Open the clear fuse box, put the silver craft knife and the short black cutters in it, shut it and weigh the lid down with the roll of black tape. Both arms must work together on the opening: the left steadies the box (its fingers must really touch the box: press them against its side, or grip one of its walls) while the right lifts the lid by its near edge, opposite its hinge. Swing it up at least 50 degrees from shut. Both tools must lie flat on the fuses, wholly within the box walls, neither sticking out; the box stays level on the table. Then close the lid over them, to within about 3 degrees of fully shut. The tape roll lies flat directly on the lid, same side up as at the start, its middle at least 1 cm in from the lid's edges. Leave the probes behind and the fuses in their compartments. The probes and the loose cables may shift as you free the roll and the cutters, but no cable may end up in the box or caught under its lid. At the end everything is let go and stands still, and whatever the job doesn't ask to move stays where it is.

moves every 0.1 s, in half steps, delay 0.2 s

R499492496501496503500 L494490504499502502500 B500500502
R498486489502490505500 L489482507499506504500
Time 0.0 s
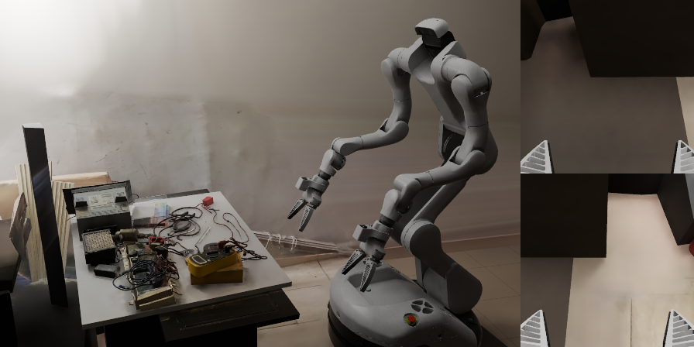C519 R539751784451585483468500595119e657649811 L585755668453586481465501594119e698649701 E500533

R498472476505478510500 L475458517499514510500
R496458471507468515500 L466440524499518515500
R494450468508462518500 L453420530498524518500
R495448466510460519500 L447408536497528520500
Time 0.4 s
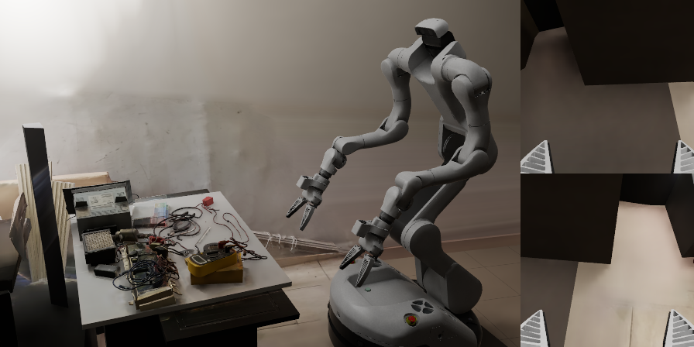C519 R538747780448583479458496591119e658649815 L581749670448584484471500596119e700648699 E500533

R496446464510460520500 L445400535498530523500
R494446464510460520500 L445398534498530523500
R496446464510460519500 L451394529497530520500
R496444464510460520500 L454392526497532520500
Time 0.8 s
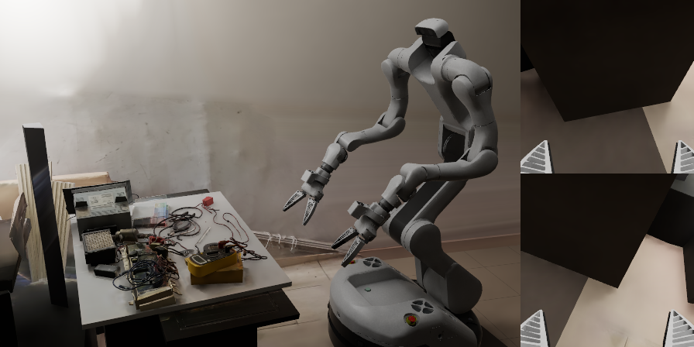C519 R537736772445577469436484575119e659648828 L570730677434575495490498599119e705645692 E500533

R498440465510460520500 L462394518500538513465
R504442465510460520500 L467398509499542504465
R506440466512460521500 L468394499497544503460
R510440467512460519500 L472392494497544503473
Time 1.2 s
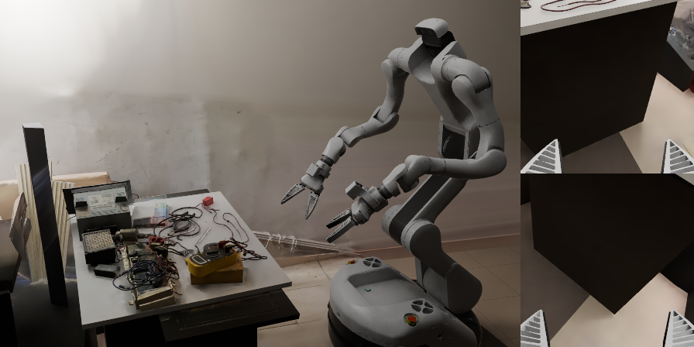C519 R536726765444572460422472556119e655646839 L563713683427568510512498599100e706642682 E500533

R511438470517464523483 L476394489497544503460
R507434469520470528483 L478396486497542501471
R511432470521472529477 L478408484497534503471
R511430474521472529486 L479422488497528503484
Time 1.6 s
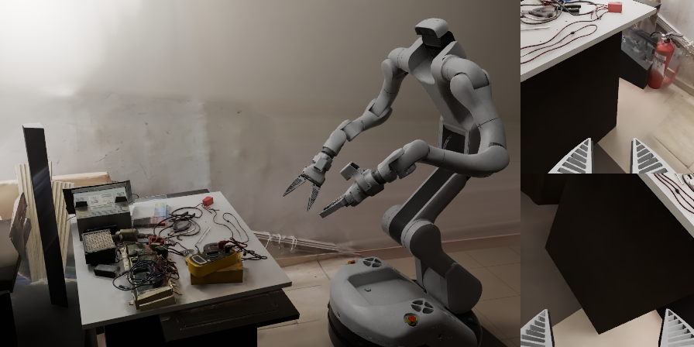C519 R538712757445568451416453528105e650641852 L558690685435567536546497589030e697629660 E500533

R513430475521472529477 L485450495499520502488
R515430476521472529485 L488466491499512502500
R516428478521472529477 L495484496
R516426478521472529485 L498492499
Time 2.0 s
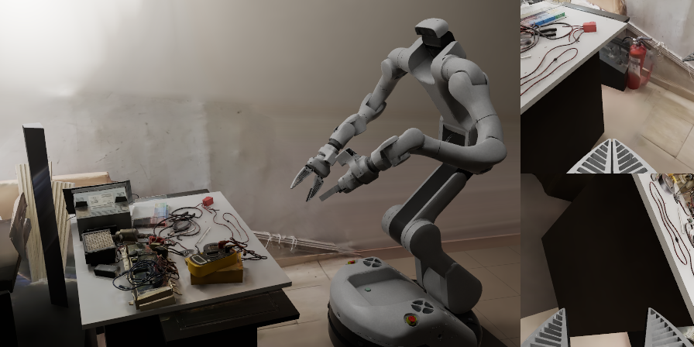C519 R541700752442565450423436506077e645637859 L555678684441567546560499580000e689620650 E500533

R518428479521472529478
R516426478521472529486 L501498504
R513436481518476526483
R510442484513480522490
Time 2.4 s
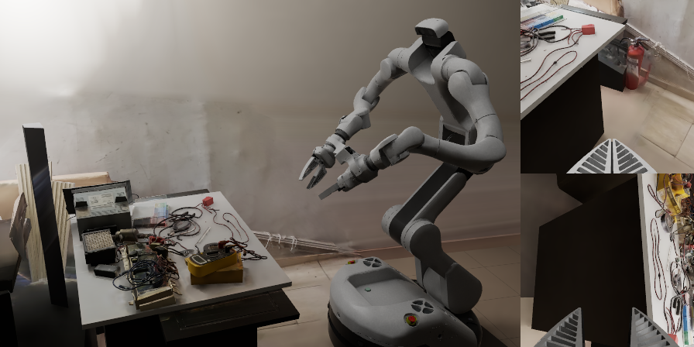C519 R546686747440560448439423481046e638631865 L555676683442566547562499578000e688619649 E500533

R509462488510486514491
R508476490507492509500
R504488495503496503500
R499492496
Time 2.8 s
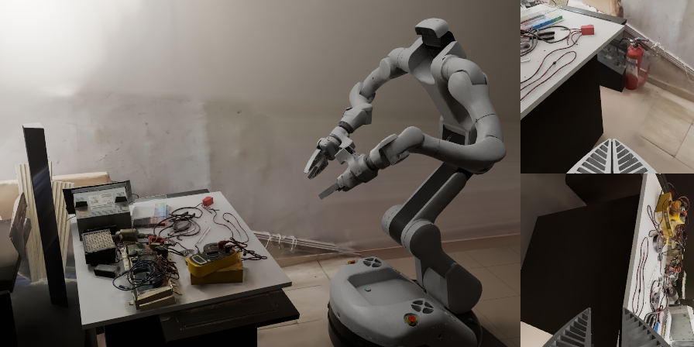C519 R549676744439557446455418464026e633626869 L555676684442566547562499578000e688619649 E500533

R496496499
R499496497
R499496497
R499496497
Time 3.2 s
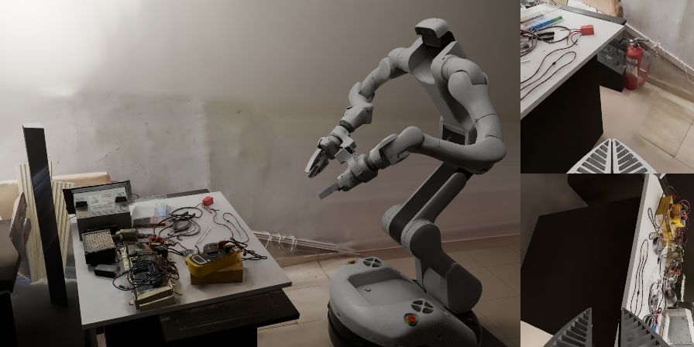C519 R549675743439557446456418463025e632626869 L554676684442566547562499578000e687619649 E500533

R499496497
hold
B505500499
B510501498
B515501497
B519501497
B521501496
B521501496
B522502496
B522502496
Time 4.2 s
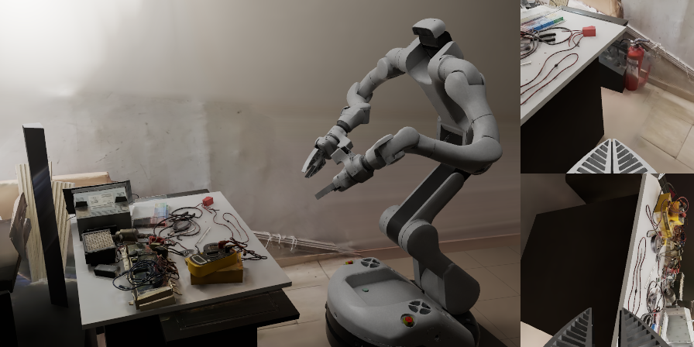C519 R545675743438557446456418463025e629626868 L551676683442566547563499578000e683619648 E500533

B522502496
B522502496
B522502496
B522502496
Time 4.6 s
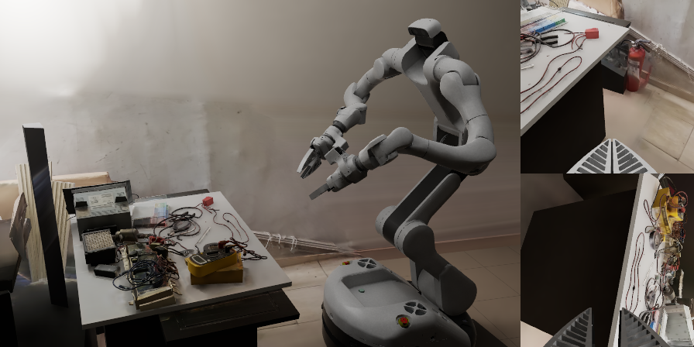C519 R540674742438557446456418464025e625626866 L545676682443566548563499577000e678619646 E500533

B522503497
B522503497
B522503496
B522503496
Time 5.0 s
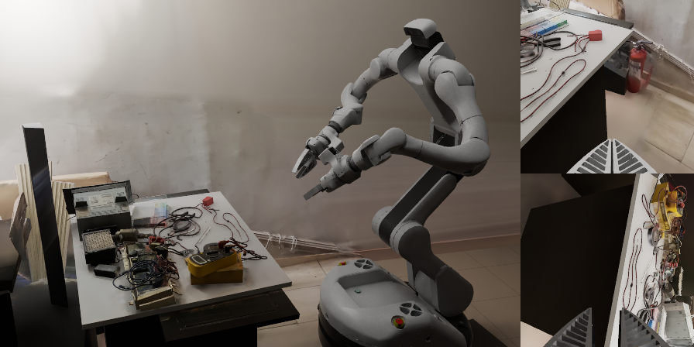C519 R536674741438557447455418464025e622626865 L541676682443566548564499577000e673619644 E500533

B522503496
B522503496
B522503496
B522502496
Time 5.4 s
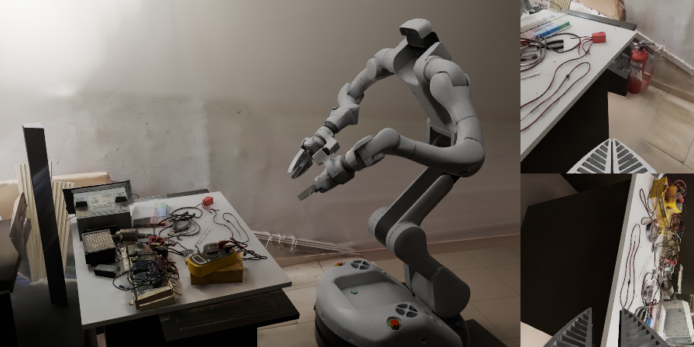C519 R531674740437557447455418464025e618626863 L535676681443566549565499576000e667619642 E500533

B521502496
B521502496
B521502496
B522503497
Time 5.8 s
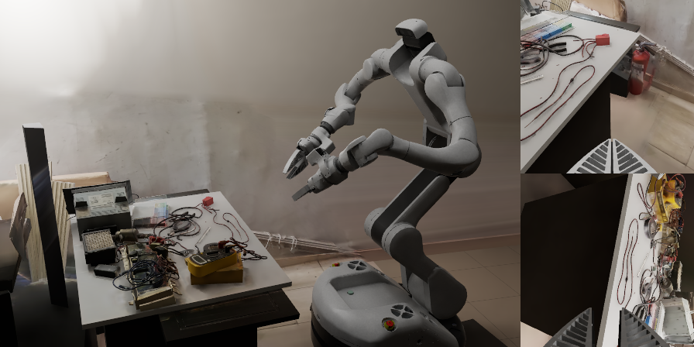C519 R527674740437557448455418465025e614626862 L530676680444566549565499576000e662619640 E500533

B522503497
B522503496
B522502496
B522502496
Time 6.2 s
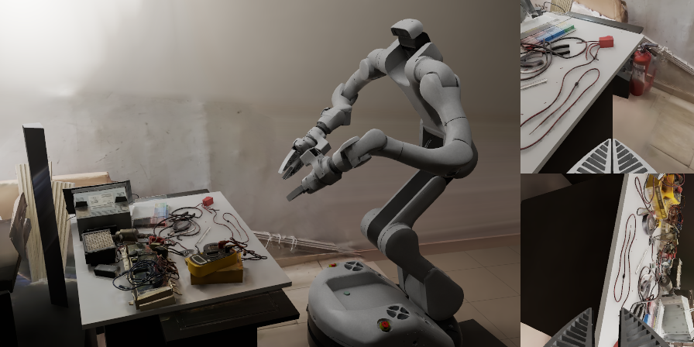C519 R522674739436557448455418465025e610626860 L525676679444566550566499575000e656619638 E500533

B522502496
B522502496
B522502496
B522502496
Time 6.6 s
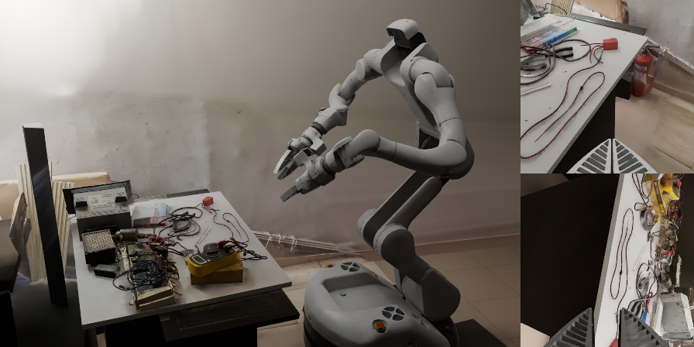C519 R517674738436557449454418466025e607626859 L519676678444566550566499575000e650619637 E500533

B522502496
B522502496
B522502496
B522502496
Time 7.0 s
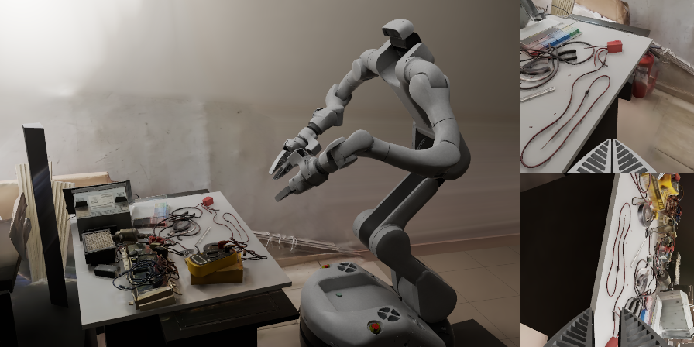C519 R512674737436557449454418466025e603626858 L514676678445566551567499574000e645619635 E500533

B522502496
B522502496
B521502496
B521502496
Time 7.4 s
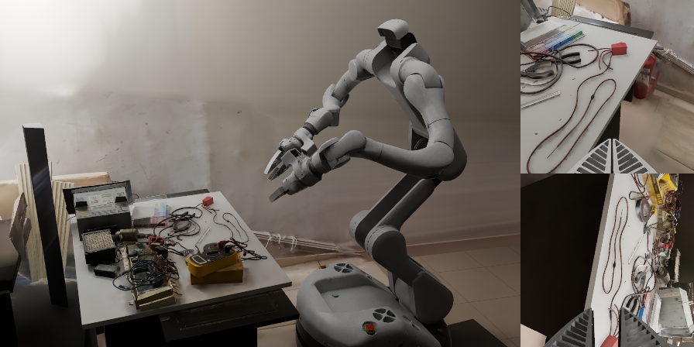C519 R507674737435557450454418466025e599626856 L509676677445566551568499574000e639619633 E500533

B521502496
B522501496
B522501497
B522501497
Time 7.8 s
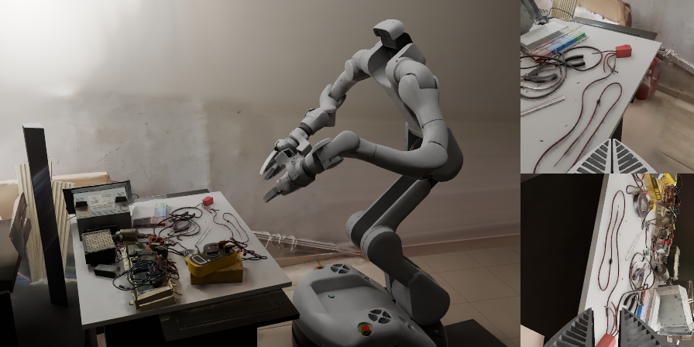C519 R503674736435557450454418467025e595626855 L504676676446566551568499573000e634619631 E500533

B522501496
B522501496
B522501496
B522500496
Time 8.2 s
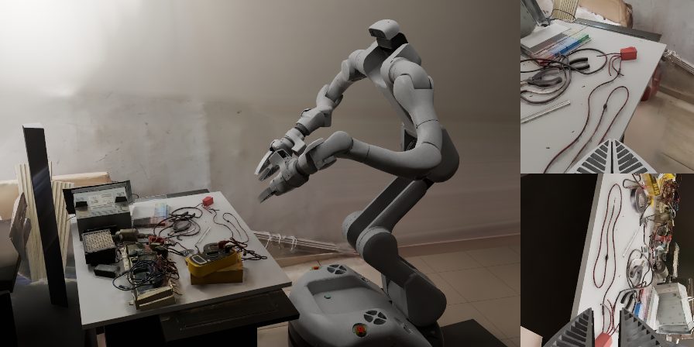C519 R498674735434557451453418467025e591626853 L499676675446566552569499573000e628619630 E500533

B522500496
B522500496
B522500496
B522500496
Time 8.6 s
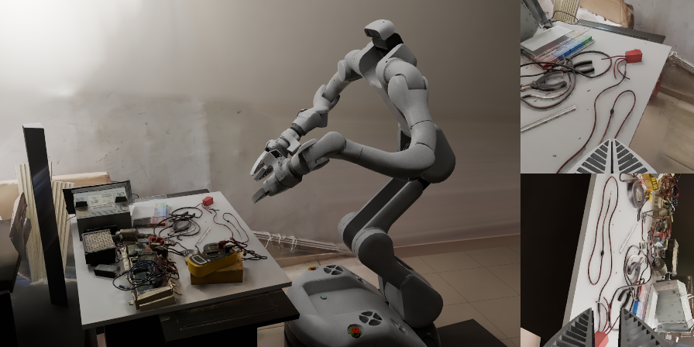C519 R493674735434557451453418467025e588626852 L494676675446566552569499572000e623619628 E500533

B522500496
B522499496
B522499496
B522499496
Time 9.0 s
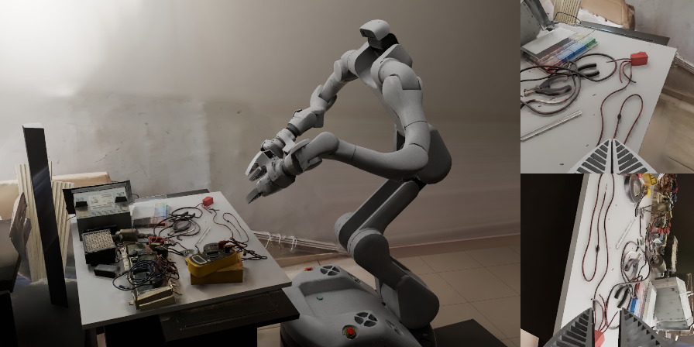C519 R489674734434557452453418468025e584626851 L488676674447566553570499572000e617619626 E500533

B522499497
B522499497
B522499496
B522499496
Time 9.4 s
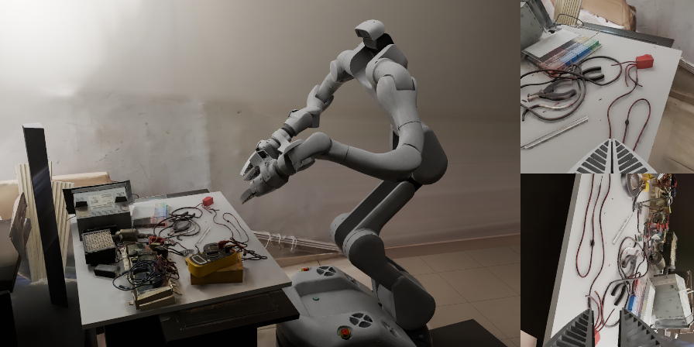C519 R484674734433557452453418468025e580626849 L483676674447566553570499571000e612619625 E500533

B522499496
B522500496
B522500496
B522500496
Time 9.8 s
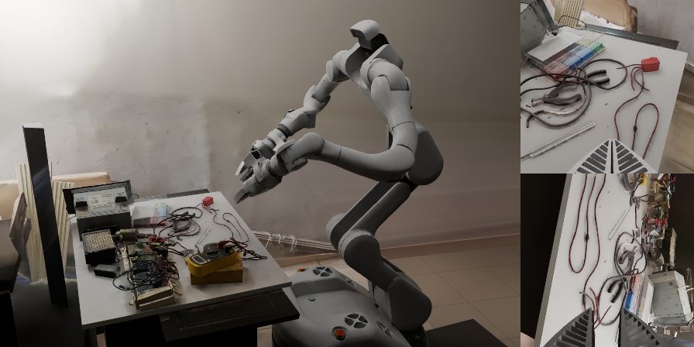C519 R479674733433557453452418468025e576626848 L478676673448566554571499571000e606619624 E500533

B522499496
B522499496
B522499496
B522499496
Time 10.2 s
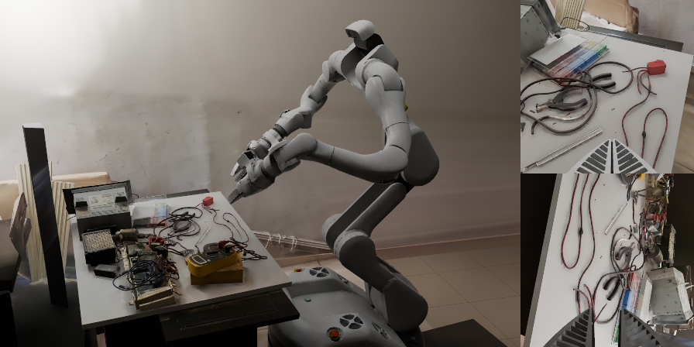C519 R474674733432557453452418469025e572626847 L473676673448566554571499570000e600619622 E500533

B522499496
B523499497
B523500497
B523500496
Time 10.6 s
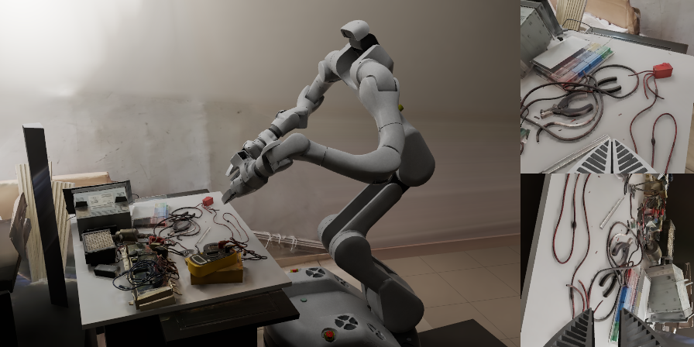C519 R470674733432557454452418469025e569626846 L468676673449566554572499569000e595619621 E500533

B522500496
B522499496
B522499496
B522499496
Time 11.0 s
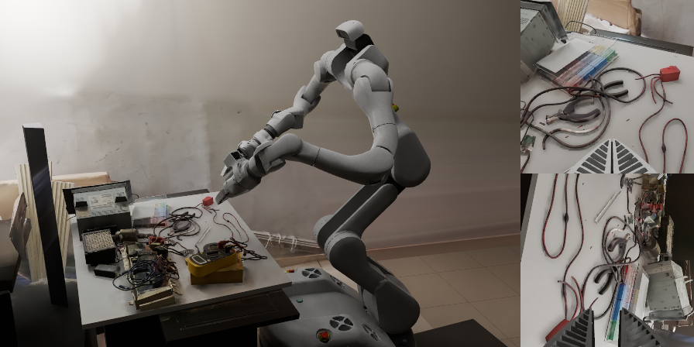C519 R465674732432557454452418470025e565626845 L462676672449566555573499569000e589619620 E500533

B522499496
B522499496
B522499496
B522500496
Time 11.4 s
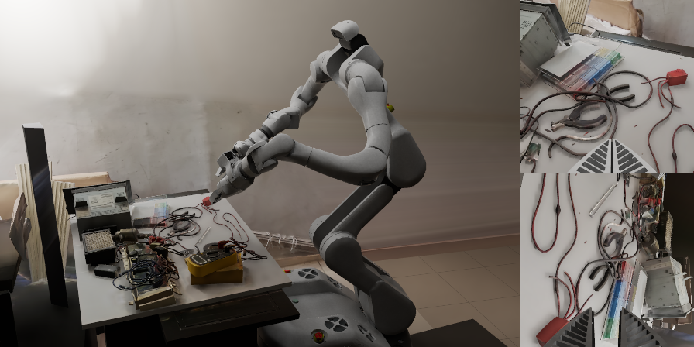C519 R461674732431557455451418470025e561626844 L458676672449566555573499568000e584619619 E500533

B522500496
B522500496
B522499496
B522499496
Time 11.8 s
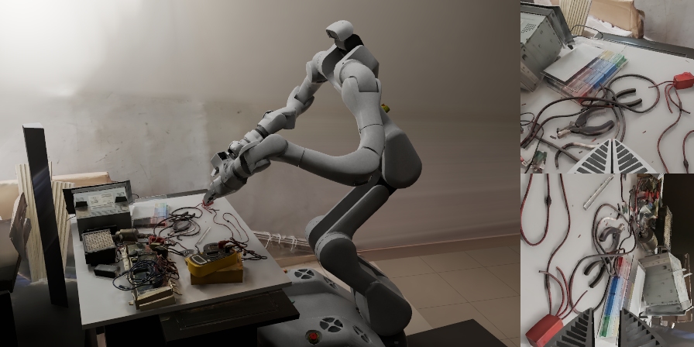C519 R455674732431557456451418470025e557626843 L452676672450566556574499568000e578619617 E500533

B522499497
B522499497
B522499496
B522500496
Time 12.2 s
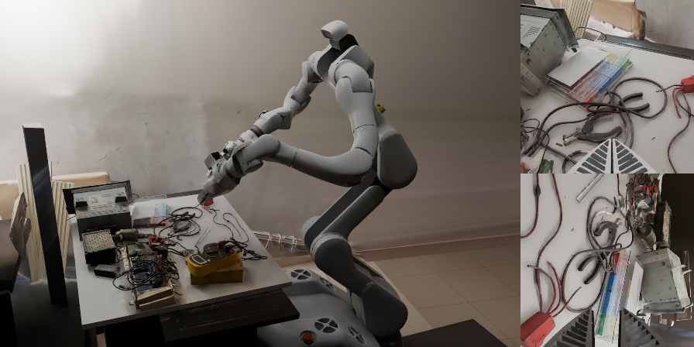C519 R451674732431557456451418471025e553626842 L447676672450566556574499567000e572619616 E500533

B522500496
B523500496
B523499496
B523499496
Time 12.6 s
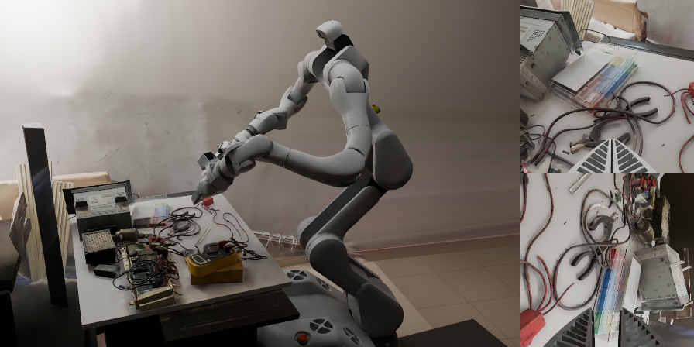C519 R446674732430557457451418471025e549626841 L441676672451566556575499567000e566619615 E500533

B522499496
B522499496
B522500496
B522500496
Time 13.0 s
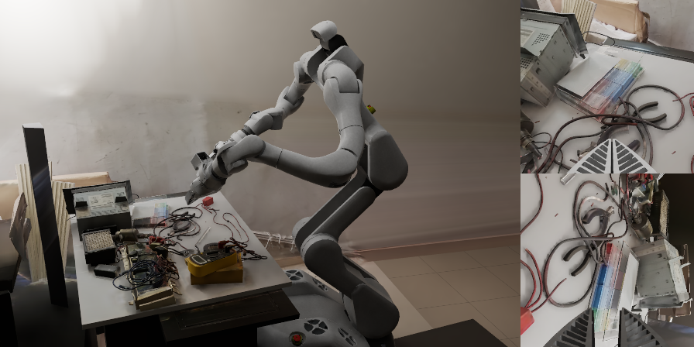C519 R441674731430557457450418472025e545626840 L436676672451566557575499566000e561619614 E500533

B522500497
B522499497
B522499496
B517499497
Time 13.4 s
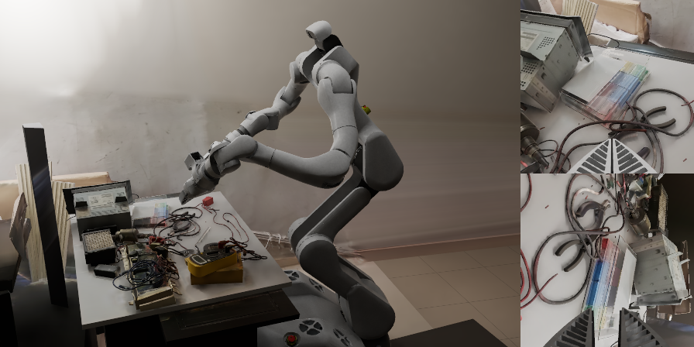C519 R436674731430557458450418472025e541626839 L431676672452566557576499565000e555619613 E500533

B512499498
B508499499
hold
hold
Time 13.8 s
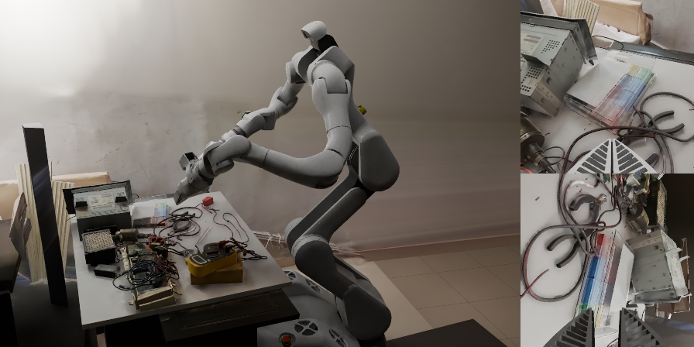C519 R432674731429557458450418472025e538626839 L427676672452566557576499565000e551619612 E500533

hold
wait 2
R492506499500500502500 L490506502
R484512496497502504500 L479512505500502502500
R469528491497502508500 L450524508501506504500
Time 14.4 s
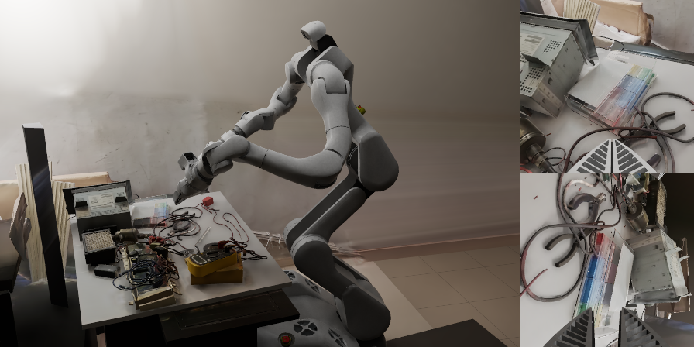C519 R432675731429557458450418472025e538627838 L426676672452566558576499565000e549619612 E500533

R456538485494502511500 L429536513503510505500
R457538487495504509500 L419532514505512505500
R465534489495504505500 L417526513505510507500
R468528487497502506500 L427522511503508507500
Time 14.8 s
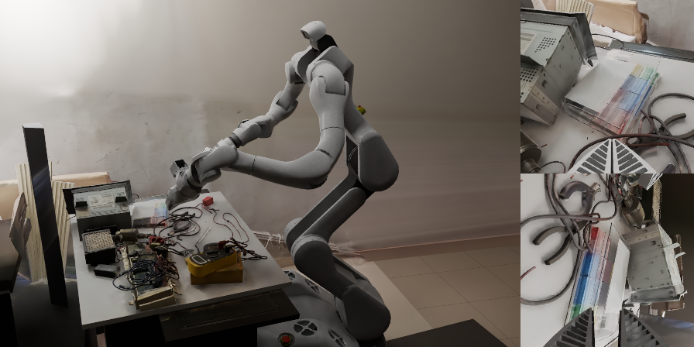C519 R425680729425551458455414475025e538631834 L418683675455565562580498560000e540620615 E500533

R467528489497502506500 L439522513503508505500e432486518
R465530489497502508500 L449532514501506504500e438486519
R463536488495502507500 L451536515501504504500
R473532492 L467540517
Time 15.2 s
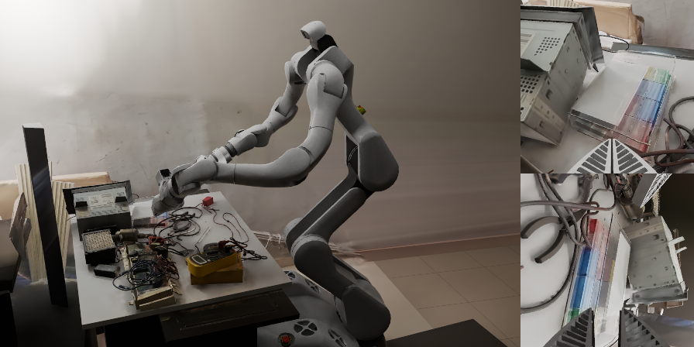C519 R418686727422547458458412478025e538635829 L406690678458563566584499555000e526619620 E500533

R481524495 L477542517
R486518496 L488534512
R488516496 L492526511
R494510497 L495514505
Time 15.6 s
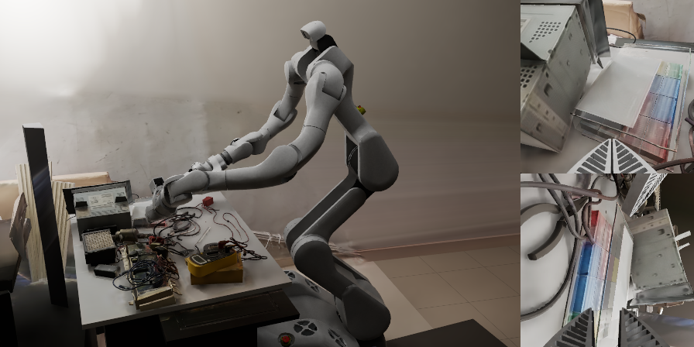C519 R413691726421544458460410480025e537638824 L400698681458561567584499554000e518619624 E500533

R498506498 L498506502
R500504498
R502504498
R502502498
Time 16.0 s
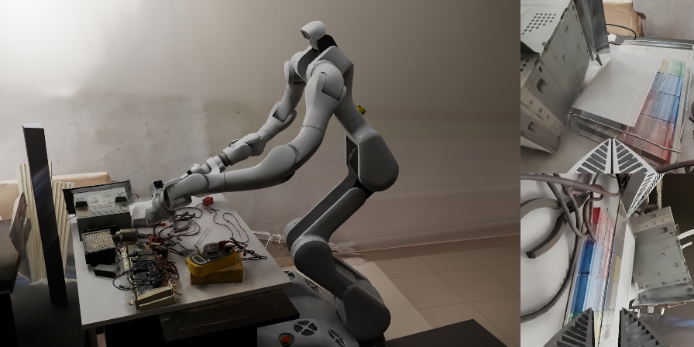C519 R411692726421544458461410480025e536639823 L399701683458561567584499554000e517619626 E500533

R502502498
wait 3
R492502497 L499504506
R485504494 L496508512
R481504493 L498506516
R481502495 L498502514
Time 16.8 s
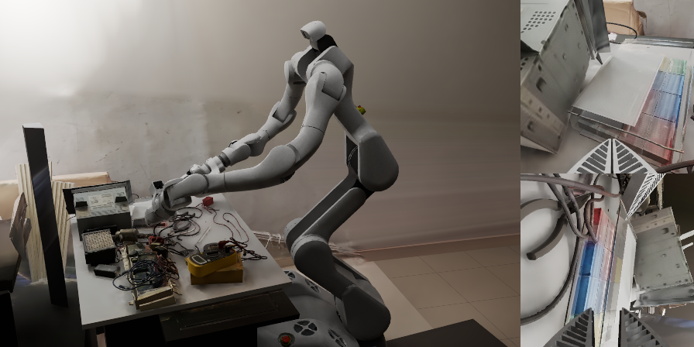C519 R411693725421544458460410480025e536639823 L399702683458562567584500554000e516619626 E500533

R483500495 L498500510
R484500498 L501502506
R486496498 L501500504
R488490500
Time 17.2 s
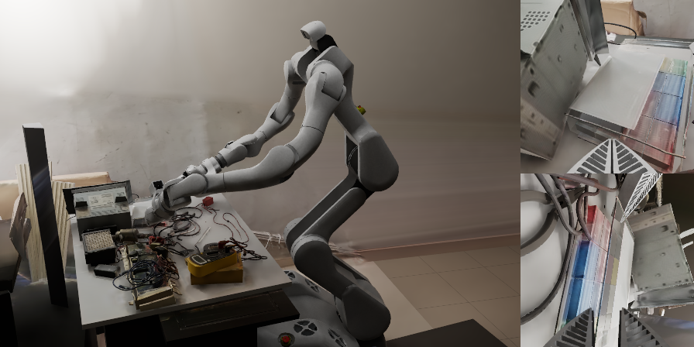C519 R407693724421544457460410481025e534640821 L399702685458561567584500554000e516620627 E500533

R488476500502502498500 L501500504
R488462500 L501502504
R479446503503502496500 L501502504e494492497
R473444504505500491500 Le494492497
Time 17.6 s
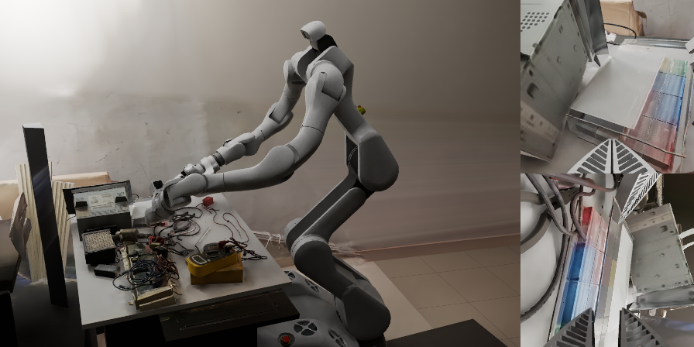C519 R406691723422546458459411480025e531640821 L398702685458561567584500554000e516620627 E500533

R464438500508500489500 L494492497
R460436500508502487500 L494492501
R452434499508502487500 L495494503
R446436496508502489500 L498494502
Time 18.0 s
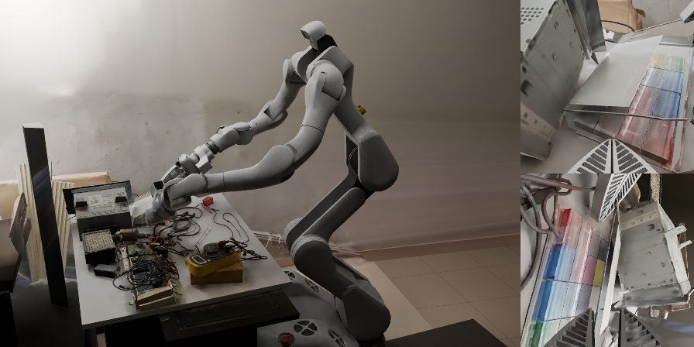C519 R403683723426555460451416475025e523638820 L399703686458562566585500553000e515619627 E500533

R440442495506502489500 L498496502
R440450493506502489500 L498498502
R438454492508500489500
R439462491508500489500
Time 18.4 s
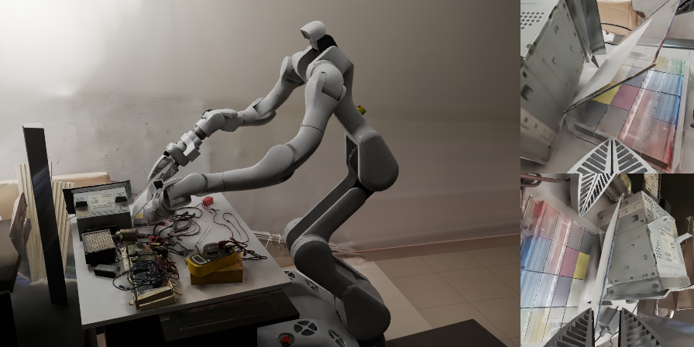C519 R394674722433565464442424471025e509636815 L399702686458561567585500553000e515619627 E500533

R453472493505500493500
R469480493503500494500
R486492498
R494496499
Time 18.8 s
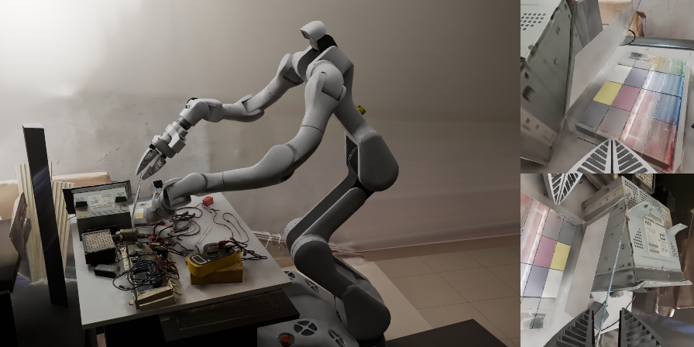C519 R384668721437571467437429468025e496632808 L398702686458561567584500554000e515619627 E500533

hold
hold
hold
R507492505 L504494490
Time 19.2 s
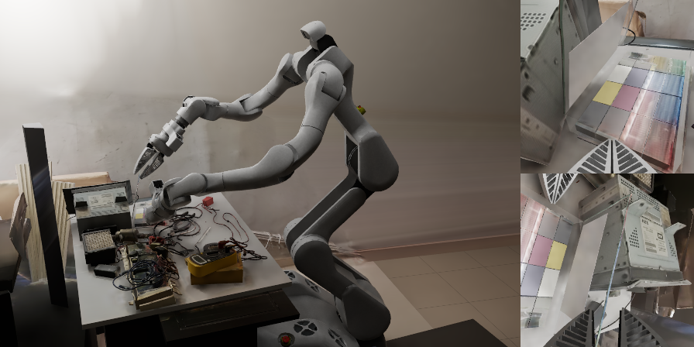C519 R383667720438571467436430468025e494631807 L398702686458561567584500554000e515619626 E500533

R515484508 L505486483
R526474512498502500500 L518468464
R538472514496504499500 L530456452
R553494498487514492500e515502519 L538460451
R562514481478522486500e520514503 L539466455
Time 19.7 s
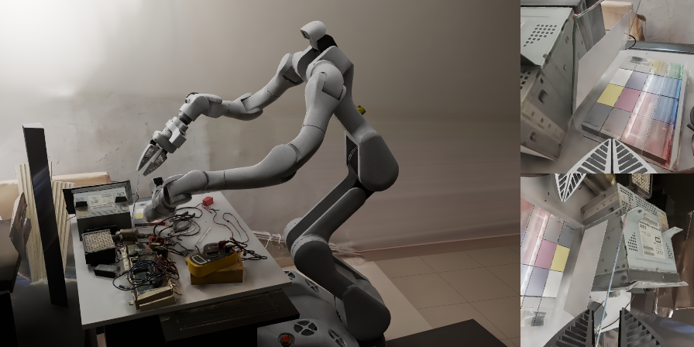C519 R387663721439572467436430468025e495631809 L400697682458561567584500554000e518618623 E500533

R568524466471524481500 L556470452498496498514
R575532457469524481500 L571474444498488498507
R580538456469526479500 L583494450495482495506
R578536455469528479500 L585512460495480491500e601484465
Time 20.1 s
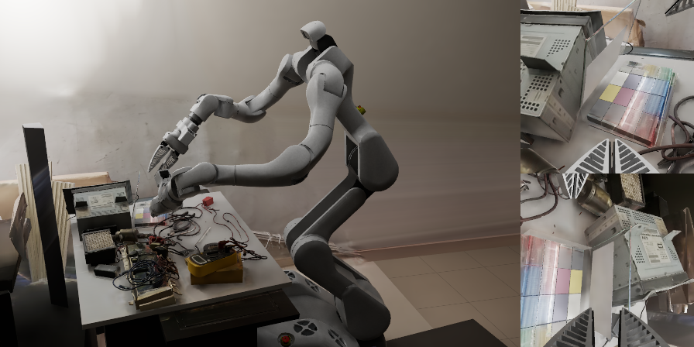C519 R399665717441572464426433489025e500634808 L407687673455561566583500556005e529615616 E500533

R580538454469526479500 L590518465495478491506e602482471
R582538454469526479500e580544452 L594520458493476491506
R575534461470524481500 L616526457494472489511
R566530464472522484500 L631528453494468487509
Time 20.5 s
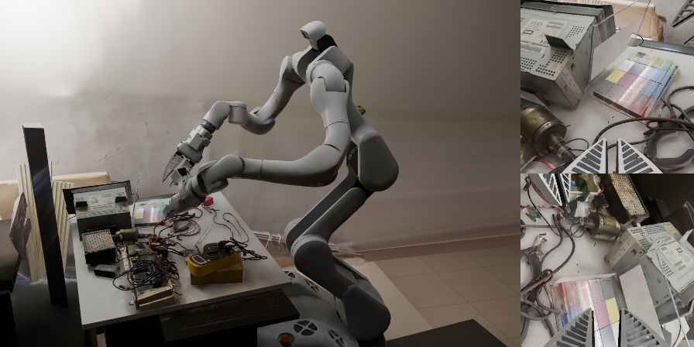C519 R414672708444571459418445516025e512643799 L421685663446563556572500569010e550613609 E500533

R565538461472524482500 L644534457496466485513
R567546458469526477500 L644534459496464485510
R559552458469526475500e633510401 L637532464498466486512
R549558459470524473500e625494396 L627526465498468488508
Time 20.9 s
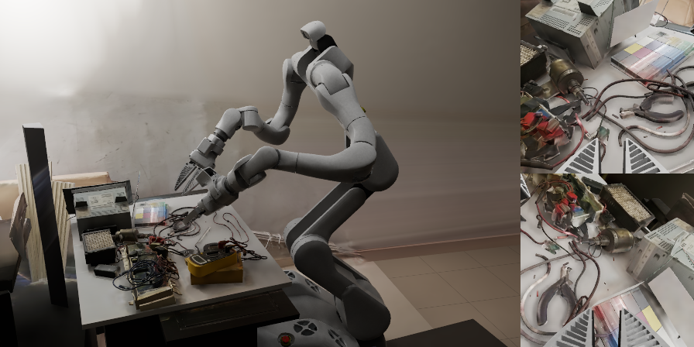C519 R426678700444569454418459539025e529649787 L442685651437568538553501585024e577611610 E500533

R539560457470522473504 L602518469498474490508
R526558463474522474500 L585514477499478492505
R515552470477520476506 L555508484499486496500e553500536
R510546473479518481500e536474437 L536506491500490498500
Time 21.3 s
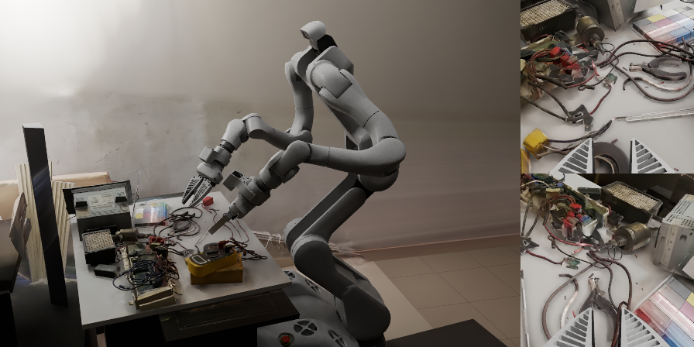C519 R433688692447568448421483559026e549648770 L463688643435573523534500594036e598610619 E500533

R509534483486514486500e525480455 L516502490
R510524489492508489500 L505502493
R504514499497504495500 L501500492
R501510504 L501498492
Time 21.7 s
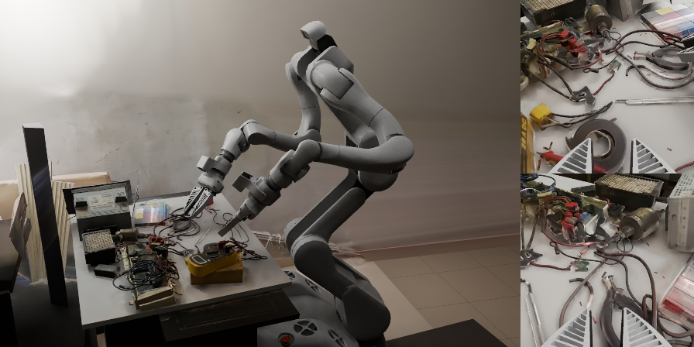C519 R435695686450567445426500568030e555644759 L469689642435574520528498596037e605611624 E500533

R503508507 L501498494
R501506508 L499498494
R501506508 L499500496
R501506508
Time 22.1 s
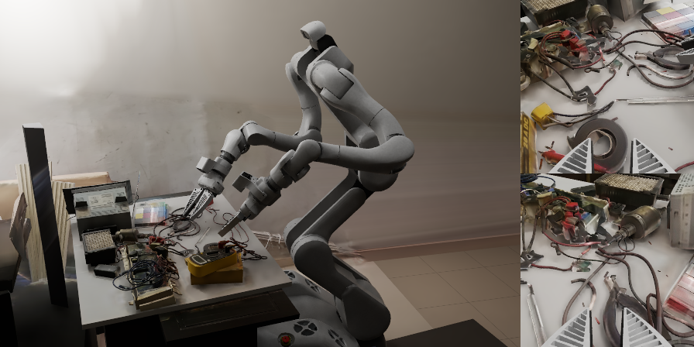C519 R435695686450567445427502568030e555644758 L469689642435574520528499596037e606611624 E500533

R501504506
R499502504
hold
hold
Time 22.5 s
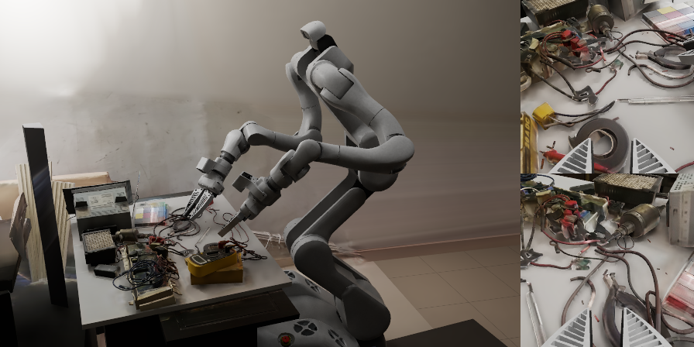C519 R435696686450567445427502568030e556644758 L469689641435574519528499596037e606611624 E500533

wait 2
R495508495
R488516488
R479522479500496500500
R470524471e459508502
R472520473e463508504
R474514482
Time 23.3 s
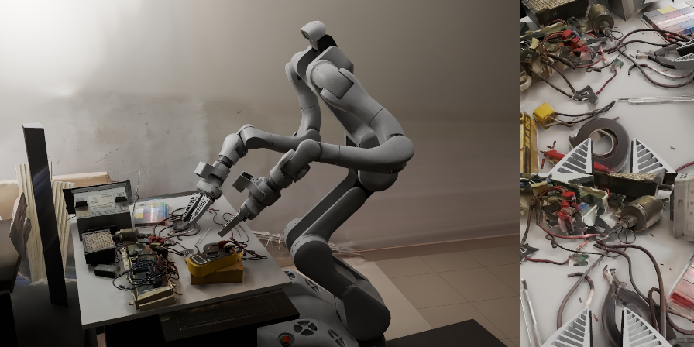C519 R433701684451568445427503568030e553644757 L469689641435574519528499596037e606611624 E500533

R484508483
R490504488
R493498493
R494498497e491504509
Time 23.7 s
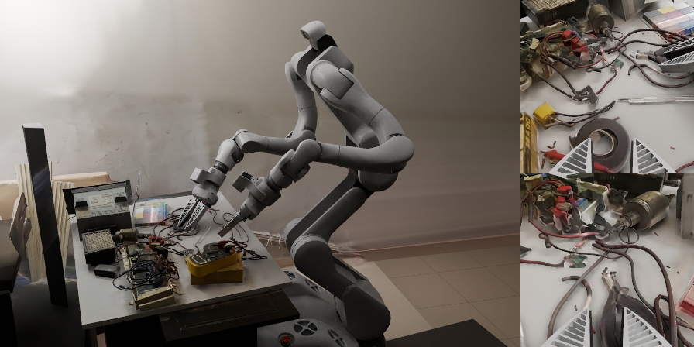C519 R430705681451568445426502568030e549645758 L469689641435574519528499596037e605611624 E500533

R496498497500498500470e491504509
R496498499502498502470
R499498496500498502485
R499498496500498502485
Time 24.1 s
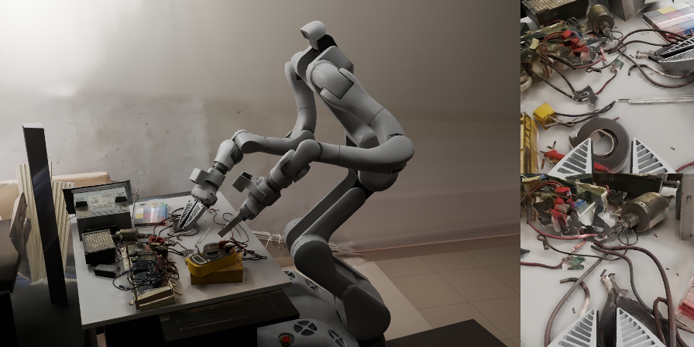C519 R429705681451567445426502568016e548645758 L469689641435574519528499596037e605611624 E500533

R500498498500498500485
R500490498
R500482498
R509478491
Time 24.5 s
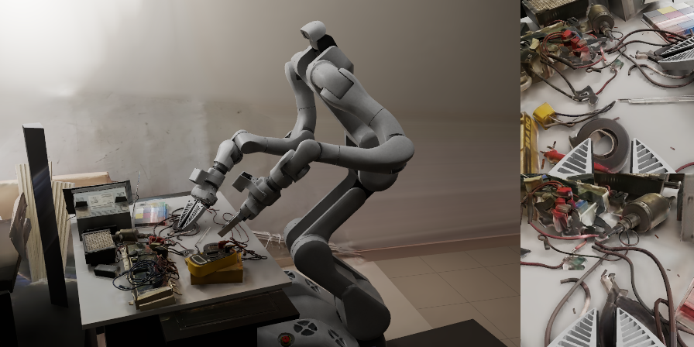C519 R429705681452567444426502567016e548645759 L469689641435574519528499596037e605611624 E500533

R520482487
R537492481
R548500479
R550498477e531498509
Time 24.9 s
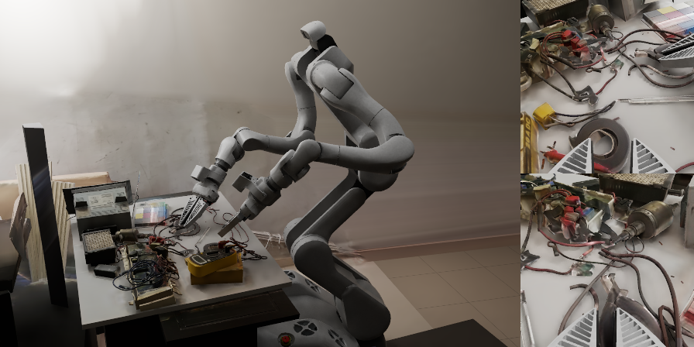C519 R432701679451567444425502567016e549645758 L469689641435574519528499596037e605611624 E500533

R548494479e527500510
R534478489
R524462491
R510464498
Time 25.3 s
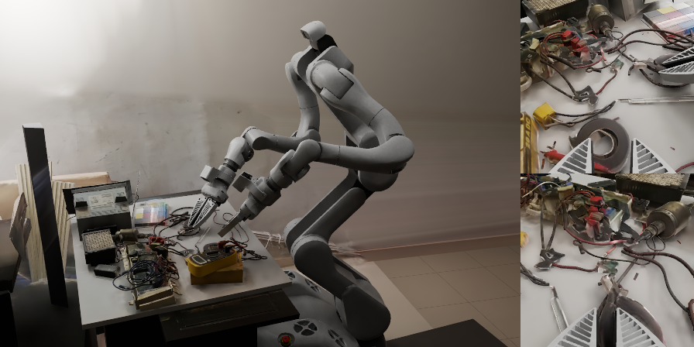C519 R440700675451567444426501567016e555644759 L469689641435574519528499596037e605611624 E500533

R505472497
R498482498
R498490498
R498494498
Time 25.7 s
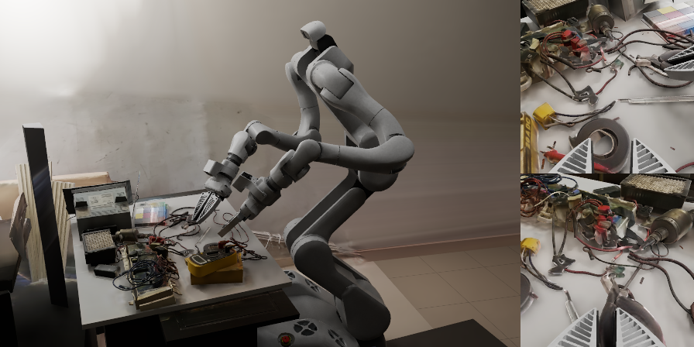C519 R443694674452568444426502567016e556644759 L469689641435574519528499596037e605611624 E500533

R498496498
R498496498
R498496498
R498496498
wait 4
R493496509
R485494518500496500490
R463490545502492500490
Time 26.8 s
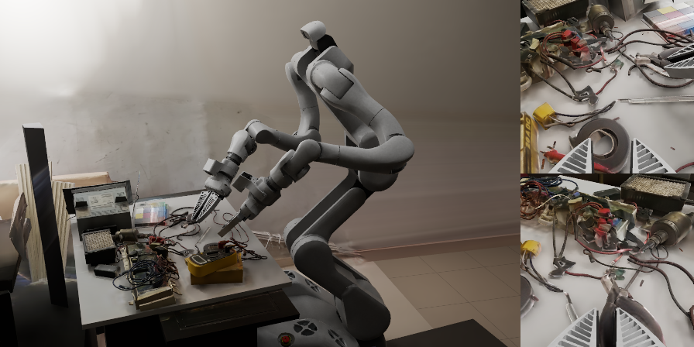C519 R443693674452567444425502567016e554645760 L469689641435574519528499596037e605611624 E500533

R446486562502490500490
R434480571502488500490
R432480573500486500490
R418482583502484502490e412508557
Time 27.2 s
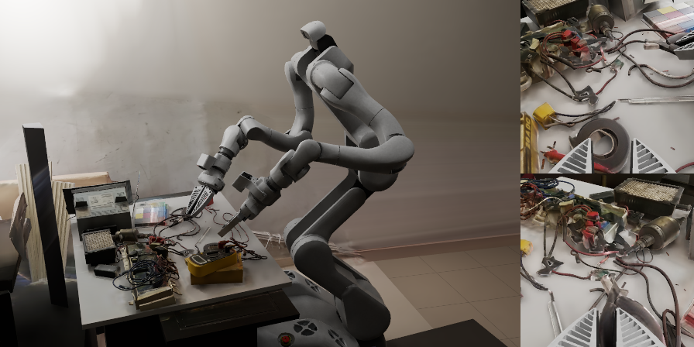C519 R437691680455567441422502562016e547647764 L469689641435574519528499596037e605611624 E500533

R411486592502482502490e408500561
R405494593502484502490
R401502588502486502490
R409508577502488502490
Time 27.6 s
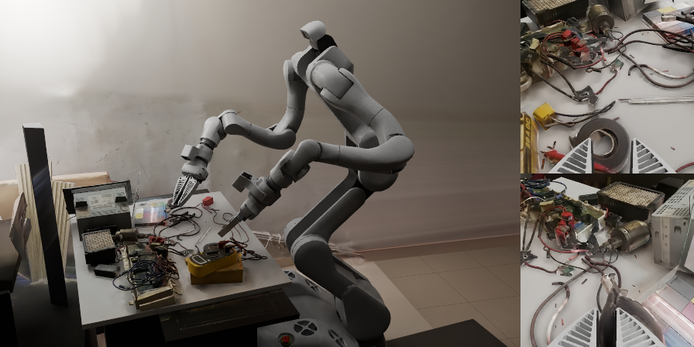C519 R421688698464567436414503551016e528649777 L469689641435574519528499596037e606611624 E500533

R416510570502490502490
R428508560502490500490
R433508554500492500490e435470539
R438508549500494502490e444472538
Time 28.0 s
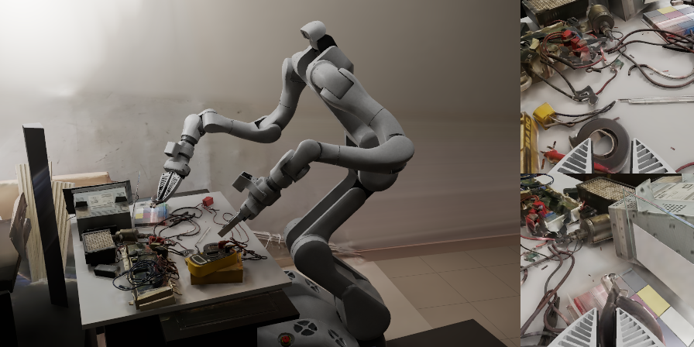C519 R405690712469568433410502543016e512645785 L469689641435574519528499596037e606611624 E500533

R444514550502496502490
R463520531
R479526517
R491530507
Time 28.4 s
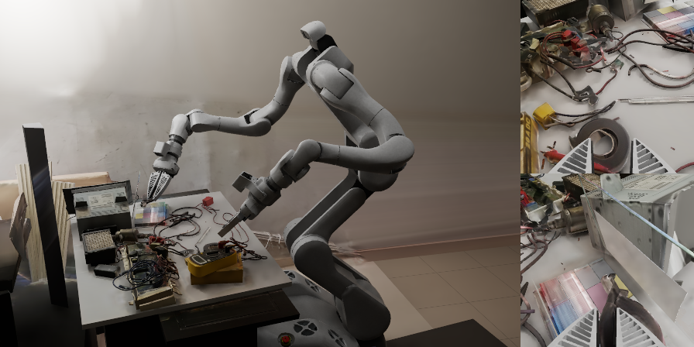C519 R395692720472568432408502539016e503640790 L469689641435574519528500596037e606611624 E500533

R496534501e495496509
R498528498e494496511
R495520509
R497508506500500500514
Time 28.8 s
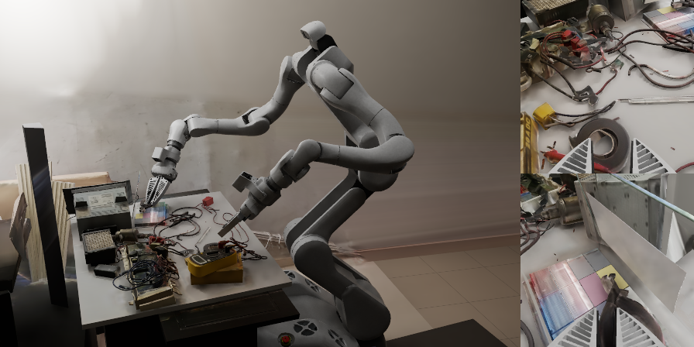C519 R393698721473567431408502539016e501640791 L469689641435574519528500596037e606611624 E500533

R500504502500498500510
R498500500500500500508
hold
hold
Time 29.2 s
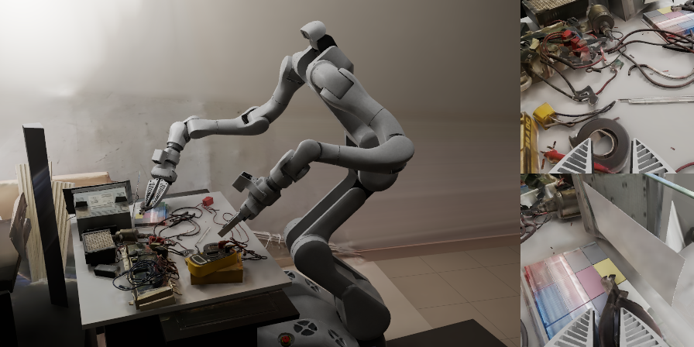C519 R392701722473568432408501538023e501639792 L469689641435574519528500596037e606611624 E500533

hold
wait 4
R502488502
R503478507
R509458509
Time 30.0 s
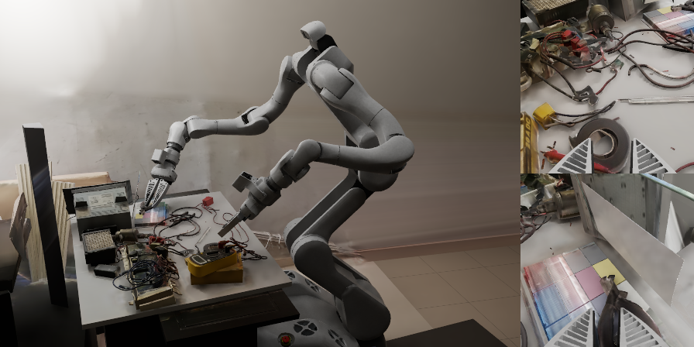C519 R392700722472568432408501539023e501639792 L469689641435574519528500596037e606611624 E500533

R512444514
R529454494500498498500
R544472474502496498500e511502522
R569484448504494499500e520508515
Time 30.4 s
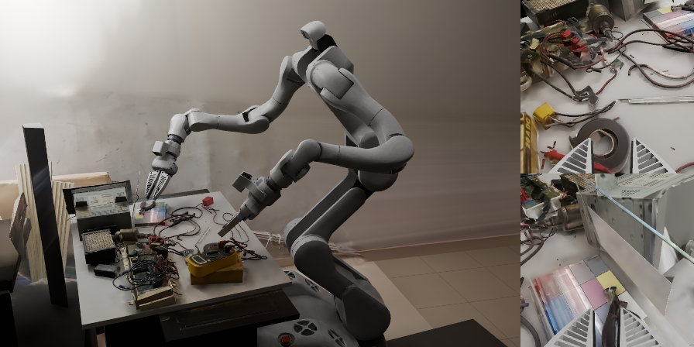C519 R394691722473568432408501538023e501639794 L469689641435574519528500596037e606611624 E500533

R581486436509492497500
R593490421507492497500
R593492419507492497500
R598504418507492497500
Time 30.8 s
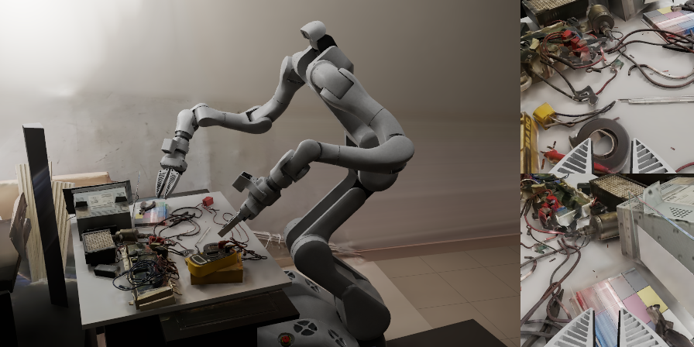C519 R408687710477570433406502534023e505641796 L469689641435574519528500596037e606611624 E500533

R593508419506494499500
R595518422504494499500
R597524424504494499500
R585526434504494499500
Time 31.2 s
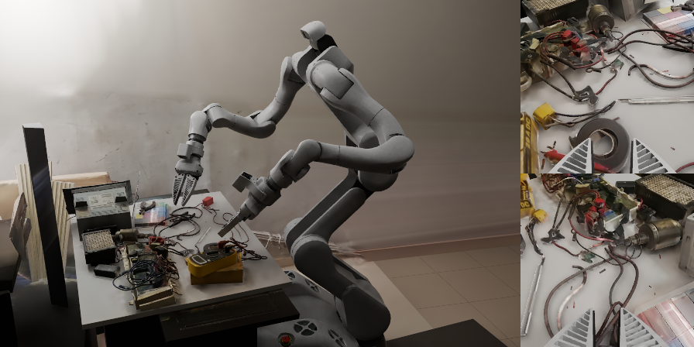C519 R427688694482574435404501529023e510644791 L469689641435574519528500596037e606611624 E500533

R574524441504496499500
R558524452504498499500
R551522459502498498500
R532532477
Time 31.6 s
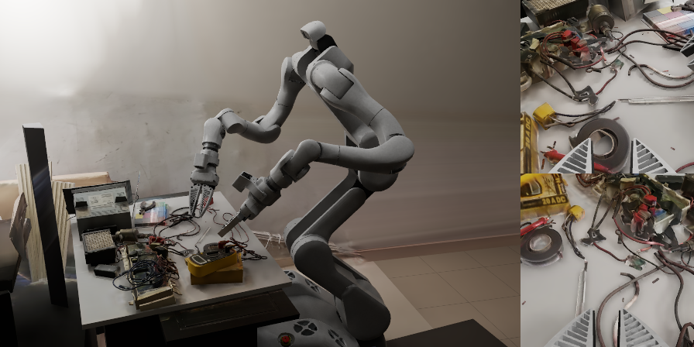C519 R443693680485576437403501525023e516646785 L469689641435574519528500596037e605611624 E500533

R520542487
R511538496
R506530499
R502516502
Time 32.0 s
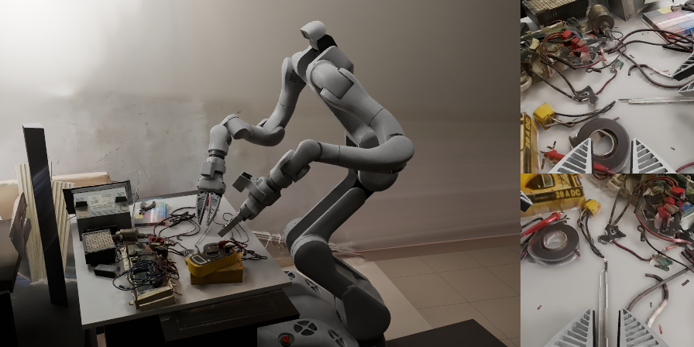C519 R449699676486577437403502524023e520648782 L469689641435574519528500596037e605611624 E500533

R500506502
hold
hold
hold
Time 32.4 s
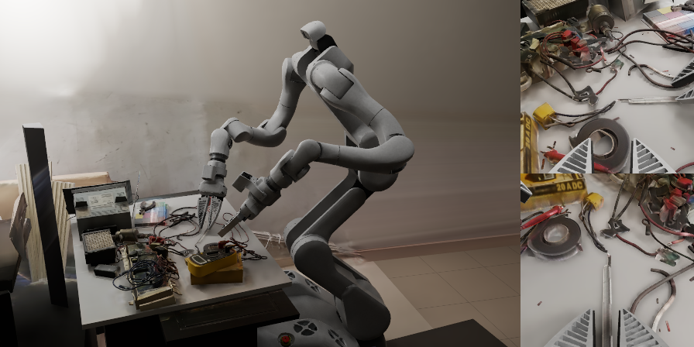C519 R450702675486577437403502524023e522648782 L469689641435574519528500596037e605611624 E500533

hold
R498502502
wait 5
R500502500
R500504500
R502504502
hold
R502504500
R500504500
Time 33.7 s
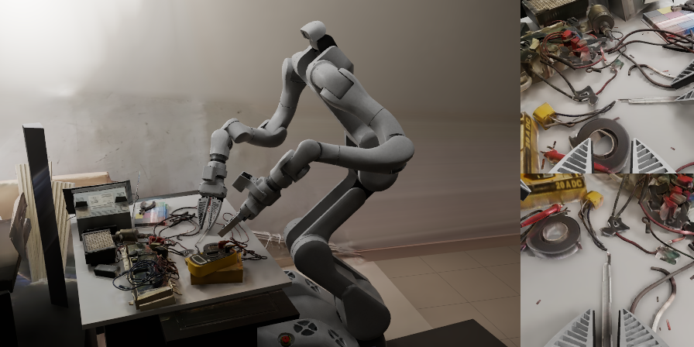C519 R450702676486577437403502524023e522648782 L469689641435574519528500596037e605611624 E500533

R502504502
R502504502
R500506502e511502492
R500506502e512502490
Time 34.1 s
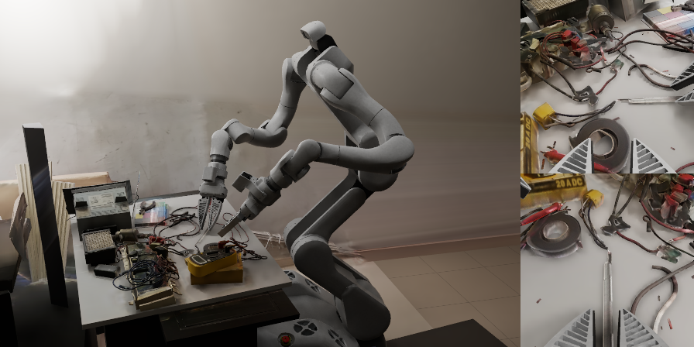C519 R450703676486577437403502524023e523648782 L469689641435574519528500596037e605611624 E500533

R509506495
R505504497
R502504498
R502504500
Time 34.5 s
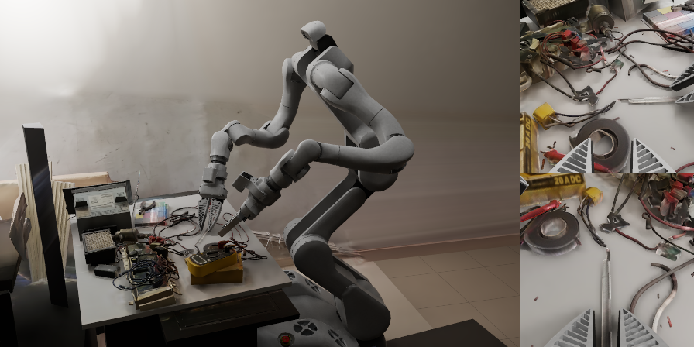C519 R450704676485577438403501525023e525649781 L469689641435574519528500596037e605611624 E500533

R502504500
R500504500
R500506500
R502506500
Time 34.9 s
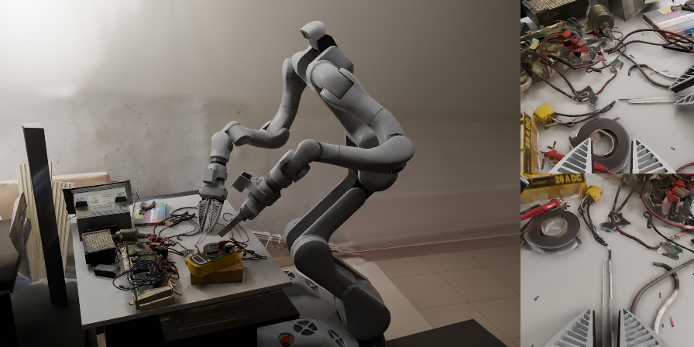C519 R450705676486577438403502524023e525649780 L469689641435574519528500596037e605611624 E500533

R502506500e512502490
R500500500
hold
hold
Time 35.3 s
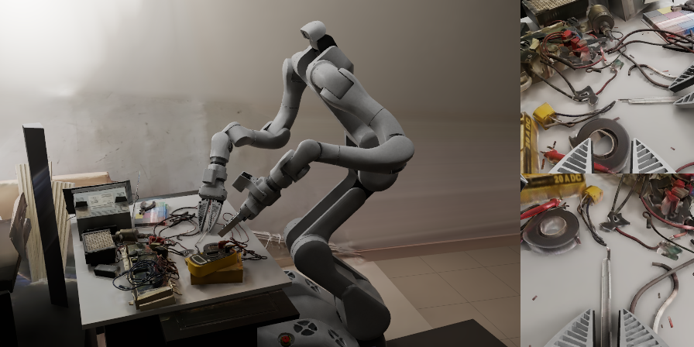C519 R450705676485576437403501524024e526649780 L469689641435574519528500596037e605611624 E500533

hold
R500502500
R500504500
R500504500
R500504502
R500504502500500500495
R500504502500500500495
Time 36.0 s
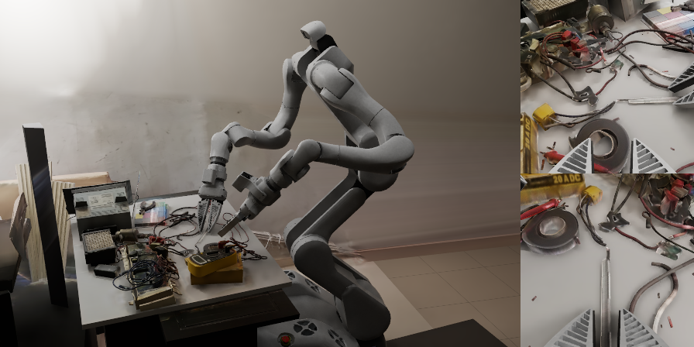C519 R450705676485577437403502524024e526649779 L469689641435574519528500596037e605611624 E500533

R500504502500500500493
R500504502500500500493
R500504502500500500493
R500504502500500500494
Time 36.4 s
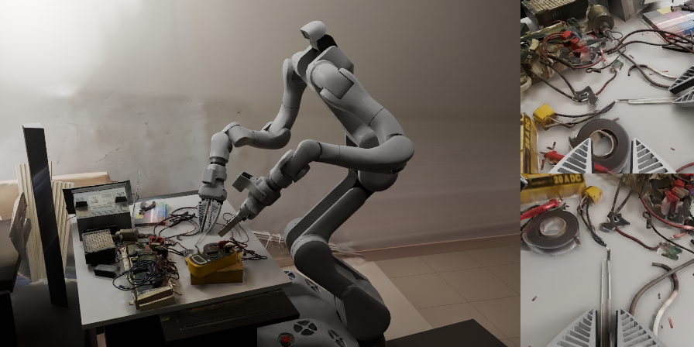C519 R450705676486576437403502524016e526649779 L469689641435574519528500596037e605611624 E500533

R499504504502500500495
R499502504502500500495
R499502504502500500495
R497504504500500500495
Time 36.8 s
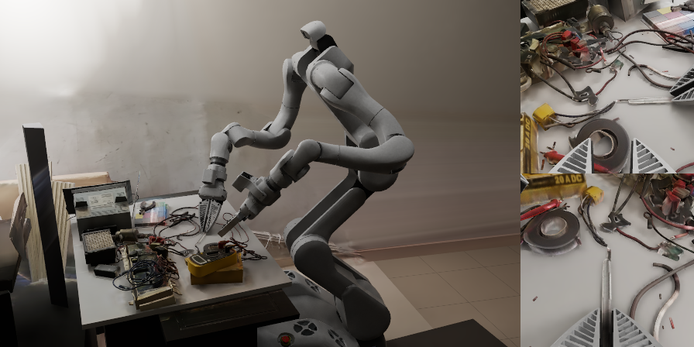C519 R450705675486576437403502524009e526649779 L469689641435574519528500596037e605611624 E500533

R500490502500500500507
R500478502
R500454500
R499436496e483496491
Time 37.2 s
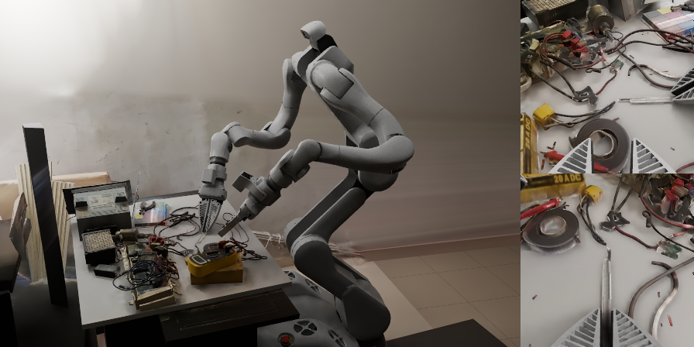C519 R450705676486576437403502524009e526649779 L469689641435574519528500596037e605611624 E500533

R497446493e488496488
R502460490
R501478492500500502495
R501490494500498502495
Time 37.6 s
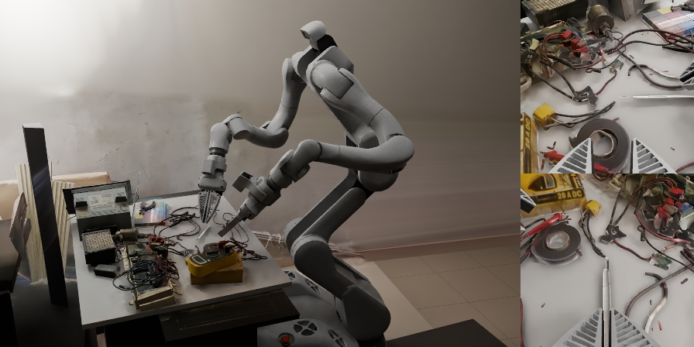C519 R450696677486577437403502525006e524648778 L469689641435574519528500596037e605611624 E500533

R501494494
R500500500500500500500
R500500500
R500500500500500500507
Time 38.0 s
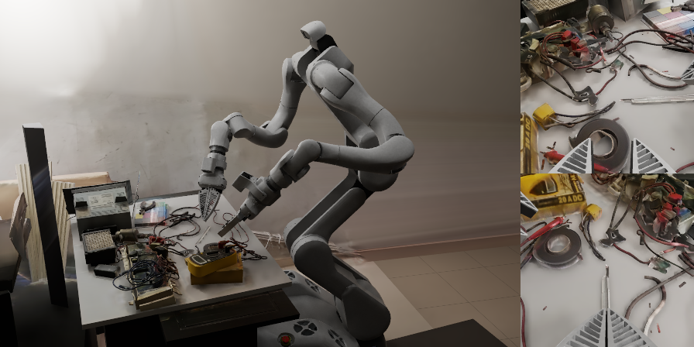C519 R450695677485577438403502525000e523648778 L469689641435574519528500596037e605611624 E500533

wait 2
R500506498500498500514
R500516498500498500511
R502526498498498500520
R507532497498496500514
R509530497500496500509
R505524497
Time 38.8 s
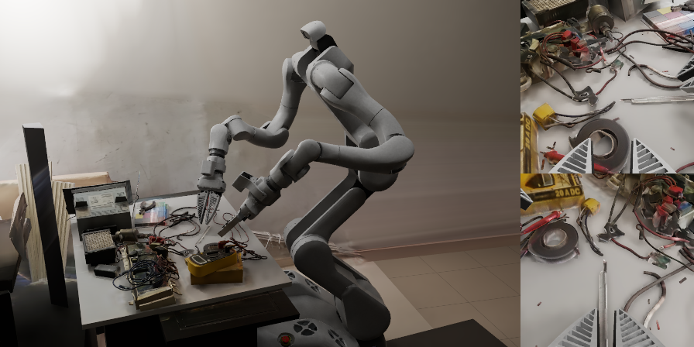C519 R449698677486577438403501524018e524648778 L469689641435574519528500596037e605611624 E500533

R505518497e516502490
R505516497
R507508495
R505502497
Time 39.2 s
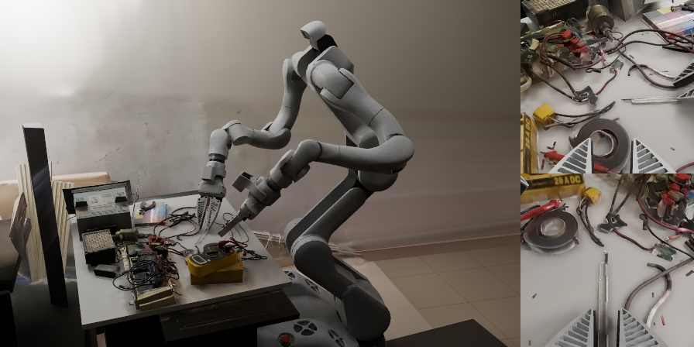C519 R449703677486577438403501523022e527649778 L469689641435574519528500596037e605611624 E500533

hold
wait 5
R500502500
R500504500
R500504500
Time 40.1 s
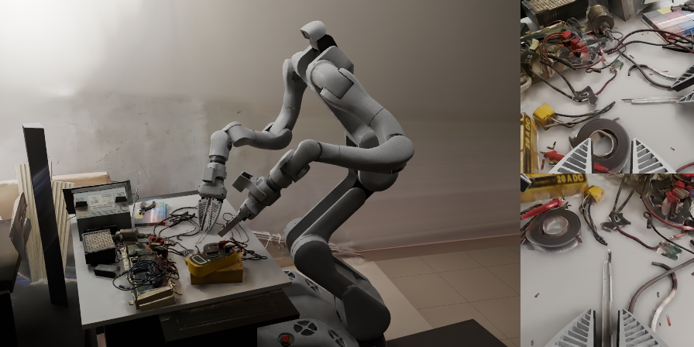C519 R450704677486577438403501523022e528649778 L469689641435574519528500596037e605611624 E500533

R498506500
R498506500
R500506500
R502506500
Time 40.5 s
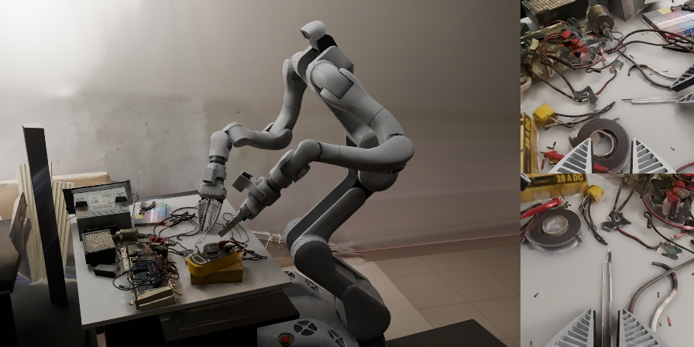C519 R450704676486577437403501523022e528649777 L469689641435574519528500596037e605611624 E500533

R502508500
R500508500
R500500500
R500500500
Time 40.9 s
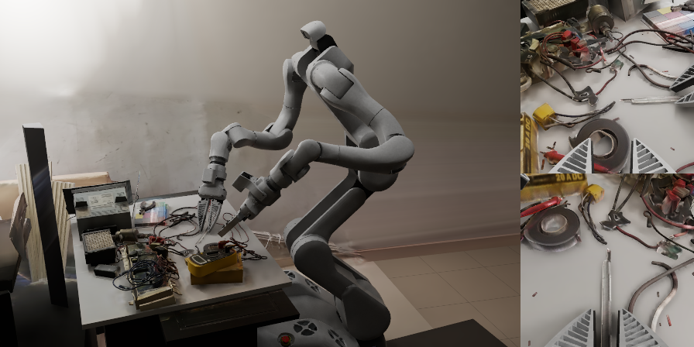C519 R450705676486577437403501523022e528649777 L469689641435574519528500596037e605611624 E500533

hold
hold
hold
hold
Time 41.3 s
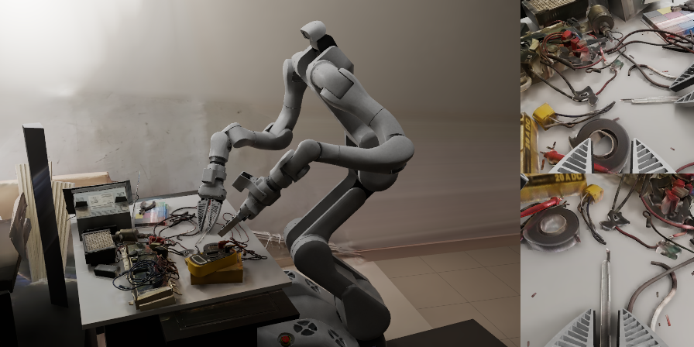C519 R450705676486577437403501523022e528649777 L469689641435574519528500596037e605611624 E500533

R500504500
R500504498
R502504498
R502504500
R502504500
R502504500
R502504500
R502504500
R502504500
R502504500
R502504500
R502506500
R502506500498500498500
R502508500
R502510502
R500500500 B500500500
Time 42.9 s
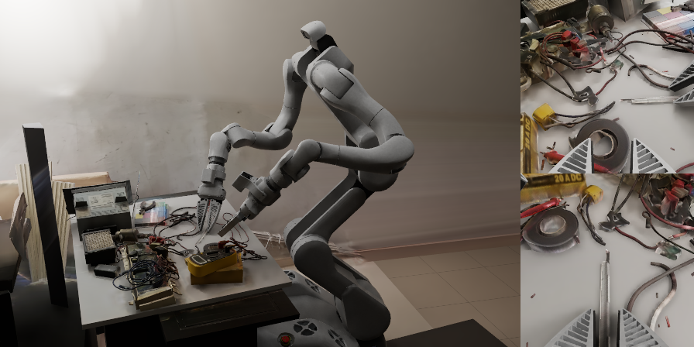C519 R449705676487576437403502523023e528649777 L469689641435574519528500596037e605611624 E500533

hold
R498490498
R500488500
R498490498
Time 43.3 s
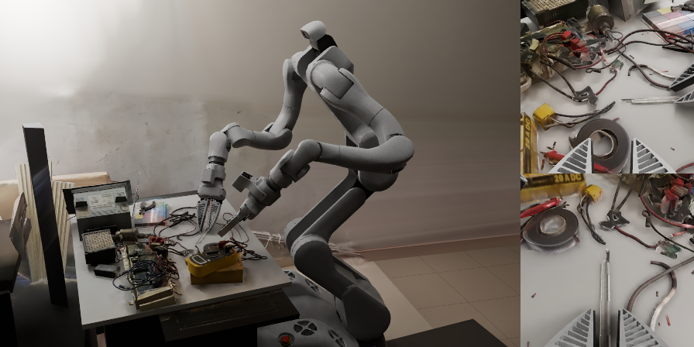C519 R449705677487577437403503523023e527649777 L469689641435574519528500596037e605611624 E500533

R498496500
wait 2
R500500498
R500504498499500504500
R500506498
R504508499
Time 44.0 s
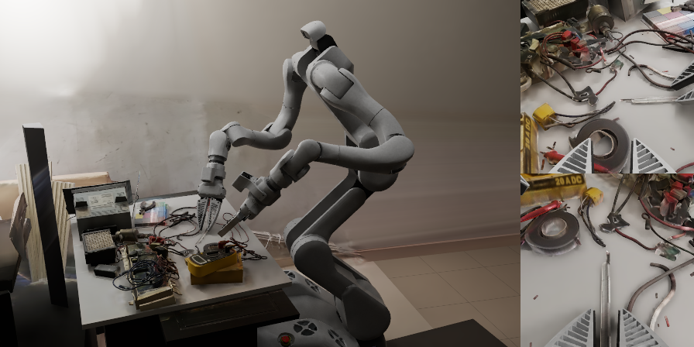C519 R449704676487576437403502523023e527649777 L469689641435574519528500596037e605611624 E500533

R504508501
R504508501
R502506500
R502506500
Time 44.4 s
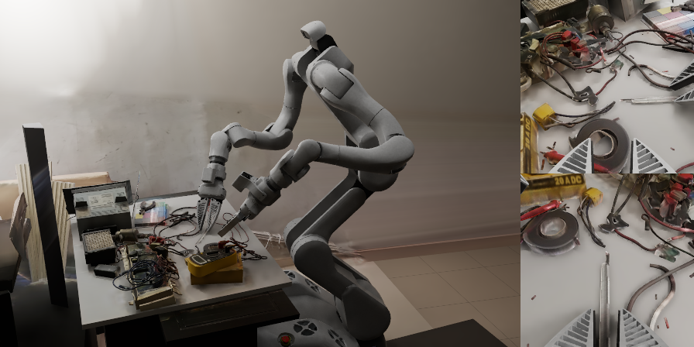C519 R449704676486576437403501523023e528649777 L469689641435574519528500596037e605611624 E500533

R502504500
hold
hold
hold
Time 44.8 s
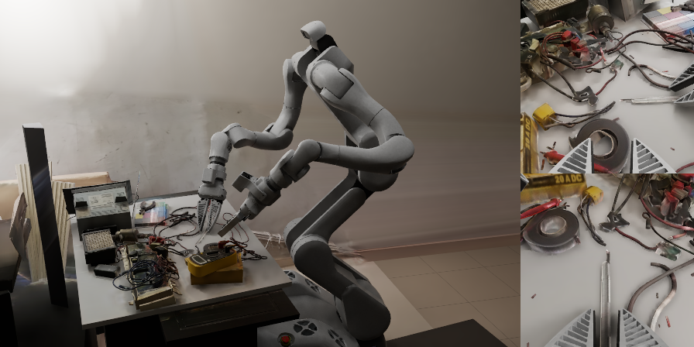C519 R450705676486576437403501523023e529649777 L469689641435574519528500596037e605611624 E500533

R500502500
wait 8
R500504502
R500504502
R500504502
R500504502
hold
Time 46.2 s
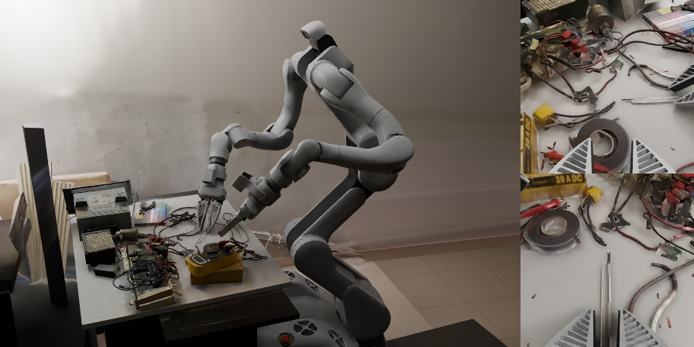C519 R450705676486576436403501523023e529649777 L469689641435574519528500596037e605611624 E500533

R500504502
R500504502
R500504502
R500504502
R500504502
R500504502500500498495
R500504502500500498495
R500504502502500498493
R497504504502500500493
R495502503502500500493
R495502505502500500494
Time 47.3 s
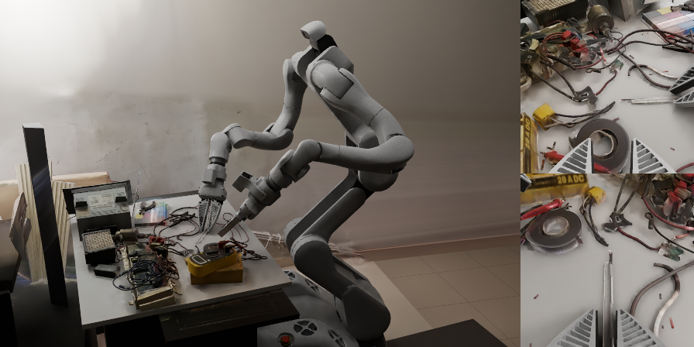C519 R450705676487576436403502522016e529649777 L469689641435574519528500596037e605611624 E500533

R495502505502500500495
R495502503502500500495
R495502503502502500495
R497502504500502500495
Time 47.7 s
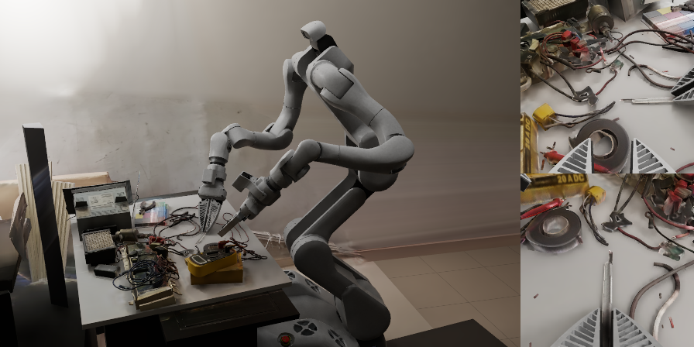C519 R450705676487576436403502522009e528649777 L469689641435574519528500596037e605611624 E500533

R498502502500500502507
hold
hold
hold
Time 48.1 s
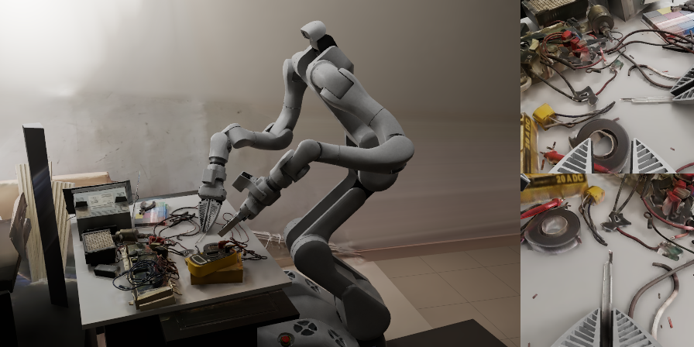C519 R450705676486576436403501522009e528649777 L469689641435574519528500596037e605611624 E500533

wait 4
R500496502
R498488500
R500478498
R499470496
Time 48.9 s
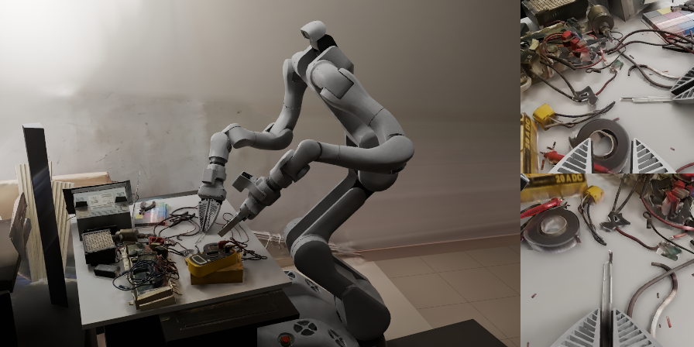C519 R450705676486576437403501523009e528649778 L469689641435574519528500596037e605611624 E500533

R499458496
R498448498
R496454497
R496464497
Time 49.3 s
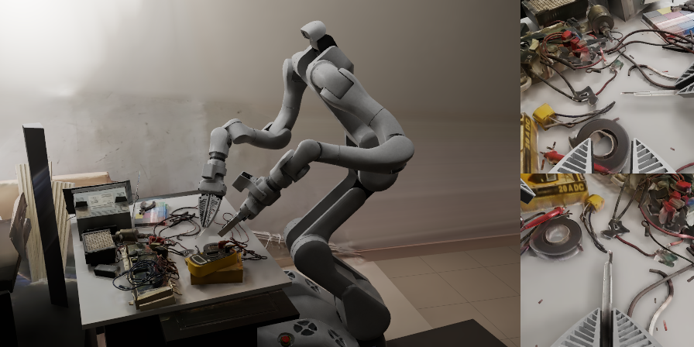C519 R450699676486576437403502523009e526649778 L469689641435574519528500596037e605611624 E500533

R498480498
R498490498
R498496498
R500496498
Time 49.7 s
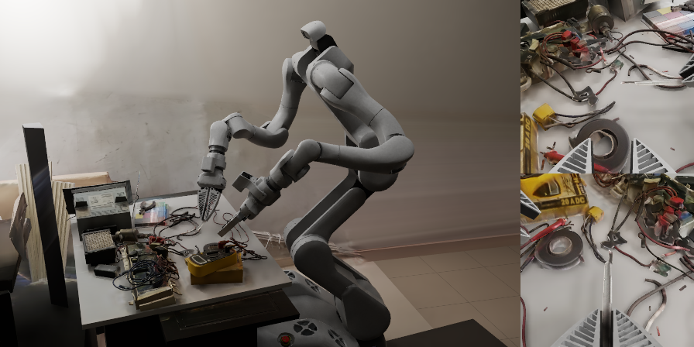C519 R450694676486576437403501523009e524648778 L469689641435574519528500596037e605611624 E500533

R500496498
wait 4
R493498507
R484494514
R460484534502500502500
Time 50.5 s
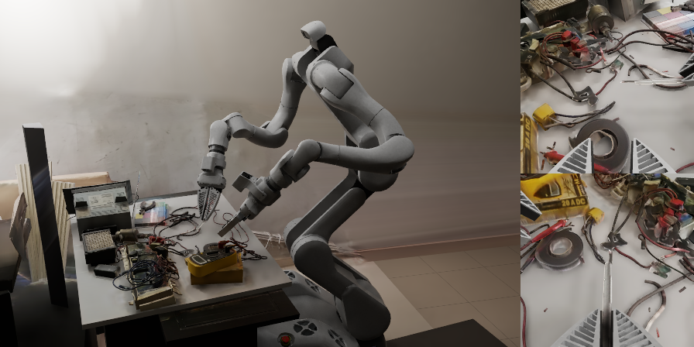C519 R450693676486576437403501522009e523648778 L469689641435574519528500596037e605611624 E500533

R444478548501498504500
R435476557499498506500
R434478559499498506500
R425484565501496506500e450482551
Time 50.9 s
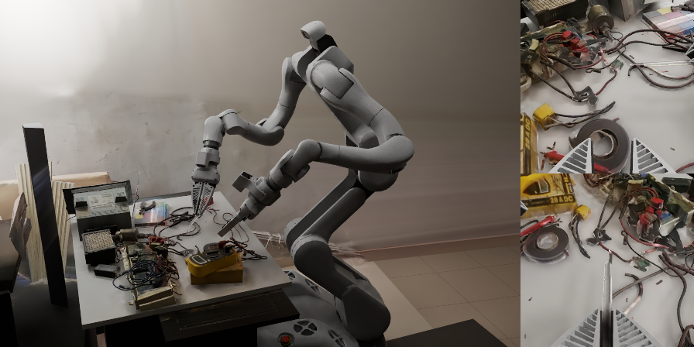C519 R442690683485576437402499522009e518647782 L469689641435574519528500596037e605611624 E500533

R412486574501496506500e441474558
R393494581503498509500
R395502575503498509500
R409506563
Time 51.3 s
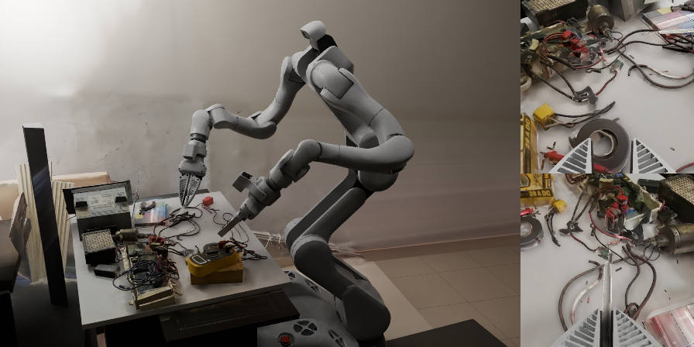C519 R427687696484576437402496519009e509643791 L469689641435574519528500596037e605611624 E500533

R419508554499500504500e457470532
R433508542e461472530
R437508543501500504500
R448510535501498504500
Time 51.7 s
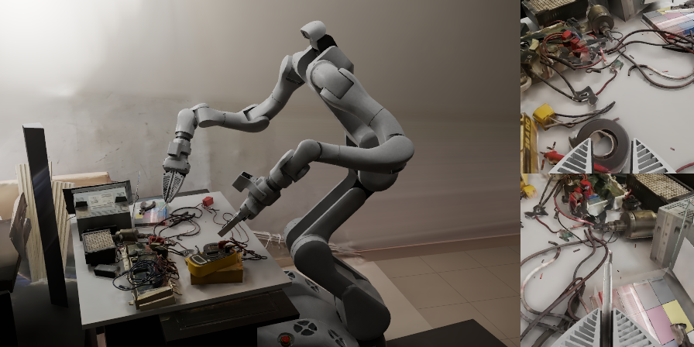C519 R410689708483576437402492518009e501638796 L469689641435574519528500596037e605611624 E500533

R453516529
R471522518
R485526508e491492507
R496530497e497496508
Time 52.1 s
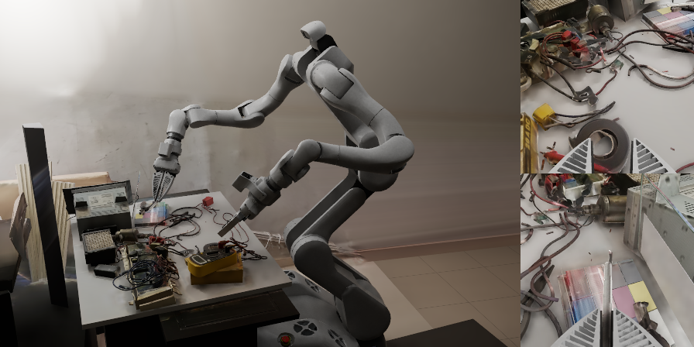C519 R400692715481576438402490517009e496635798 L469689641435574519528500596037e605611624 E500533

R491530503
R496526499
R501520496
R503510496498500500514
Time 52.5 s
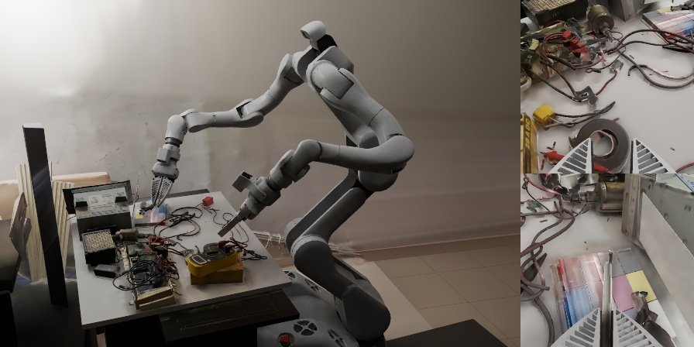C519 R398698716481576438402490517009e495634799 L469689641435574519528500596037e605611624 E500533

R503506496498500500509
R505506497498500500505
R505506497
R505504497
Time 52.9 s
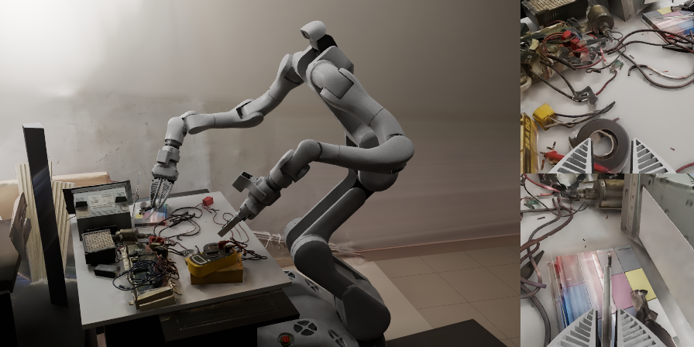C519 R398699716481576438402489517018e495634798 L469689641435574519528500596037e605611624 E500533

R505502497
R502502498
hold
hold
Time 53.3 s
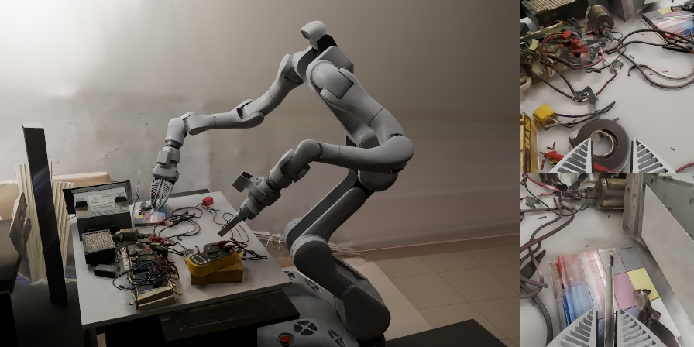C519 R399700716481576437402490517018e496635798 L469689641435574519528500596037e605611624 E500533

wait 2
R500490502 L499502504500496500500
R501478504 L497504508500490500500
R504456511 L493506519500476498500
R504442517 L490506527500464500500
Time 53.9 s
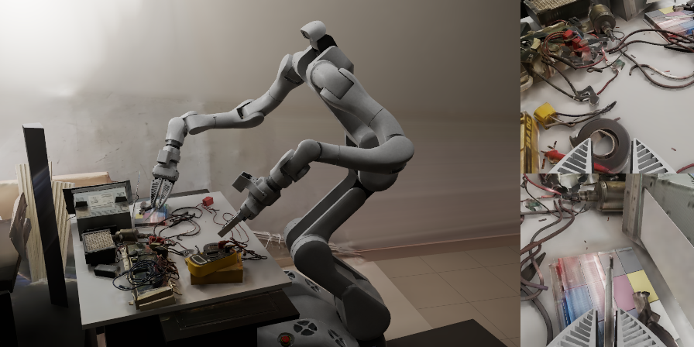C519 R399698715481575437402489517018e496635799 L469689641435574517526500597037e605613626 E500533

R499430522496504497505 L487500530502464502500
R492420525492508497505 L486500524502466502500
R490418529491512495511e488478539 L488500514502476502500
R492422529489512492509e490476539 L493498509502484502500e490522527
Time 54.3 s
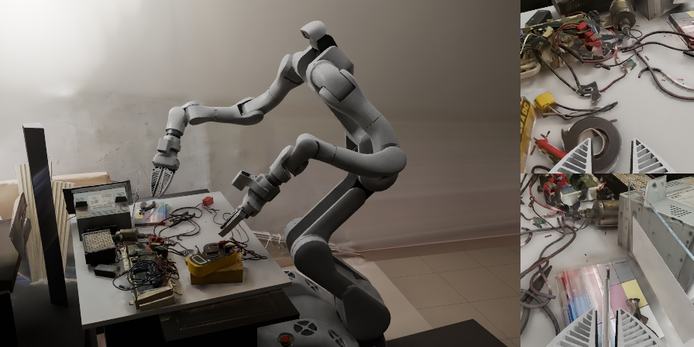C519 R399688718481574436402491518019e495633802 L468691646433574504507500600037e605624636 E500533

R483432532492512497509 L498500502500492500500e494504501
R486444524494508499506 L497498506
R489446519493508495509
R483442520491510493508
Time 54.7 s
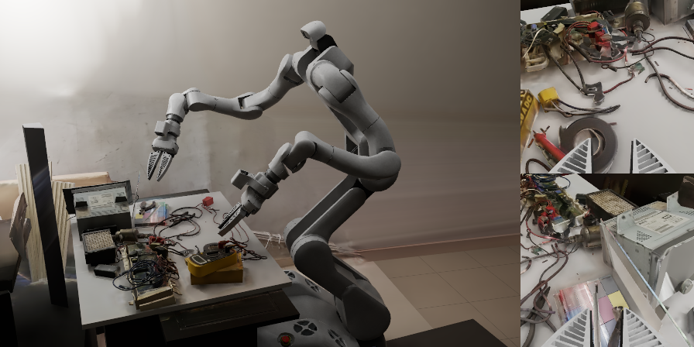C519 R397671723478570432404496527030e493629808 L467692648433574496494500600037e603630644 E500533

R470448512494508497506e474472510 Le499490482
R465462505e469468507 Le499488478
R455476505 L501502494
R454480499
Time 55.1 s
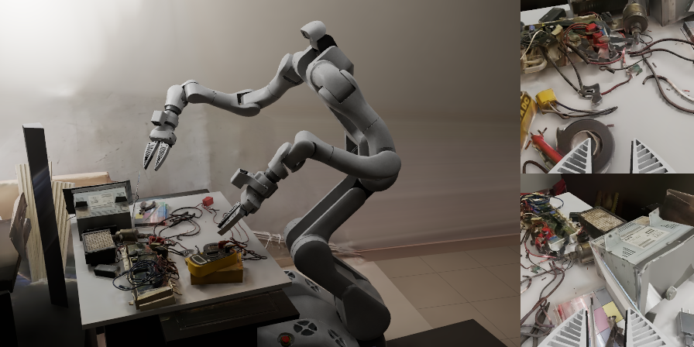C519 R393662726477567429405502532038e490626809 L466691648433574496494499600037e602630642 E500533

R464484495
R470488495 Le500484476
R484494498 Le500486476
R494496499e495490507
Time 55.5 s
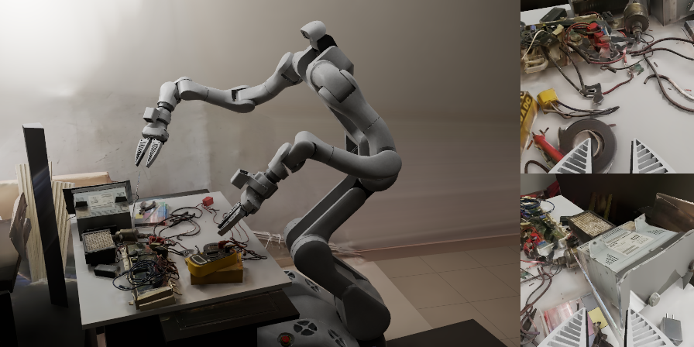C519 R386659726476567430406501533038e485622808 L466691648433574496494499600037e603629641 E500533

Re497492510
R495496503
R498496500
hold
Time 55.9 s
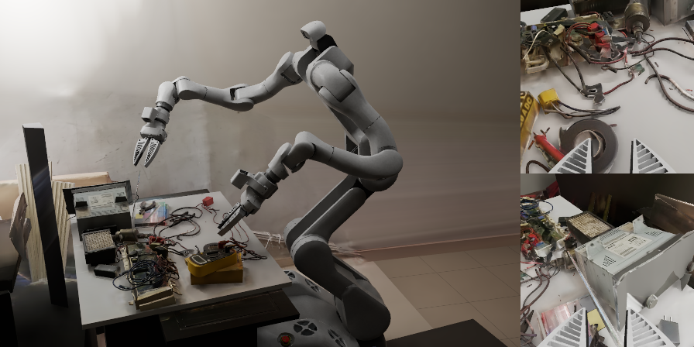C519 R385659726476567430406501533038e484621808 L466691648433574496494500600037e603627639 E500533

hold
hold
hold
hold
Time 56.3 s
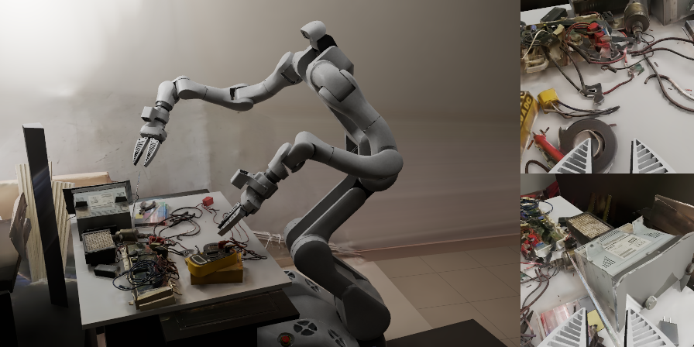C519 R385659725476567430406501533038e483620808 L466691648433574496494500600037e602627638 E500533

hold
R496512499 L492508499
R494524499 L484516498
R496538499 L472526496
R500550500 L465532491
R520546503 L471532493e472500473
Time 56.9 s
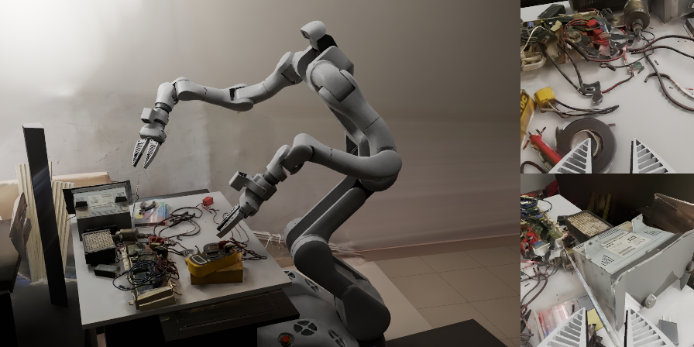C519 R384660725476567430406501533038e483620807 L466693648433574497494499600037e602628638 E500533

R534534505 L478528497e478494472
R551532510 L488526498
R567538512 L492524501
R571550513e560528542 L494520501
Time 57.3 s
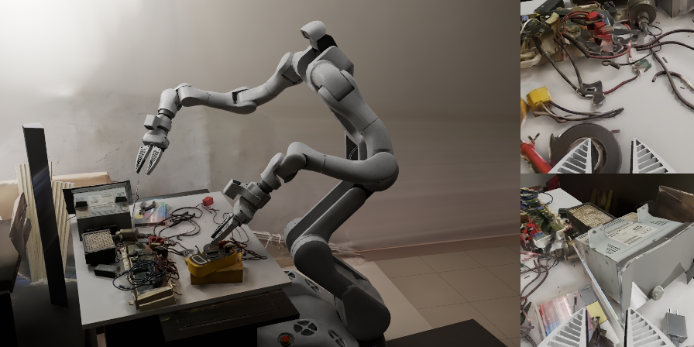C519 R388667726476567430405500532038e488624809 L460701647433574496494499600037e597628634 E500533

R567558514 L496516499
R556564515 L496508499
R553568510
R542564506 L498500502498500500462
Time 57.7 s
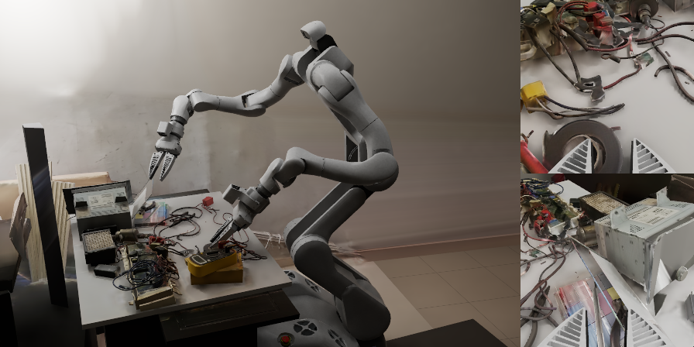C519 R398674727476567430405500533038e497629815 L460704647433574496493499600037e596628633 E500533

R532560505 L498500502498500500462
R519552505 L495498509500500500480
R513548506 L491498519500500500480
R510540503 L488496528500502500480
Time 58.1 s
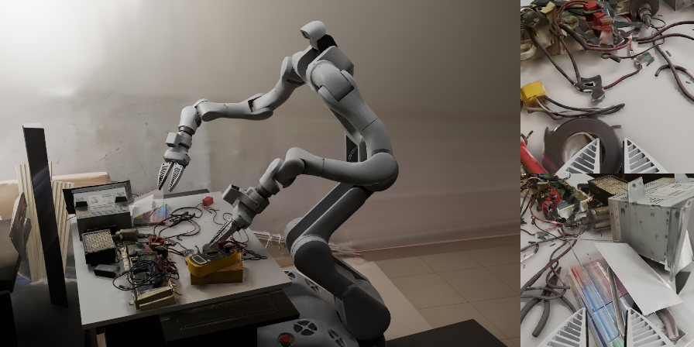C519 R406686728476567430405500532038e506633818 L459705647433574496493500600020e595628633 E500533

R510536502 L485492534
R506530501 L483474530
R506526501 L482456526
R504516501 L486446522
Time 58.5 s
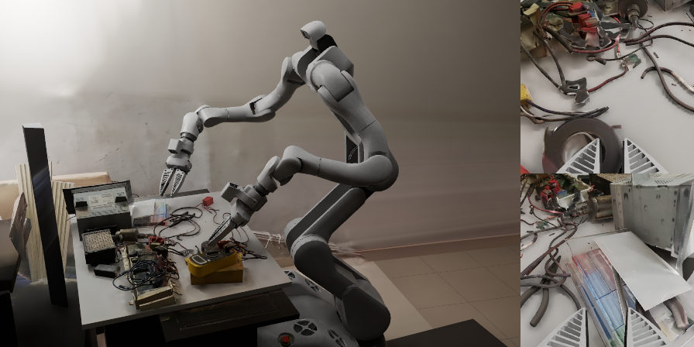C519 R408693729476567430405500533038e508635817 L458704652433574496494500600020e593631635 E500533

R504510501 L489444517e478512501
R502508500 L490458511e481502489
R502508502 L491470505
R502506500 L496484501
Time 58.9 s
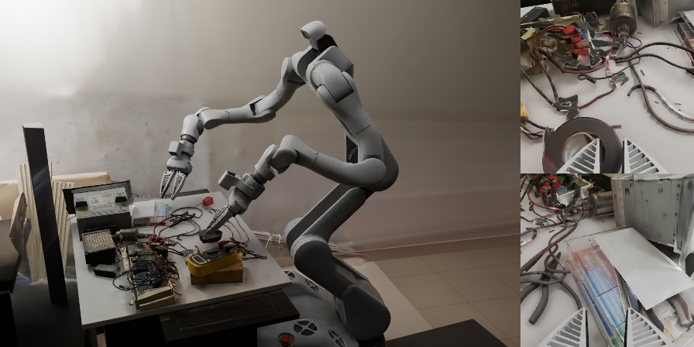C519 R408695729476567430406501533038e509635817 L456695656433574497494499600020e589634637 E500533

R502504500 L495492503e495498493
L498496502
hold
hold
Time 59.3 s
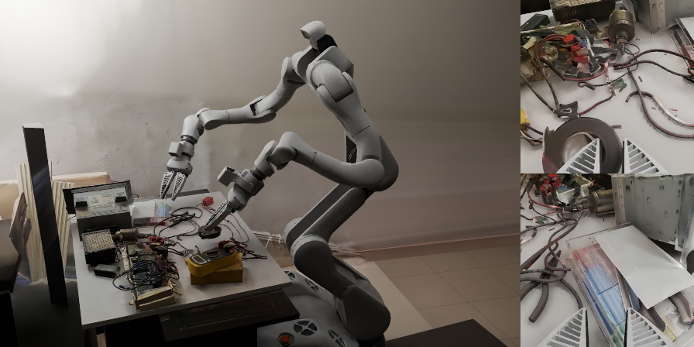C519 R408695729476567430406501533038e509635817 L455692656433574496494500600020e588635636 E500533

hold
R500490500 L490498511
R500480500 L483496520
R501468508 L463492543
R502460512 L447488559e420538522
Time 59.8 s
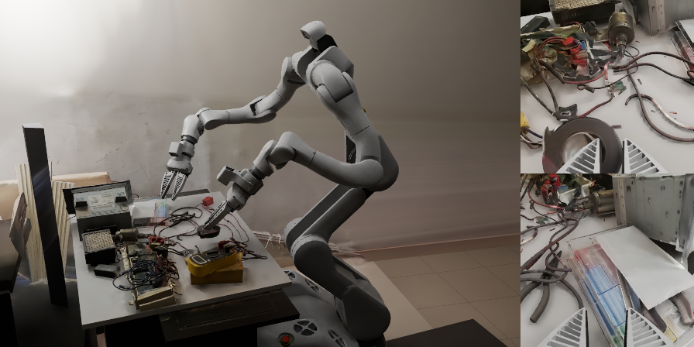C519 R408695729476567430405501533038e509635817 L454692657433574496494500600020e585636636 E500533

R507464519 L425480578e395546539
R510468526 L413478582
R516460541498500498508 L405476595
R520452552498500498508 L403478594
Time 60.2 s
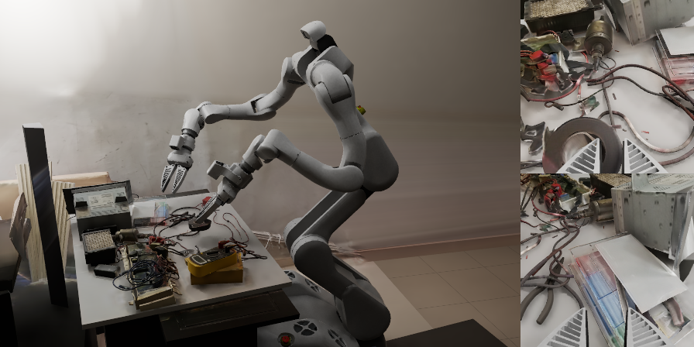C519 R409688731476567430405500533038e510633820 L444691670434575496494500600020e570643643 E500533

R522456554500500498508 L408482587500512502490
R523460548500500498505 L414486584500526502490e396486492
R517472535 L417492576498538502490
R513484522 L420496575498546502490
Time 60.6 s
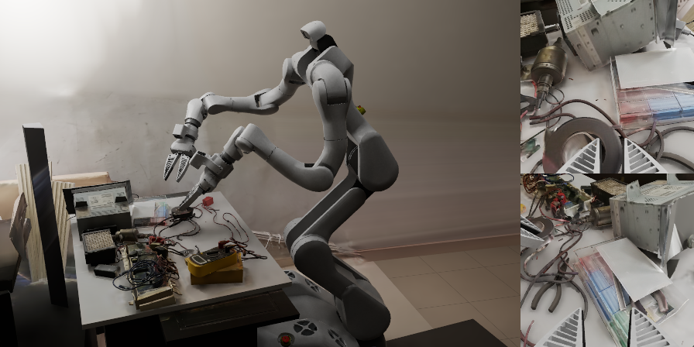C519 R412679741476566429406501533046e512630827 L426688690433574501501499600020e548647653 E500533

R507490509 L421496567498544502490
R504494503 L419496554495540503490
R502496500 L427496537495532503490e398410438
R502496498 L438492523495524503490e416416453
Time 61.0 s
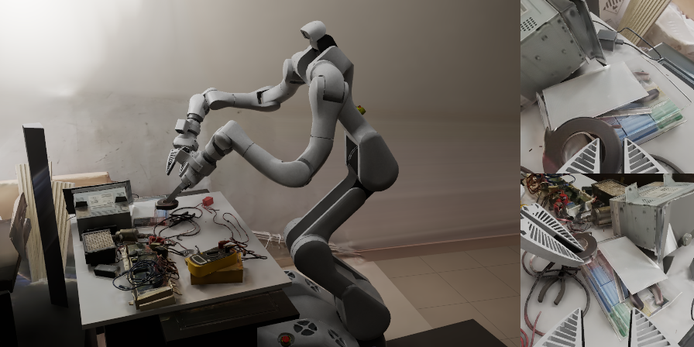C519 R413676745476567430406501533047e514628830 L413689710438575523533498595020e527637642 E500533

R502494498 L445496516497520504490
R502494500 L453502519497518504490
L467512505498508502490
L482518497
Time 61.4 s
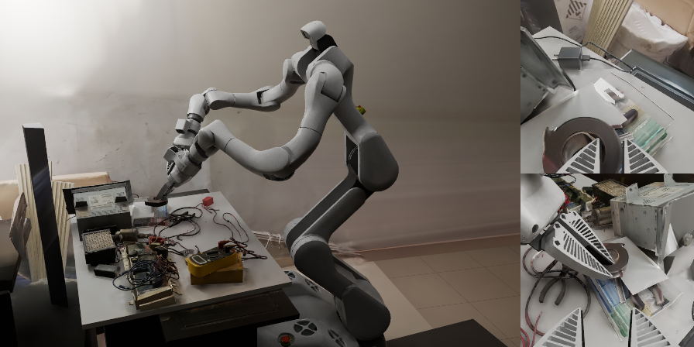C519 R414676745476567429406501533047e514627830 L404690718443574534550499586020e512623635 E500533

L492524497e495490493
L498522498e497492493
L495508491500500502514
L497502495500500502514
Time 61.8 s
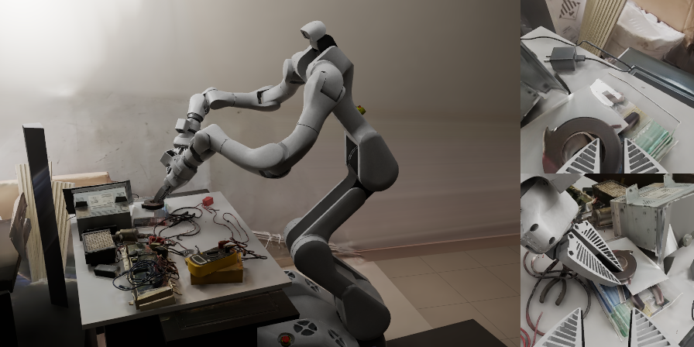C519 R414675745476567429406501533047e514627830 L401694719443574535552500585020e508620634 E500533

L499502496498500500513
hold
hold
hold
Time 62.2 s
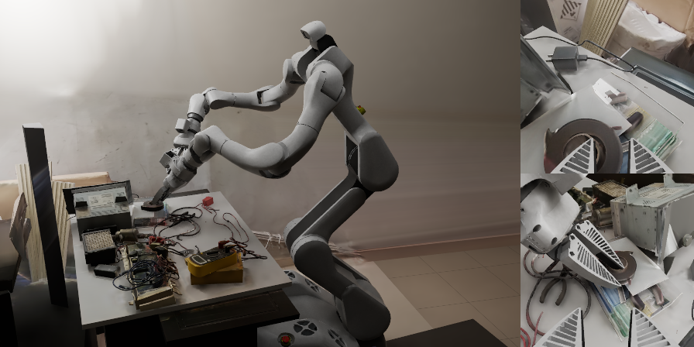C519 R414675745476567429406501533047e514627830 L400695719443574535552500585032e508619634 E500533

hold
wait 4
L502488498
L504476499
L514454498
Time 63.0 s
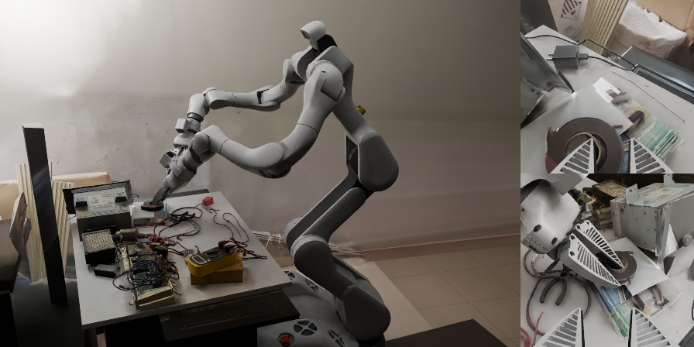C519 R414675745476567429406501533047e514627830 L400695718443575534552501585032e508619634 E500533

L524440491
L543434482502502500511
L559432475502502500511e532484452
L559444475500502498511e527478454
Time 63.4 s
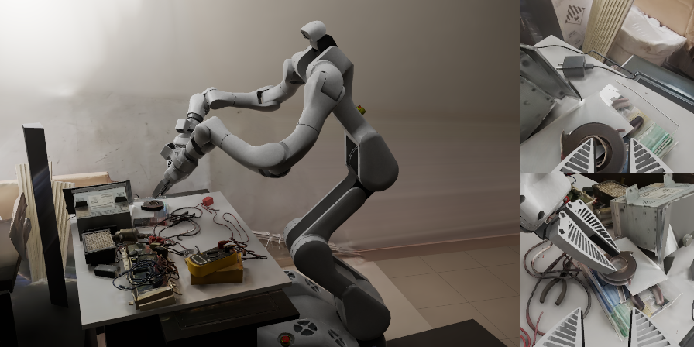C519 R414675745476567429406501533047e514627830 L403684715442574534552501586034e510618631 E500533

L543450468498500500506
L529464480500500500505
L525482494e508474473
L514494500e501474478
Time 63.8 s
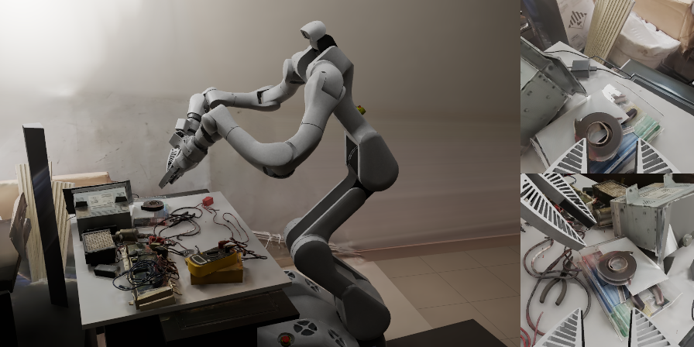C519 R414675745476567429406501533047e514627830 L412673710442574534552501586047e514616624 E500533

L497490495
L500494502
L503496505
L503498507
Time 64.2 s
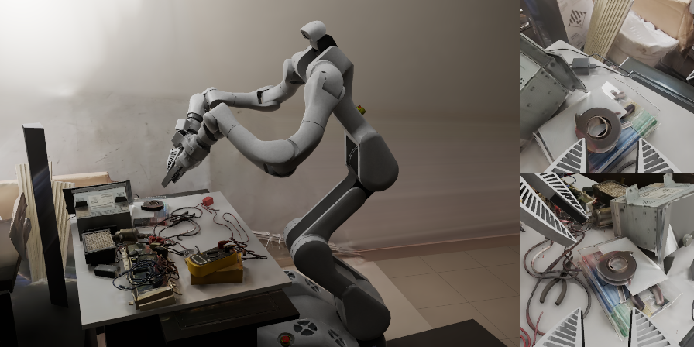C519 R414675745476567429406501533047e514627830 L414672709443575534552501586048e515613621 E500533

L503498507
L503498505
L503500505
hold
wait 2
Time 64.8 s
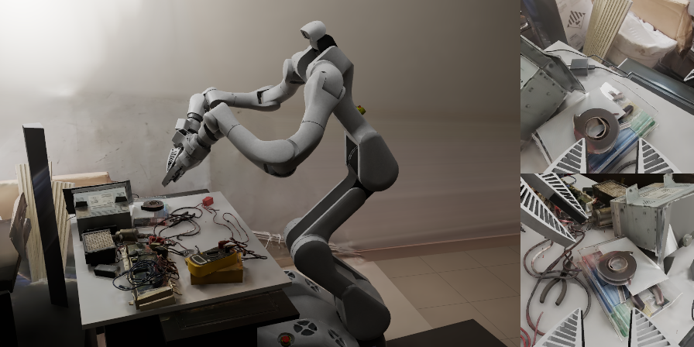C519 R414675745476567429406501533047e514627830 L414671710443574535552500585048e515613621 E500533

hold
hold
hold
hold
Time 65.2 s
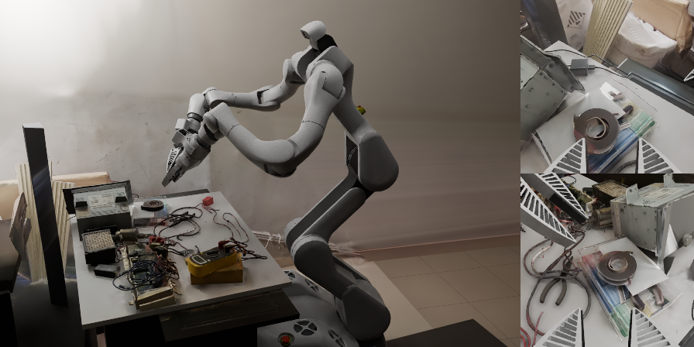C519 R414675745476567429406501533047e514627830 L414671710443574535552500585048e515613621 E500533

hold
hold
hold
hold
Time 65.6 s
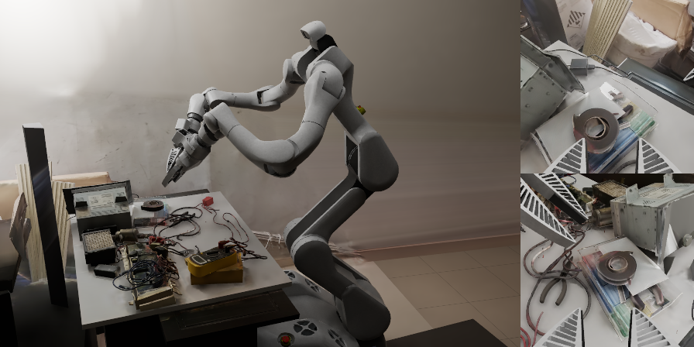C519 R414675745476567429406501533047e514627830 L415671710443574535552500585048e515613621 E500533

hold
hold
hold
hold
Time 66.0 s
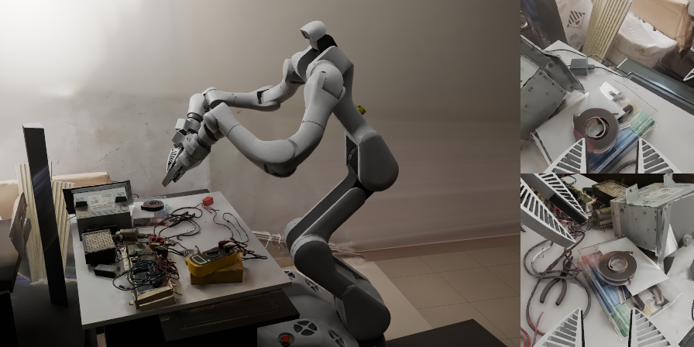C519 R414675745476567429406501533047e514627830 L415671710443574535552500585048e515613621 E500533

done
